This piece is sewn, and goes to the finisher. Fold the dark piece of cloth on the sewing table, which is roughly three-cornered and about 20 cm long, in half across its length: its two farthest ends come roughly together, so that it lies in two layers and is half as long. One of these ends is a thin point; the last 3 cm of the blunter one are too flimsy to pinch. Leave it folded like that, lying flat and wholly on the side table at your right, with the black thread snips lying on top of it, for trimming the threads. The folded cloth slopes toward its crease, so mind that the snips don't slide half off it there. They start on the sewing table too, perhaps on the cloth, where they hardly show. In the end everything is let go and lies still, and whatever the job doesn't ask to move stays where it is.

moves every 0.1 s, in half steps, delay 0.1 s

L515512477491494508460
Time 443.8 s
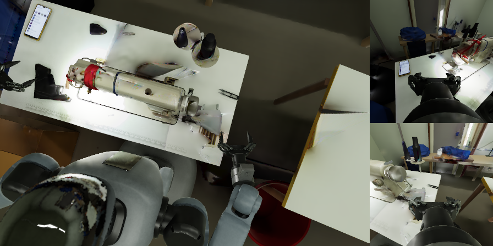C586 R553751259500561579600501500103e512699119 L341745324560556557570497429104e334705197

L533526455481488515460
L554532433474486521460
L563534425469484525465e508450424
L569534420467486526477e503442433
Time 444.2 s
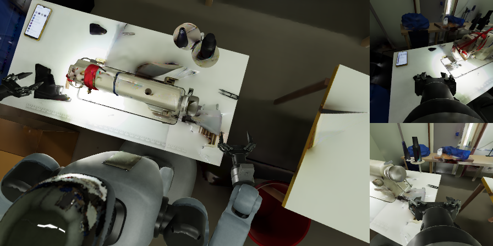C586 R553751259500561579600501500103e512699119 L346752315546571553578495438058e336700188

L573538415467486526487
L571538419467486526500
L568548403461486529500e406224571
L561546410463488525500e433282601
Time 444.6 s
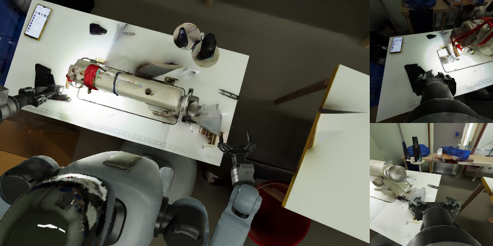C586 R553751259500561579600501500103e512699119 L357758302527587542586498450040e328674182

L554542417468490521500e458356604
L534524449482500510500
L512506483
hold
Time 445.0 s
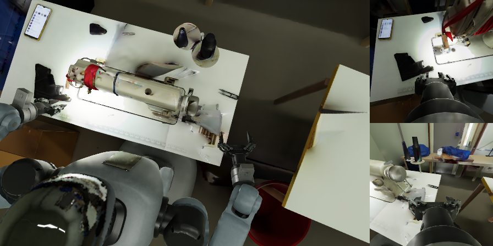C586 R553751259500561579600501500103e512699119 L365764290515595528589499455040e320647197

hold
hold
L506516513495498504500
L514530527489498506500
L513534523491500505500
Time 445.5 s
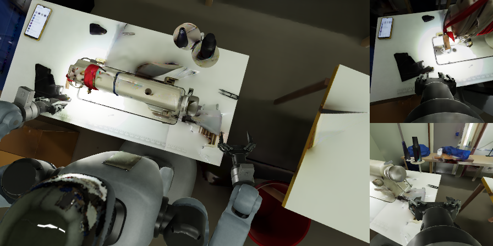C586 R553751259500561579600501500103e512699119 L366766292514596526590499456040e318647202

L503532513494500505500
L502530506
L504528505
L500522503e498522504
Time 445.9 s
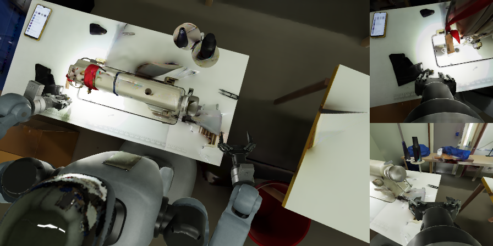C586 R553751259500561579600501500103e512699119 L368772295511597523590500456040e316649215

L500516503e497524497
L501508502
L499504498
L499504498
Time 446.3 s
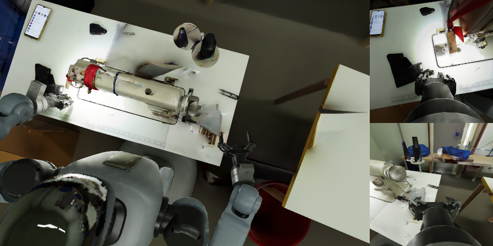C586 R553751259500561579600501500103e512699119 L368774296511597523590500456040e315652215

L499504498
L497502497
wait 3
L499502498499500498460
L499502498500500500460
L505500496499500498471
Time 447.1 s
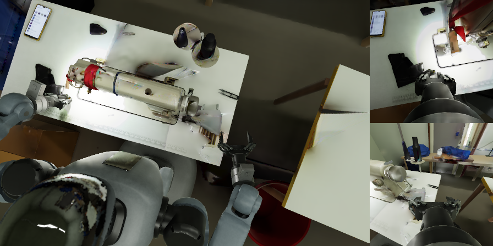C586 R553751259500561579600501500103e512699119 L367775296511597523590500456023e315652215

L502502496499500498484
L502500496499500498485
L500500497500500500485
hold
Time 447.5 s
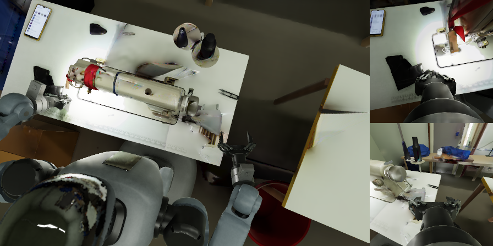C586 R553751259500561579600501500103e512699119 L368775296512597523590499456015e315652215

hold
hold
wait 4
R485500494495480497460 L506480498
R471502487491462492460 L509458495
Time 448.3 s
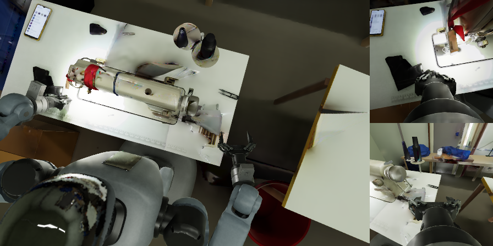C586 R551751259497562579600501503099e515697119 L368774295512597522590499456014e316651214

R468506480486446486460 L528442487501502489490
R460508476481438487466e634428512 L543440473500502482490
R460506476481434487478e641428527 L552436466501500476490
R459506474483432485488 L562432462500502472491
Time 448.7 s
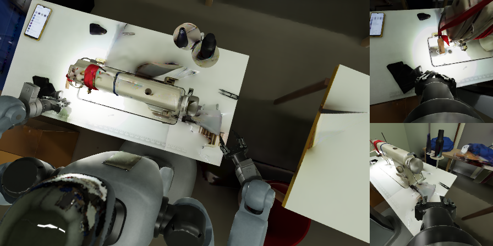C586 R543751256473570566591495542048e536687120 L373764290521595521589490456010e318644207

R461506475483434485500 L565440463500502472491
R460504476483434485500 L568448466500502472491
R457504478483432485500 L580462466495504478491e506502479
R457506478483432485500 L587474468490508485491e492502519
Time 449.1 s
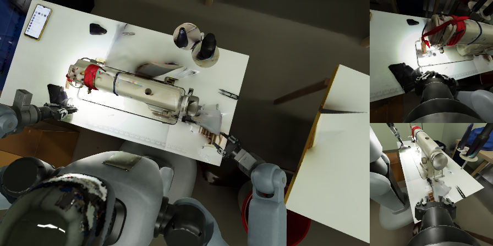C586 R533752251455580539560495580041e560675133 L387753281540590519585472456009e321641197

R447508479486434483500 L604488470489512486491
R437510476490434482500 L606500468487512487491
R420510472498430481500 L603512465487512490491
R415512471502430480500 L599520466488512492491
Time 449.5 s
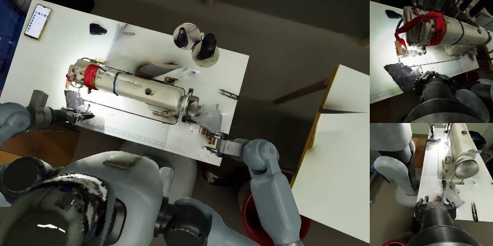C586 R522754247454588509515498599041e580663157 L406752274549587508579460454009e318643207

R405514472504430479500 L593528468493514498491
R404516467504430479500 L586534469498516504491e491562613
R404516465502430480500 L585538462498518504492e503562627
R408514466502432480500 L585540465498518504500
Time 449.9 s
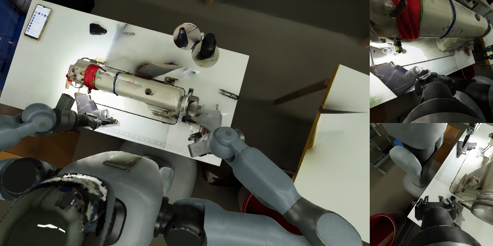C586 R504757242468595493467496594041e589648193 L424760267548588498575458449000e316652230

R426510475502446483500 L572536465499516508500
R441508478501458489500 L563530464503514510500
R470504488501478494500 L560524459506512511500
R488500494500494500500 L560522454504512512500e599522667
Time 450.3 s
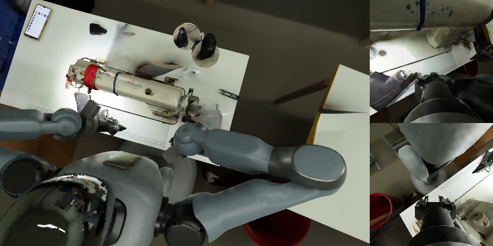C586 R491759238483597486437500577041e581641230 L438767260542591495573463442000e324661261

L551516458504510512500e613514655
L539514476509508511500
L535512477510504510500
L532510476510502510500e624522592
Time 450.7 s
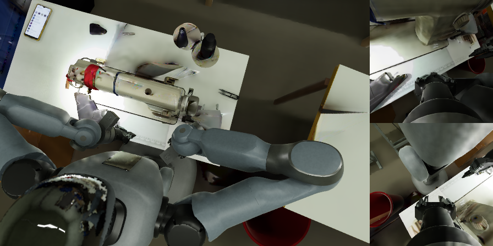C586 R490759238483597485436500577041e580641233 L447772253533594497573473437000e344667288

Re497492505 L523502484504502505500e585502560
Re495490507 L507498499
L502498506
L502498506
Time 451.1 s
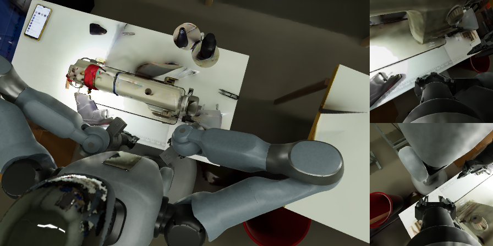C586 R490759238483597486436500577041e580640233 L450773250530595499573476435000e357669298

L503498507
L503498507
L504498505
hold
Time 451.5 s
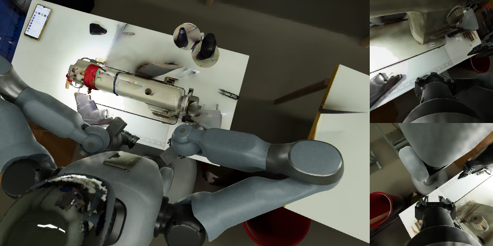C586 R490759238483597485436500577041e580640233 L450772250530595499573477435000e357669298

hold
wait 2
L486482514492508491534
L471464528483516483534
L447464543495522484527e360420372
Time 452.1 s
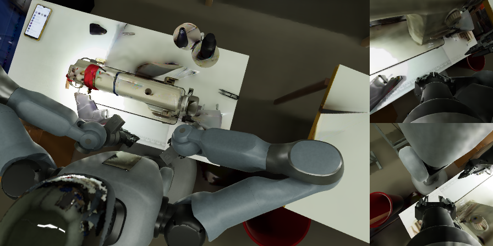C586 R490759238483597485436500577041e580640233 L449770251535594493568470433015e349664291

L436474542507526487509
L419486530518532490500
L409492530528536490500
L405494523531536490500
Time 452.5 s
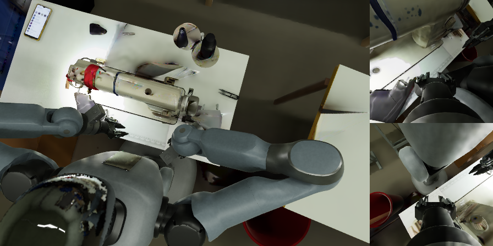C586 R490759238483597485436500577041e580640233 L436765259542590492547471417032e324655259

L390498523533538493500e459490260
L371502522536542497500e486468277
L364504523537544495500e507462296
L379514513528536500500e515474351
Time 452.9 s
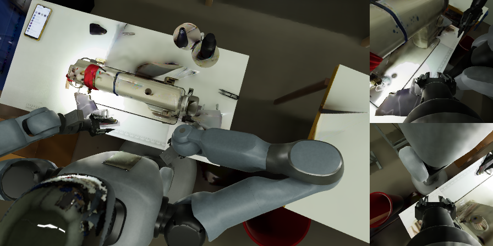C586 R490759238483597485436500577041e580640233 L421762265549587501522489403032e315656222

L410524506515520503500e516492415
L453526505507508499500
L463532502
L467536498
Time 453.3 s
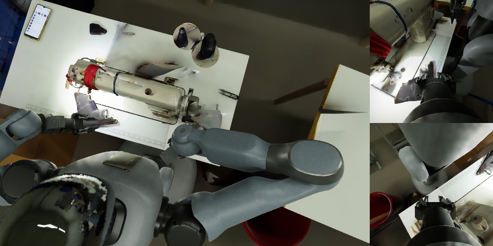C586 R490759238483597485436500577041e580640233 L406766266550587504508500400032e317654204

L469538497e503520487
L481530495e501524489
L493522501
L499512498
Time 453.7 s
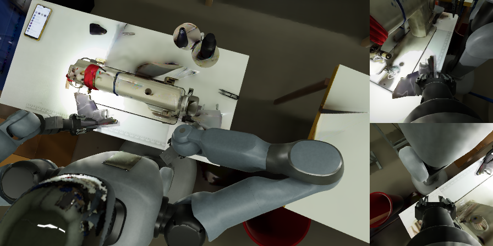C586 R490759238483597485436500577041e580640233 L401773266549587504508500400032e317656203

L499506498
L497502497
L497502497
L497502497
L499502498
L499502498
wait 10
L500500500500500500467
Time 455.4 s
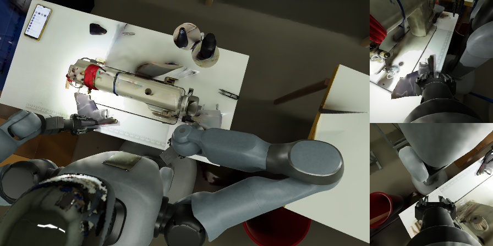C586 R490759238483597485436500577041e580640233 L401774266549587504508500400033e317656204

L500500500500500500467
L499500498500500500477
L498500501500500500492
L501498502500500500492
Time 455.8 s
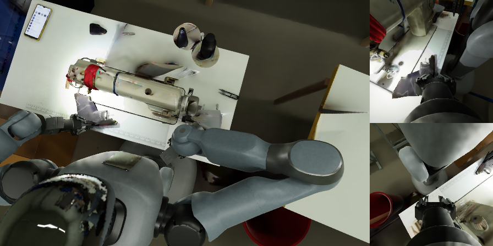C586 R490759238483597485436500577041e580640233 L401774266549587504508500400009e317656204

L501498502500500500492
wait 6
L519500492500506500492
L540500486500514500492
L553498480499518498492
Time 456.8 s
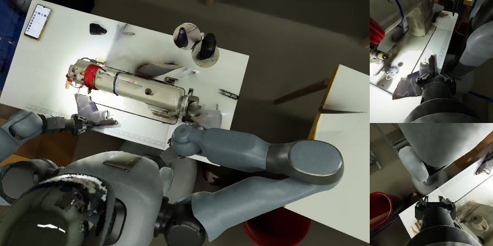C586 R490759238483597485436500577041e580640233 L403774265549587502506500400009e317657206

L553498480499518498492
L553498480502518499492
L555498481502518499492
L555498479500518500492
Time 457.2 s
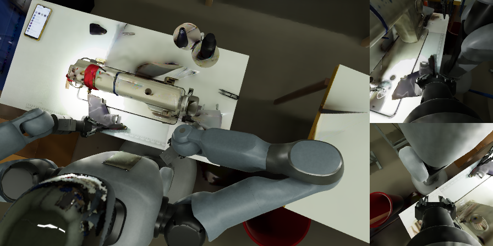C586 R490759238483597485436500577041e580640233 L414774261549587496493499400009e315658219

L553498480500518500492
L555498479499518498492
L553500480500518500492
L547500482500516500492
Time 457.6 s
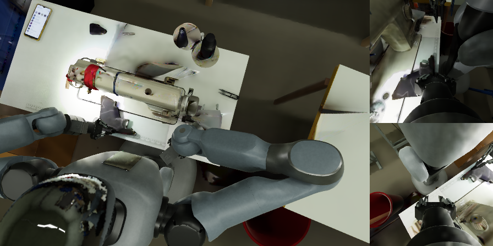C586 R490759238483597485436500577041e580640233 L424774257548587490481499402009e316658237

L542498482500516500492
L521500491500510500492
L507500497
hold
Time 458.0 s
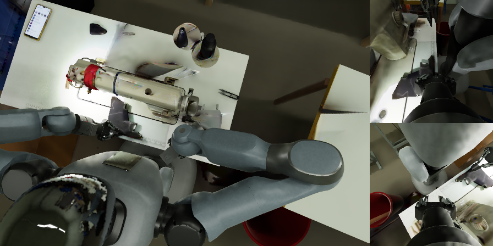C586 R490759238483597485436500577041e580640233 L431773255547587486472499404009e320658253

hold
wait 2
L500500500500498500518
L500500500500498500518
L500500500500500500514
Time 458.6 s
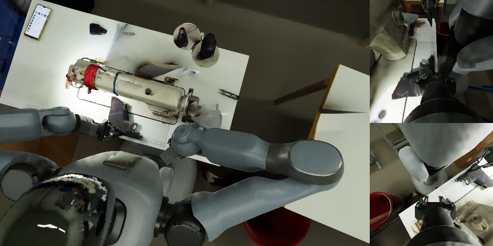C586 R490759238483597485436500577041e580640233 L431774255547587486472499404016e320658253

hold
hold
hold
hold
R479504509502496499500 L496476501
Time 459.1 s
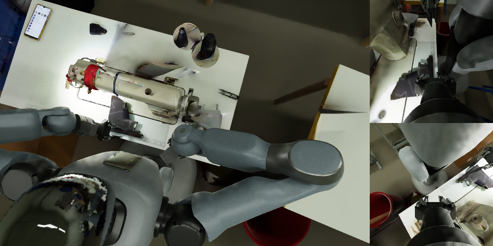C586 R490759238483597485436500577041e579640235 L431774255547587486472499404024e319658251

R460508520502490499500 L491452502
R449510529502488499500 L486442511502498496500
R448510532502490499500 L477446516
R448510532503490500500 L447454530501500492500
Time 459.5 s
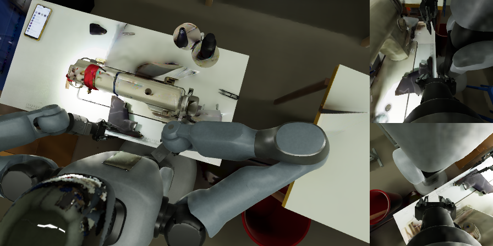C586 R482760240485598485431501572041e572641246 L428765255547587485473498404024e316660235

R448512532504490499500 L425458541500500487500
R447512533503492497500e433502567 L402468551498496488500
R446510531502490499500e431498564 L401466550497496490500
R449510536504490499500 L401468550498496491500
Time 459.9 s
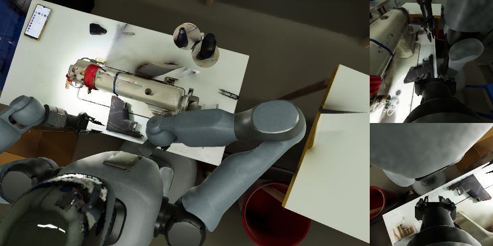C586 R471762245487598484425500567041e560644260 L413756261555582483471499404024e316663210

R448510534504490499500 L405468549498498491500
R447510530502490499500 L425476538498498491500
R446510531502492499500 L441484532501496494500
R450508530502492499500 L470492517
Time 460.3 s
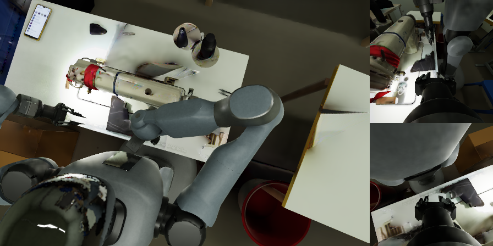C586 R461764251489598485420500560041e548645269 L397750268561577481472499404024e317663203

R453508528502492499500 L489496509e496476511
R472504520 Le494476512
R489502509
hold
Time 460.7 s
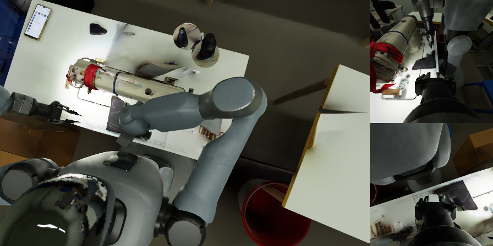C586 R454765254490598486418500557041e539647274 L394749270561577483473500404024e317661204

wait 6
R489518493
R479536484500502500500
R486542486
R495538494
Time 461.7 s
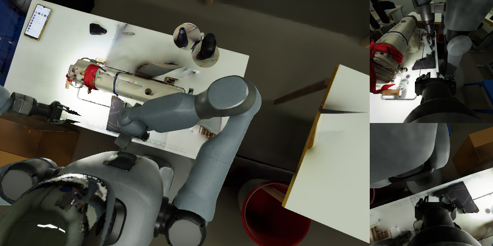C586 R451769253490598486418500558041e537651275 L394749270561577482473500404024e317661204

R501530502e504538499
R503522500e510538497
R502510499
R500504500
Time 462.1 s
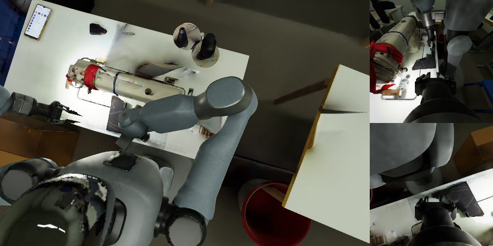C586 R451774252490598486418500557041e537657276 L394749270561577482473500404024e317661204

hold
hold
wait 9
R503502500500500500460
R503502500500500500460
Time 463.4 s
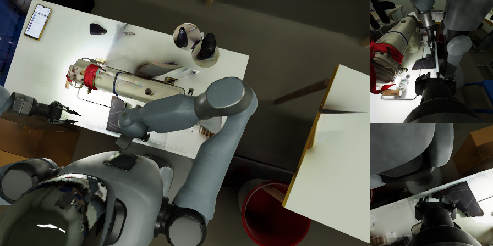C586 R450775253490598486418500558035e537657276 L394749270561577482473500404024e317661204

R506504498499502498471
R506504501502502499481
R504502502502500499482
R504502502500500500482
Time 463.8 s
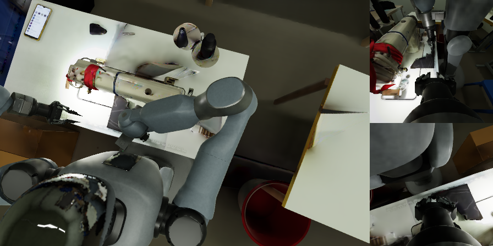C586 R450775252490598486418500558019e537658276 L394749270561577482473500404024e317661204

R504502502500500500483
R504502502
hold
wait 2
R500480503
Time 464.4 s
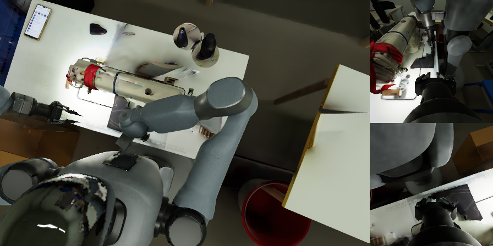C586 R450775252489598486418500558019e537657275 L394749270561577482473500404024e317661204

R498460504
R489444506
R487440506500498503486
R482436510501498507487e520478489
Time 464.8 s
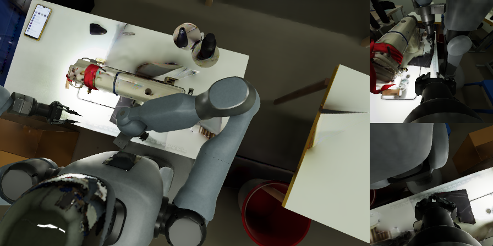C586 R450768253490598486419501558015e538653275 L394749270561577482473500404024e317661204

R476430512502498512487e527480486
R472428513502498512490
R473426514502498512490
R479426512501498514490
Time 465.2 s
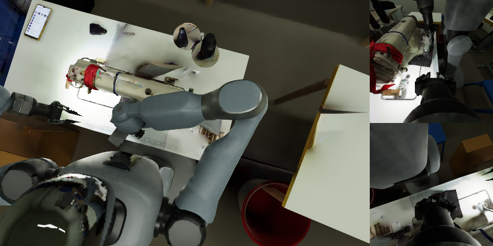C586 R447755256485598486419496558014e543648272 L394749270561577482473500404024e317661204

R485424507500498516490
R492424499498498517490
R496424495500498518490
R514432489498498517490
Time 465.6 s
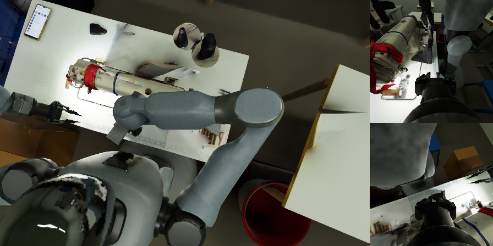C586 R445741258474596485420487558014e551644266 L394749270561577482473500404024e317661204

R526440481499500514490
R545454473499504514490e579484423
R558462466500506513490
R568472463500508513490
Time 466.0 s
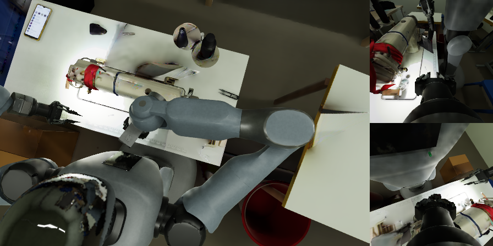C586 R452730255465592485423480561014e566641253 L394749270561577482473500404024e317661204

R568478460499506511490
R577484461501508507490
R582486464503510503490
R586490463503512503490
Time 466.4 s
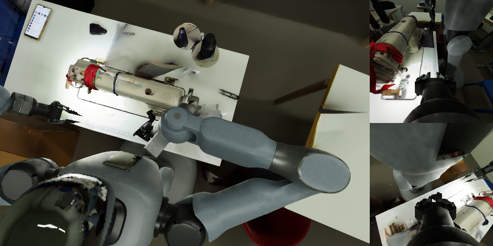C586 R468727249458590488429476566014e583643226 L394749270561577482473500404024e317661204

R586494466503512503490
R586496466501514502490
R586494469504514502490
R587494473504514502490
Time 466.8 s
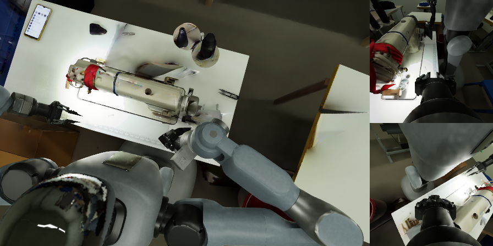C586 R487726242456590493436474572014e589650191 L394749270561577482473500404024e317661204

R586494476504516502490
R591494482511522501490
R596494489516528500490
R596492489517530499490
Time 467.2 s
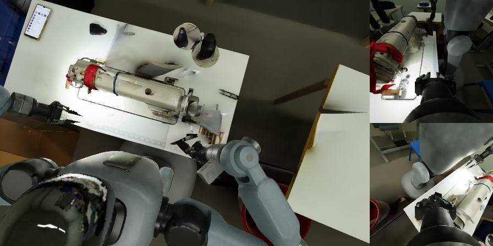C586 R505725237455589503446470579013e579662155 L394749270561577482473500404024e317661204

R599492492519532498490
R600494493519532498490
R602494492519532498490e393492407
R607494493516544495490e392472418
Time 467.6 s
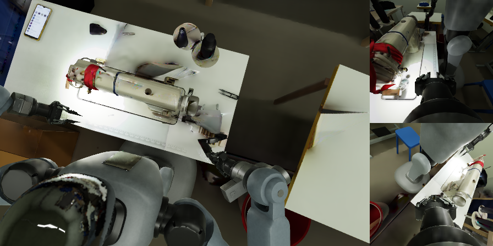C586 R525725235458588524464460584013e557672128 L394749270561577482473500404024e317661204

R612498486509558492490
R608498487508562491490
R606496488510562490490e406484458
R608492487511562491490e415474466
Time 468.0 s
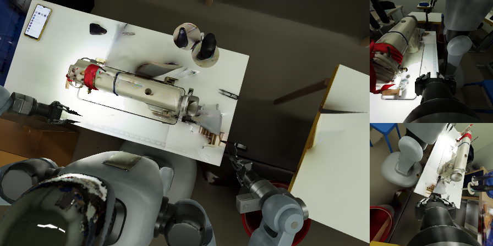C586 R547725233477587544498455589013e536670115 L394749270561577482473500404024e317661204

R608496477506562492490
R609496473505560496490
R608494471504558502490
R616492468501560504490e496488498
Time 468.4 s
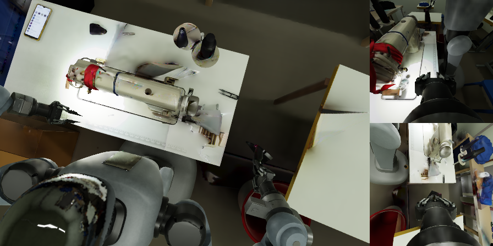C586 R569725228501586552535451580013e524668111 L394749270561577482473500404024e317661204

R616492465501560504490e507486499
R613492462500558503490
R612492463500558503490
R612492466501558504490
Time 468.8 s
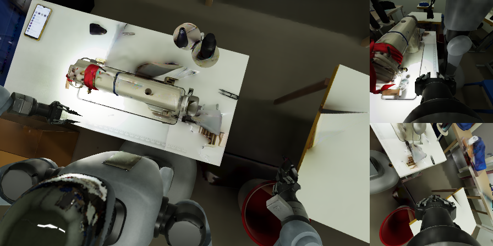C586 R592724220520586546568454557013e525667111 L394749270561577482473500404024e317661204

R612492466501558504490
R610490467503556503490
R608488469503556503490
R586490476501544502490
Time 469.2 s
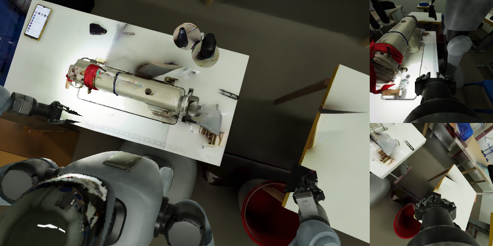C586 R614724211534588534587457523012e533666114 L394749270561577482473500404024e317661204

R565490485500530500490
R535492495500514500490
R514490501e507490502
R504492505e499490498
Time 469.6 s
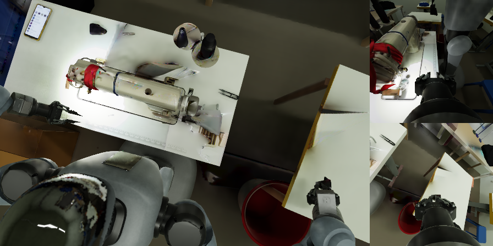C586 R625724208538588527591459507012e540666117 L394749270561577482473500404024e317661204

R504492505
R502492506
R502492506
R501494504
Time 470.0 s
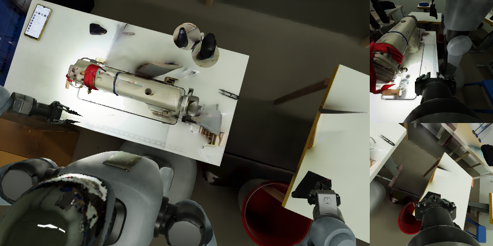C586 R625723208539588527591458506012e540665116 L394749270561577482473500404024e317661204

R500496503
hold
hold
hold
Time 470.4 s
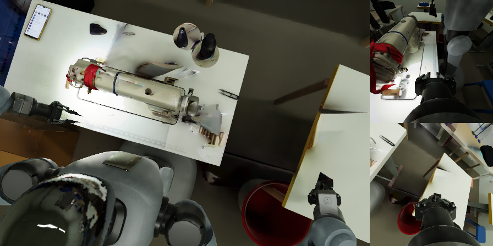C586 R625723208539588527591458506012e540665116 L394749270561577482473500404024e317661204

hold
hold
hold
hold
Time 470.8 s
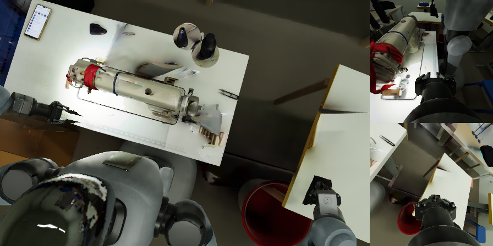C586 R625723208539588527590458507012e540665116 L394749270561577482473500404024e317661204

hold
hold
hold
hold
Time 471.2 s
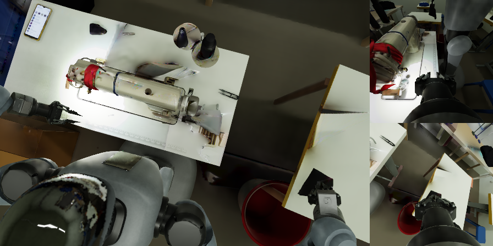C586 R625723208539588527590458507012e540665116 L394749270561577482473500404024e317661204

hold
hold
hold
hold
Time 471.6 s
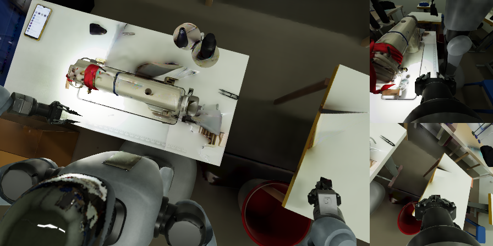C586 R625723208539588527590458507012e540665116 L394749270561577482473500404024e317661204

hold
hold
hold
hold
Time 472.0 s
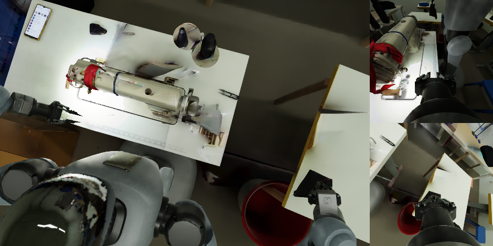C586 R625723208539588527590458507012e540665116 L394749270561577482473500404024e317661204

hold
hold
hold
hold
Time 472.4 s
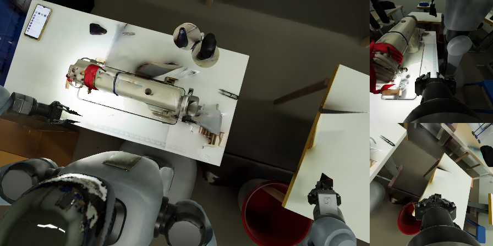C586 R625723208539588527590458507011e540665116 L394749270561577482473500404024e317661204

hold
hold
hold
hold
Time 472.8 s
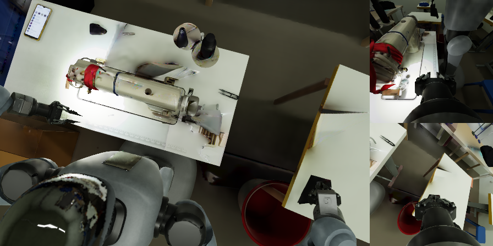C586 R625723208539588527590458507011e540665116 L394749270561577482473500404024e317661204

hold
hold
hold
hold
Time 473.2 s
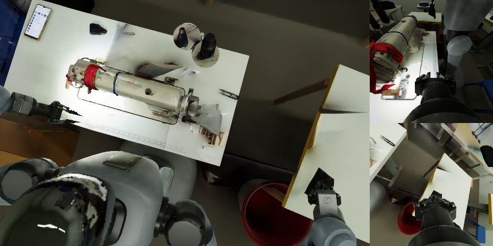C586 R625723208539588527590458507011e541664117 L394749270561577482473500404024e317661204

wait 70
R515520496496502501491
R528540490490504503491
R536552487485504507491
R537554483482504507491
R540552480484504505491
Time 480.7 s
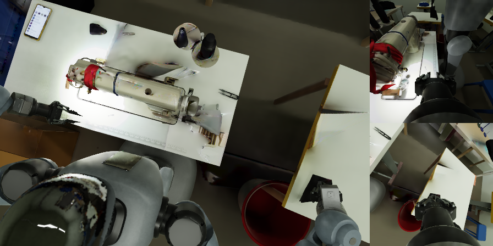C586 R630730207537590521592461508010e547658120 L394749270561577482473500404025e317661204

R539552478484504505491
R550544480489504506491
R555538479494502505491
R565530473498502504491
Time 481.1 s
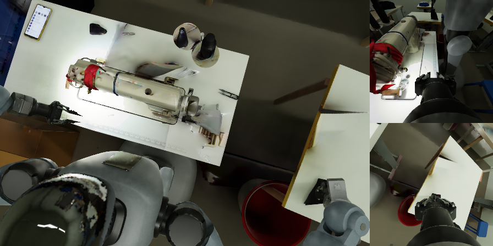C586 R639739204534593513593465510010e556652126 L394749270561577482473500404025e317661204

R565526473498502504491
R568524473498504504491
R569524474499502506491
R571524473
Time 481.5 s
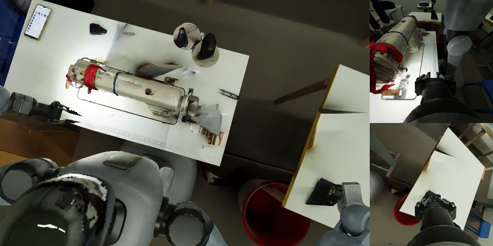C586 R652744200531594512594467510010e563653131 L394749270561577482473500404025e317661204

R571522470500504503491
R561522474
R555518479500504503491
R531510485
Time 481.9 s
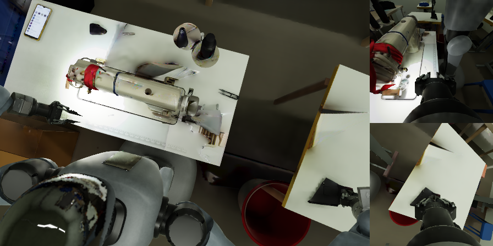C586 R664748196530595512595469509010e568654137 L394749270561577482473500404025e317661204

R512504493e506512508
Re501510502
hold
hold
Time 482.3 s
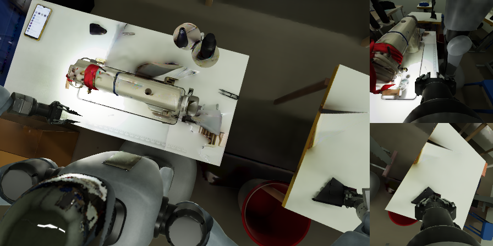C586 R667749195529595512595470509010e570655139 L394749270561577482473500404025e317661204

hold
hold
hold
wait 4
R487506506501500507491
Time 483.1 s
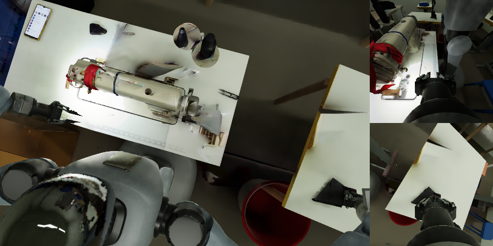C586 R667749194529595512595470508010e570655139 L394749270561577482473500404025e317661204

R473514511502500512491
R471518518502500512491
R470520520502500512491
R472524520500498510491
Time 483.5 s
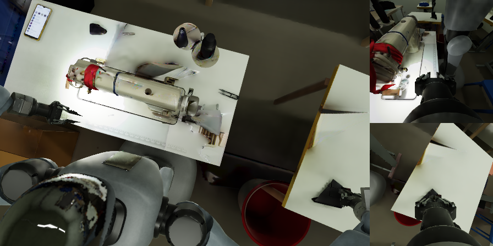C586 R662752196522597512597477507010e571656140 L394749270561577482473500404025e317661204

R477526519500498510491
R477528519500500510491
R480526519500500510491
R481526515500500510491
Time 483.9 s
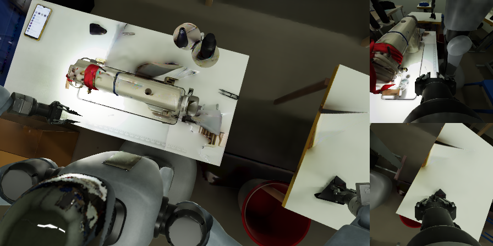C586 R657757199515598513599484507010e573656143 L394749270561577482473500404025e317661204

R486526514500498510491
R488526510502498509491
R489526509501500507491
R491526505501500507491
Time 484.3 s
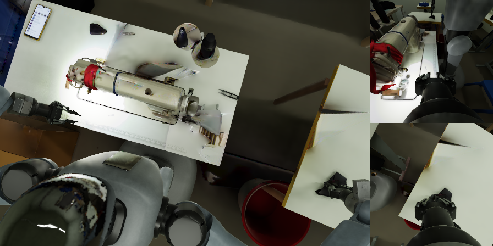C586 R653763201508599513599491507010e575656146 L394749270561577482473500404025e317661204

R492524509501500507491
R494524508499500508491
R491526508499498508491
R495516504
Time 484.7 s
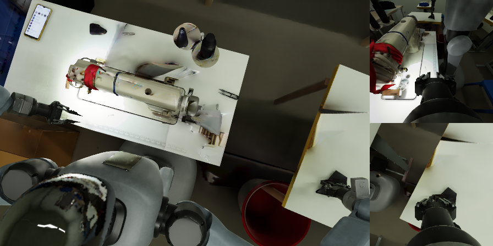C586 R652768202502599514600497507010e578657150 L394749270561577482473500404025e317661204

R500506500
hold
hold
hold
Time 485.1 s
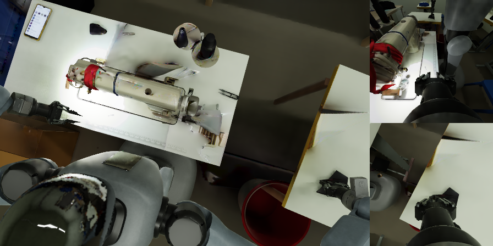C586 R651769202501599513600498507010e579657151 L394749270561577482473500404025e317661204

hold
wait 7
R500500500500500500516
R500500500500500500516
R500500500500500500513
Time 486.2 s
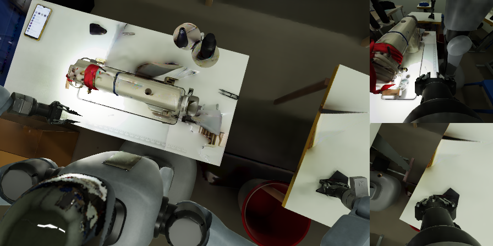C586 R651769202501599513600498507016e579657152 L394749270561577482473500404025e317661204

hold
hold
hold
hold
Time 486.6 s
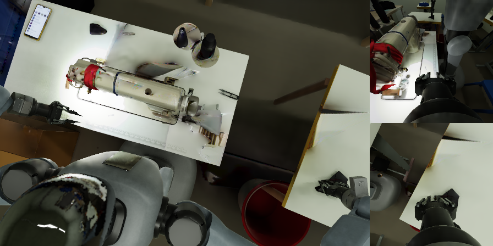C586 R651769202501599513600498507024e579657151 L394749270561577482473500404025e317661204

R500476497
R499452496
R497444487507504499500
R494450479513506500500
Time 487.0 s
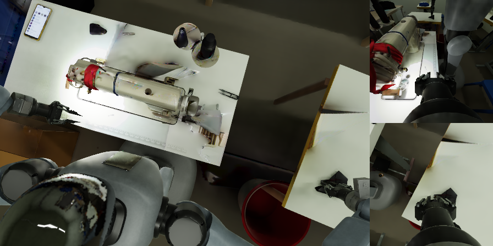C586 R651763201501599514600498507024e576657148 L394749270561577482473500404025e317661204

R485464450531514503500
R478472435548520502500
R487494408547526501500
R499510413543522499500
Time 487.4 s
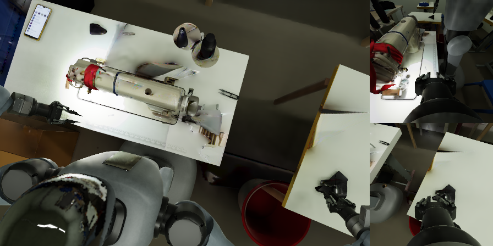C586 R648756191502593538600499497024e566660135 L394749270561577482473500404025e317661204

R514524419539520497500
R523534411536520497500
R522532425527518499500
R519526438522516498500
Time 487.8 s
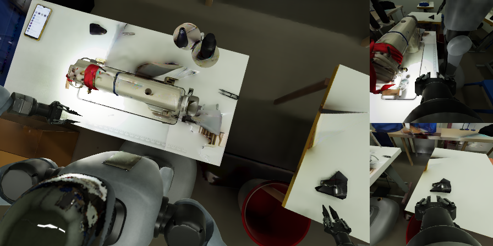C586 R650761176510579561599500484024e557671128 L394749270561577482473500404025e317661204

R510512468512508498500
R503508482
hold
hold
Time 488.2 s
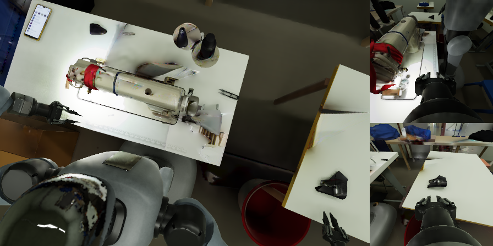C586 R652763170514574565598500479024e557676129 L394749270561577482473500404025e317661204

hold
R507490525491510502500
R517478546482520507500
R516468577478522508500
R520470584474526509500
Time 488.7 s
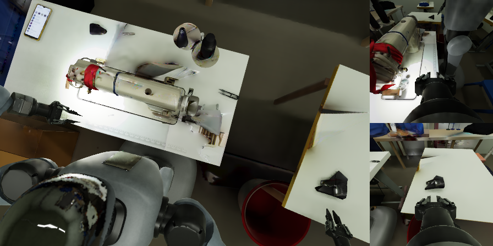C586 R655761175518580556595501467024e556672128 L394749270561577482473500404025e317661204

R522480593475528510500
R526490595479528512500
R529504587480530514500
R535510585479532512500e589414590
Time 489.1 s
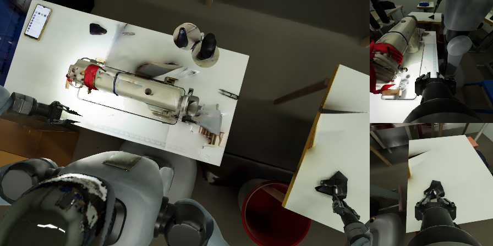C586 R661759191522591536584501446024e563665133 L394749270561577482473500404025e317661204

R529512567483526511500e588380601
R522524536478524510500e579388613
R510522510482512507500e542444571
R502512490491502502500
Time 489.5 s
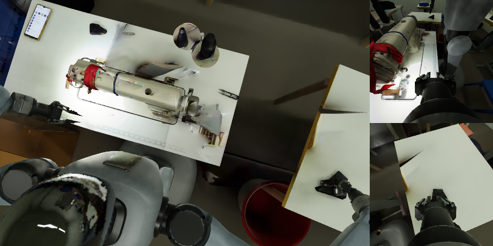C586 R666760205520595524574502433024e577650149 L394749270561577482473500404025e317661204

R506498485
R503496495
R502498496
R502498496
hold
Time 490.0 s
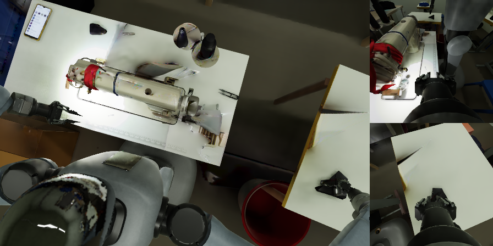C586 R666761204520596521573500432024e579649152 L394749270561577482473500404025e317661204

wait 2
R512514511500502500508
R522530524500502500508
R519538523498502501506
R515532516
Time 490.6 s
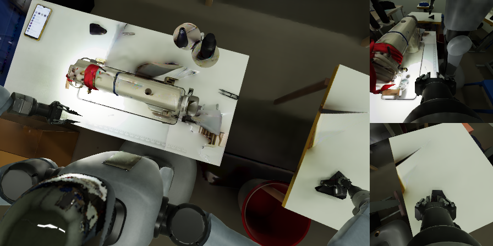C586 R669765206520596522572501431031e581650156 L394749270561577482473500404025e317661204

R511524504e507524512
R504522502e503522503
R502516506
R501516507
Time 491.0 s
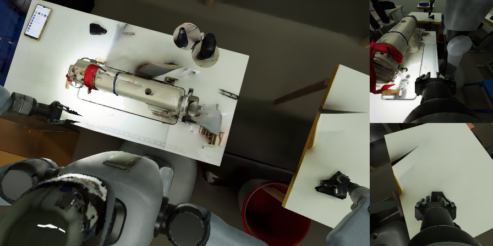C586 R671769207520596521572500430032e583654159 L394749270561577482473500404025e317661204

R499518506
R500520503
R499514498
R499506498
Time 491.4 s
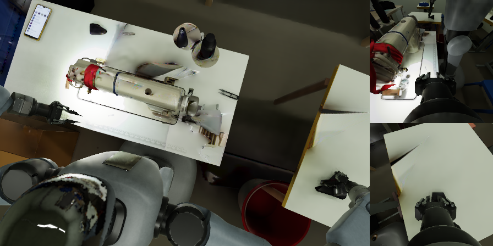C586 R671772208520596521572501430032e584654162 L394749270561577482473500404025e317661204

hold
hold
hold
hold
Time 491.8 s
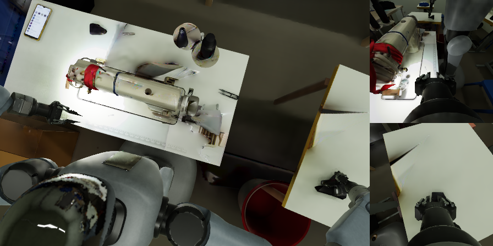C586 R671773208520596521572500430032e584654162 L394749270561577482473500404025e317661204

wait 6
R498502501
R497506503
R498504501
hold
hold
hold
R498502501500500500469
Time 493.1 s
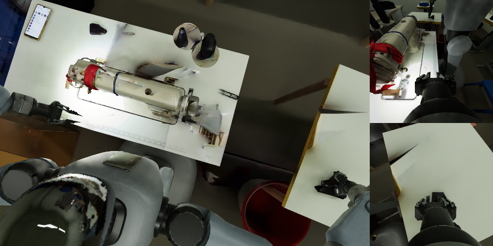C586 R671773208520596521572500430032e584655162 L394749270561577482473500404025e317661204

R498502501500500500469
R498500501500500500479
R500500500500500500493
R500500500502500499493
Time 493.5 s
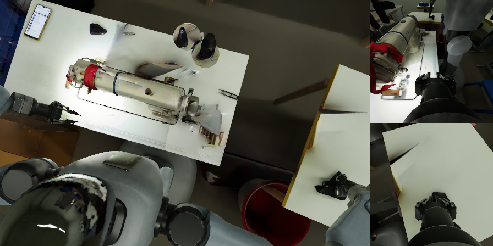C586 R671773208520596521572500430009e584655162 L394749270561577482473500404025e317661204

R500500500502500499493
hold
hold
hold
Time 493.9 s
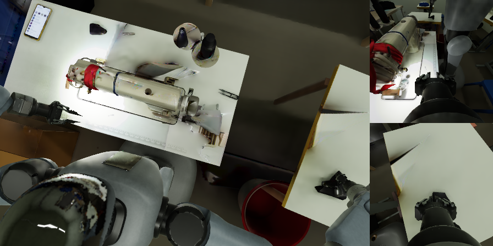C586 R670773208520596521572500431009e584654162 L394749270561577482473500404025e317661204

hold
hold
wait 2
R491500479
R482500455
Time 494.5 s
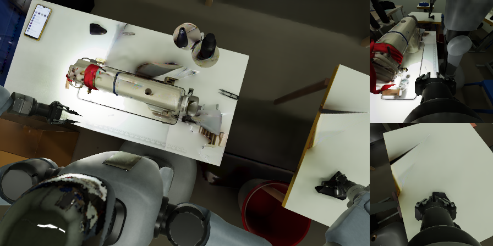C586 R670773208520596522572500431009e583654161 L394749270561577482473500404025e317661204

R478498441
R474498446
R471500449
R473500447e471504452
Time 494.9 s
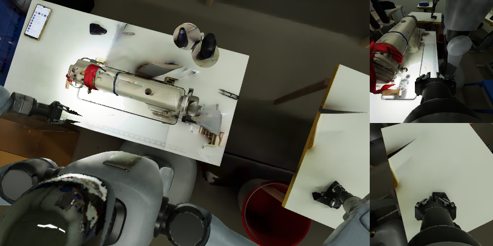C586 R666773196521596521572500430009e579653152 L394749270561577482473500404025e317661204

R473500445e469506453
R473500447
R473500447
R473500445
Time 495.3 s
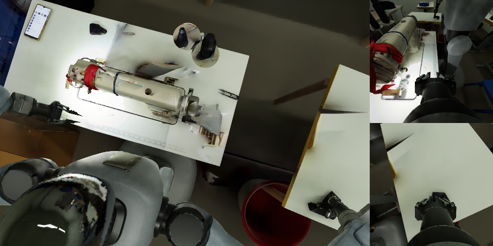C586 R661773185521595521572500430009e573652143 L394749270561577482473500404025e317661204

R476500448
R477500449
R479502455
R480502457
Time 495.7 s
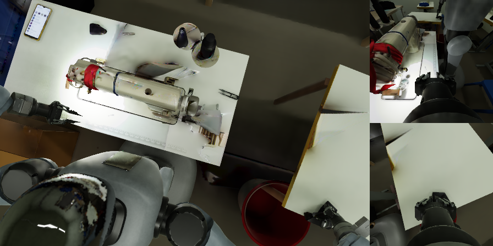C586 R656773174521595522572500430009e568651138 L394749270561577482473500404025e317661204

R481502461e478506476
R481502461e477508475
R483502467
R485502469
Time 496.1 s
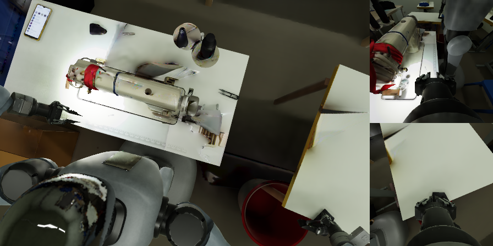C586 R653773166521595521572500430009e564651133 L394749270561577482473500404025e317661204

R489502480
R494502489
hold
hold
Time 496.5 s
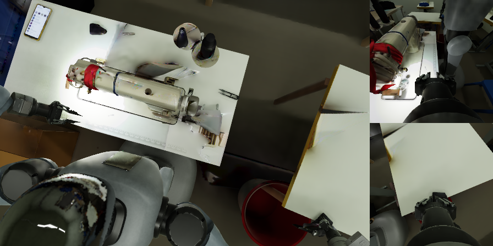C586 R652774162521595521572500430009e563650132 L394749270561577482473500404025e317661204

hold
hold
hold
hold
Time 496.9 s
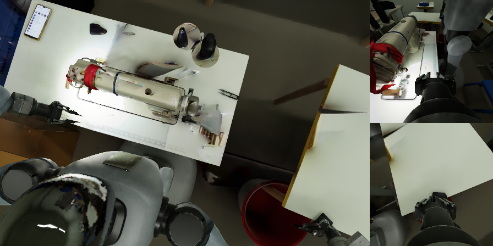C586 R651774162520596521572500430009e563650132 L394749270561577482473500404025e317661204

hold
hold
hold
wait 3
R508500519
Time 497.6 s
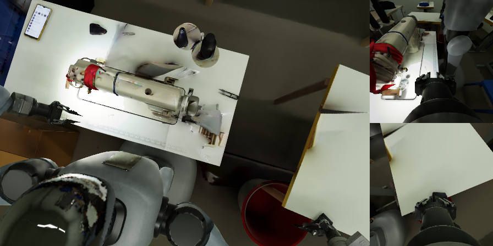C586 R651774162520596521572500430009e563650132 L394749270561577482473500404025e317661204

R515500537
R521498548
R524496545
R524496539
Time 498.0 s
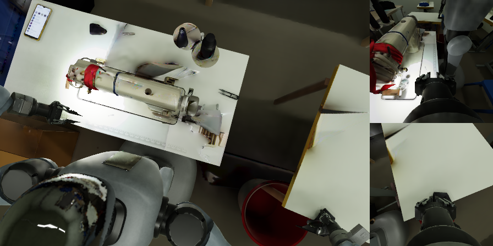C586 R653774169520596521572501431009e566651134 L394749270561577482473500404025e317661204

R526496541
R524496542
R526496541
R524496539
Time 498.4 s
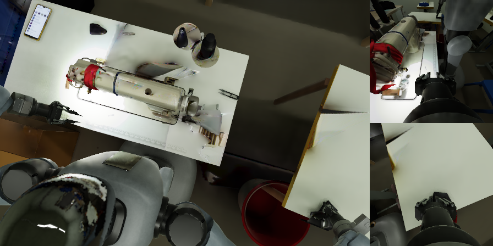C586 R657774178520596521572501431009e569653139 L394749270561577482473500404025e317661204

R524496539
R523498541
R524498539
R528498547
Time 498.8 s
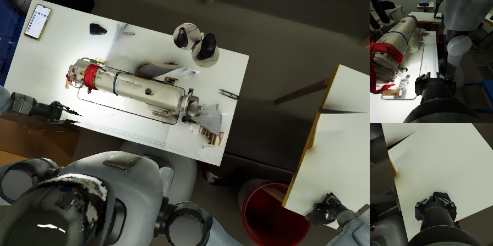C586 R661774187520596522572501431009e574654144 L394749270561577482473500404025e317661204

R530498553e531498547
R531498557e532498552
R531498554
R531498547
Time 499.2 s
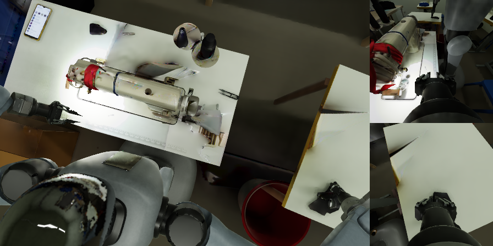C586 R665774199520596522572501431009e579655153 L394749270561577482473500404025e317661204

R527498543
R518496519
R511496501
R508498491
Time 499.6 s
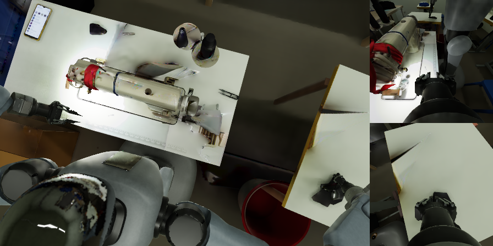C586 R669774207520596522573501431009e583655159 L394749270561577482473500404025e317661204

R506498492
R503498495
R505498496
R503498497
hold
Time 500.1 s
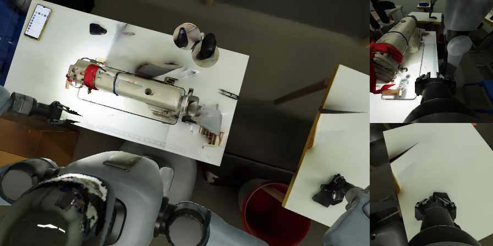C586 R669774206520596522572500431009e583655159 L394749270561577482473500404025e317661204

hold
hold
R500500500500500500528
R500500500500500500528
R500500500500500500522
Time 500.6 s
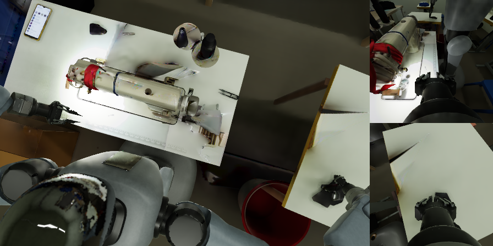C586 R669774206520596521572500431021e583655159 L394749270561577482473500404025e317661204

R500500500500500500507
hold
hold
hold
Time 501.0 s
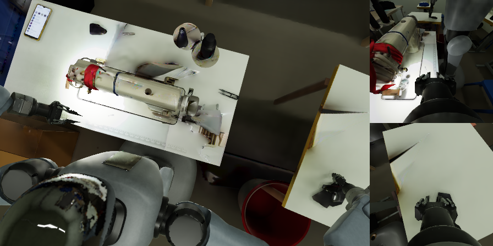C586 R669774206520596521572500431035e582655159 L394749270561577482473500404025e317661204

R500474500
R500448500
R490438516504492499500
R477442529506484498500
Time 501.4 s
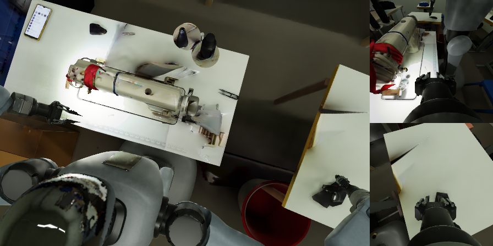C586 R670767205520596521572500431035e581655155 L394749270561577482473500404025e317661204

R445454547509460498500
R421462567515440496500
R406466581516434495500
R402466582516432495500e478510466
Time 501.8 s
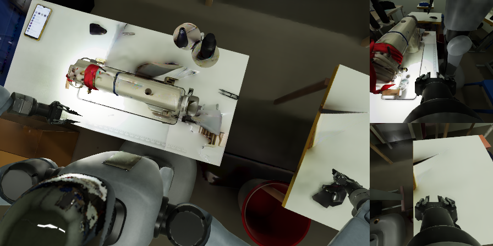C586 R659758216515593534590501457035e577651148 L394749270561577482473500404025e317661204

R399472585517432496500e485522476
R400476586519436498500
R399486585514442501500
R400490584511448504500
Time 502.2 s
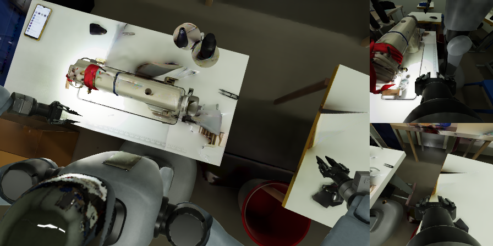C586 R640752232498588548600501502035e574653145 L394749270561577482473500404025e317661204

R400496586509448505500e520518528
R399500582509448505500e523520535
R399500585511450507500
R398502583509450505500
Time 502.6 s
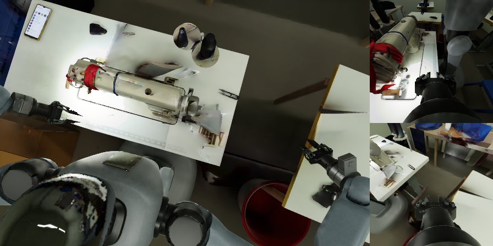C586 R620751249477583550592502538035e578656151 L394749270561577482473500404025e317661204

R398504580509448505500
R398504578509448505500
R401510575509452505500
R404514573507454505500
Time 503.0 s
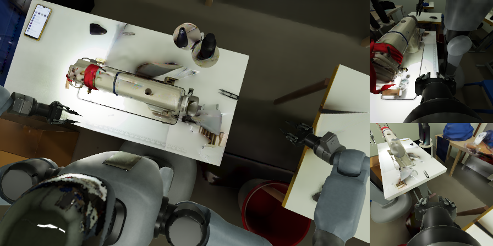C586 R600751267457578545573500569035e585656164 L394749270561577482473500404025e317661204

R406522566503462503500
R409522566501472502500
R408528562500476503500
R402530564501474504500
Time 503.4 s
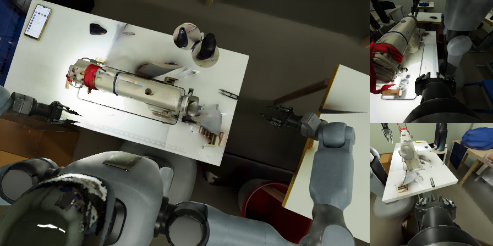C586 R582754281446576536554499584035e589656181 L394749270561577482473500404025e317661204

R409532559500476503500
R418534554500478503500
R437526543500482503500e499500578
R453522531498486501500e498496564
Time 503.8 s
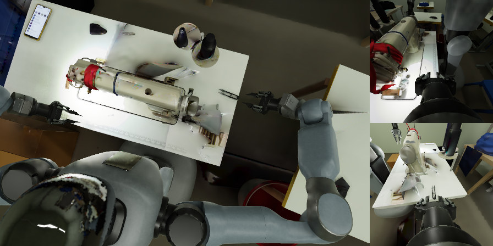C586 R563759294439574527540500592035e590658197 L394749270561577482473500404025e317661204

R483512514499494498500
R494504505
hold
hold
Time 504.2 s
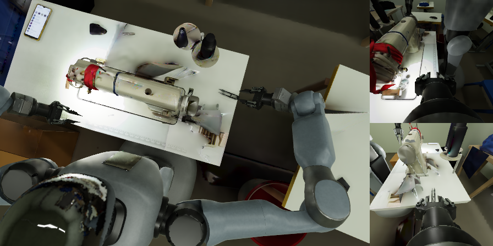C586 R559761297437574524536500593035e590658204 L394749270561577482473500404025e317661204

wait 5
R493520503500500500510
R482538507500502500510
R472550507498502501508
R469550507
R475544507500502500500
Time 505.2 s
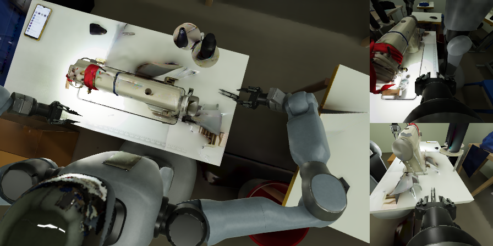C586 R556768299438574525537500593045e589659207 L394749270561577482473500404025e317661204

R481538505e496498529
R486524501e496492527
R490514500
R495508504
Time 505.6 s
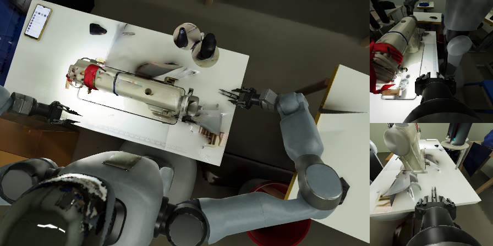C586 R553775299438574526538500592045e589660212 L394749270561577482473500404025e317661204

R493508503
R494506499
R497504500e498494510
Re499494508
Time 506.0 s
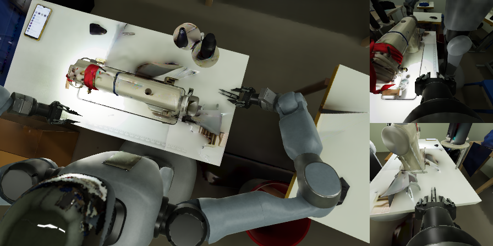C586 R552776300438574526538500592045e588660213 L394749270561577482473500404025e317661204

hold
hold
hold
R499502498500500500460
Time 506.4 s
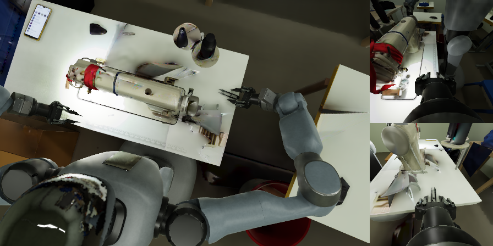C586 R552776300438574526538500592045e588659214 L394749270561577482473500404025e317661204

R499502498500500500460
R499502498499500498466
R499500498498500501485
R499500498498500501486
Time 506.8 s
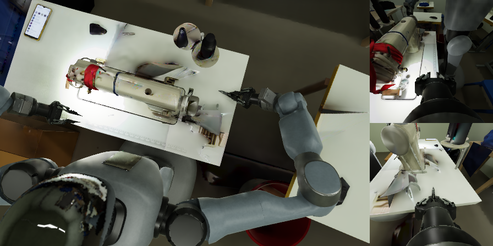C586 R552776300438574526538500592015e588659214 L394749270561577482473500404025e317661204

R499500498500500500486
R499500498500500500486
hold
hold
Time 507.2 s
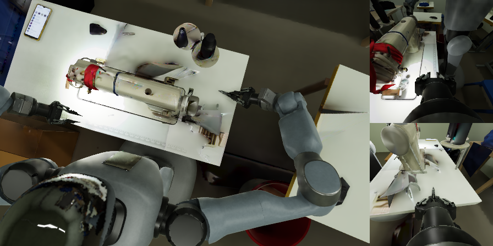C586 R552776300438574526538500592015e588659213 L394749270561577482473500404025e317661204

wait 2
R509476495
R515450493
R525434495
R523434494503502500490
R548446474503512500490
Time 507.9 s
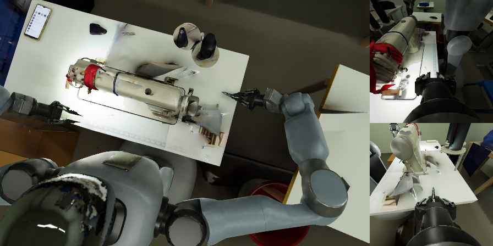C586 R556768297438575525539501592015e589656207 L394749270561577482473500404025e317661204

R567454459503522500490
R587462439502528499490
R589462432503528500490
R594464429503530500490
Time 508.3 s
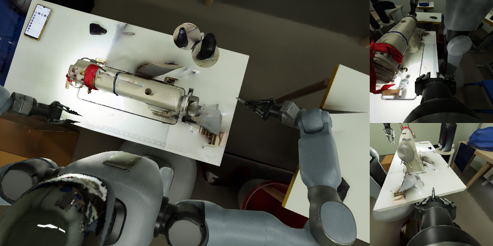C586 R571760286443575534553501585015e590654188 L394749270561577482473500404025e317661204

R596466427503530500490
R591468428504532499490
R592472426504536499490
R587478417503540500490
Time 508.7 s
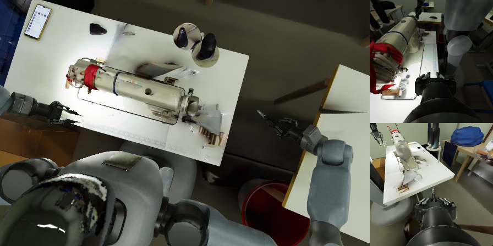C586 R590755269453575546571501571015e584657165 L394749270561577482473500404025e317661204

R584482413503542500490
R580486409503544497490
R581490406503544497490
R580492404502544499490
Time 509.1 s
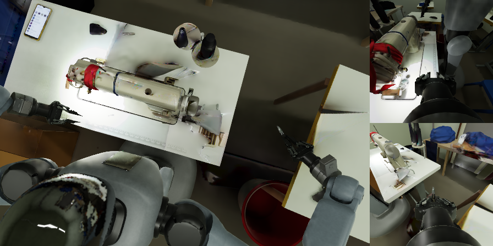C586 R607753249469575559589501546015e573662144 L394749270561577482473500404025e317661204

R582492405502544499490e437524432
R585492402503546497490e438526440
R587492404503546497490
R585496402502546499490
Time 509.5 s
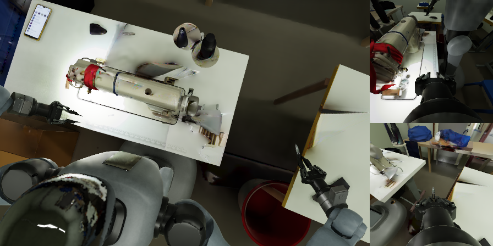C586 R622753228489575565599501516015e561665131 L394749270561577482473500404025e317661204

R586500399502546499490
R583504396502544499490
R580506402503542500490
R580508404504542502490
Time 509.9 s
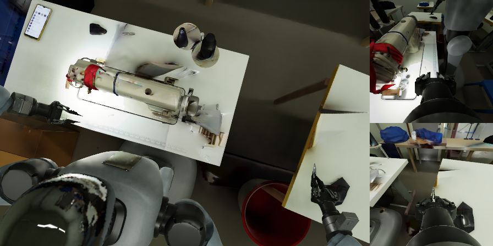C586 R637755208509575566599502485015e553667124 L394749270561577482473500404025e317661204

R578514403503544503490
R574518401501542502490
R571516406501540502490
R556512426501532502490
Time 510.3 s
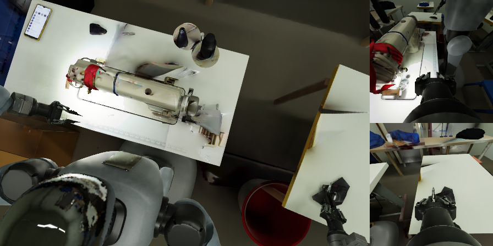C586 R652758188526575561590504457015e549671122 L394749270561577482473500404025e317661204

R543508445501524502490
R524502473503512500490e497518503
R512498490e498514501
R508494501
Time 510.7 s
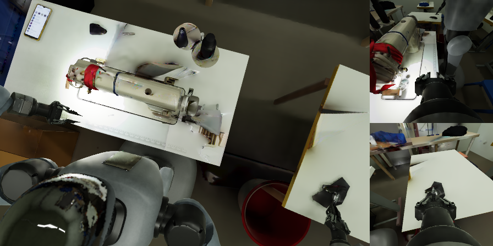C586 R658761179532575558584506445015e549674123 L394749270561577482473500404025e317661204

R508492501
R508492501
R507494502
R504496502
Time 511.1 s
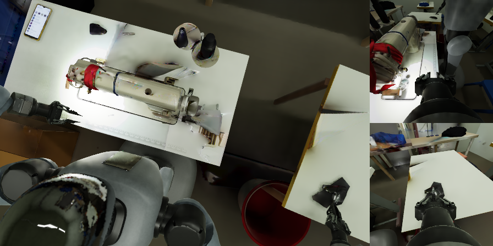C586 R658760179533574558583506445015e549674123 L394749270561577482473500404025e317661204

R503498503
hold
hold
hold
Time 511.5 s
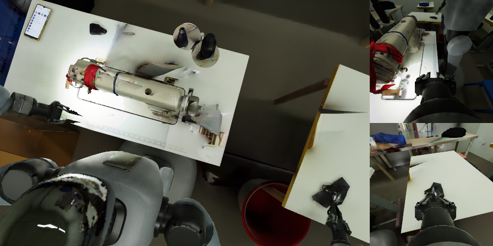C586 R659760179533574558583506445015e549675123 L394749270561577482473500404025e317661204

hold
R512510518501506502490
R525518537504510505490
R530524550505512509490
R535526546505514509490
R529526539505512506490
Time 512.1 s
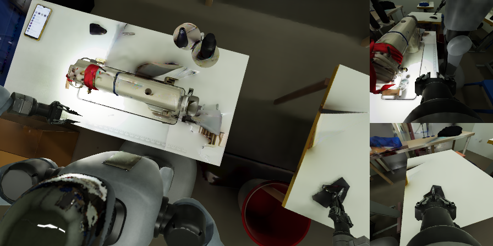C586 R664763186535574558579511439015e553678127 L394749270561577482473500404025e317661204

R521526529504510505490
R511524514501506504490
R505518506
R500518497
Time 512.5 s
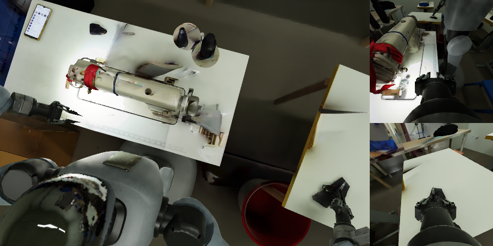C586 R668767192536573558575514435015e557682131 L394749270561577482473500404025e317661204

R497520497
R499514498
R499506498
R499504498
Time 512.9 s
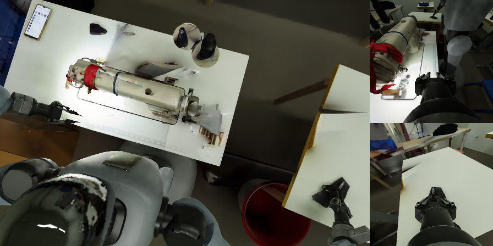C586 R668769192536573558575515435015e557683132 L394749270561577482473500404025e317661204

R497504497
R496504498
R497504500
R497504500
R499502498
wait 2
R499500498500500500516
R499500498500500500516
R500500500500500500513
hold
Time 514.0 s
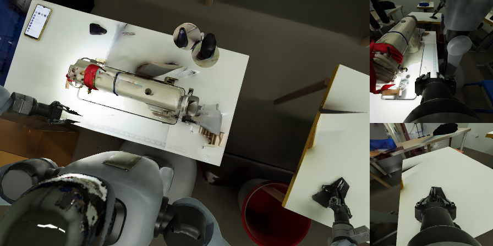C586 R668770192536574557575514435027e557683132 L394749270561577482473500404025e317661204

hold
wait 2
R495482494
R489462486
R477452478495500497500
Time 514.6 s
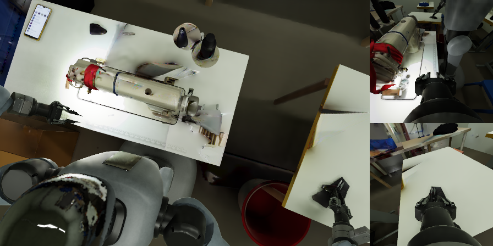C586 R667768191536574557575514435029e556682130 L394749270561577482473500404025e317661204

R463452476489498496500
R446452472483498495500
R436450469481498495500
R443460477483498495500e456432461
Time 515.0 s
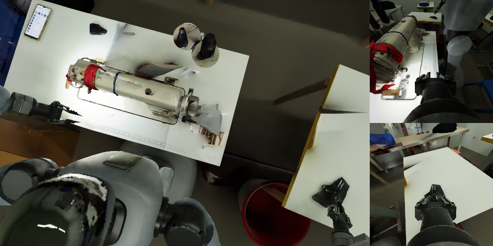C586 R659759183537578550574507434029e548675122 L394749270561577482473500404025e317661204

R457466486487496497500e471430474
R474482493493496498500
R492492496
hold
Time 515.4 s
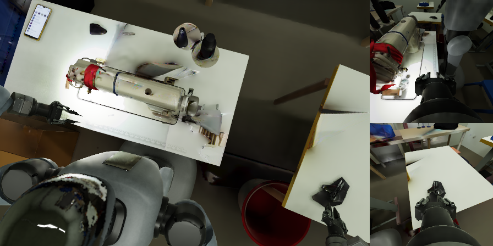C586 R652754180538581544576500434029e542666117 L394749270561577482473500404025e317661204

hold
hold
hold
hold
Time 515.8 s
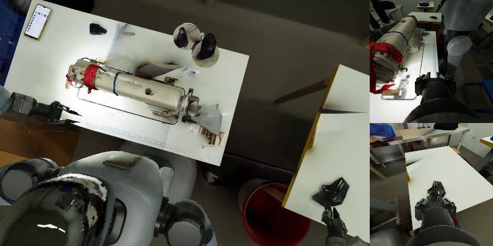C586 R652754180538581545576500434029e541666117 L394749270561577482473500404025e317661204

hold
hold
hold
hold
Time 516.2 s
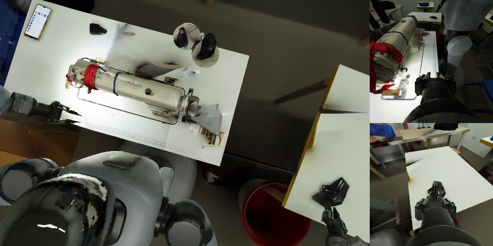C586 R652754180538581545576500434029e541666117 L394749270561577482473500404025e317661204

hold
hold
hold
hold
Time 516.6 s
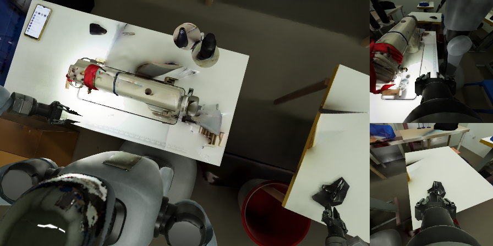C586 R652754180539581545576500434029e541666117 L394749270561577482473500404025e317661204

done
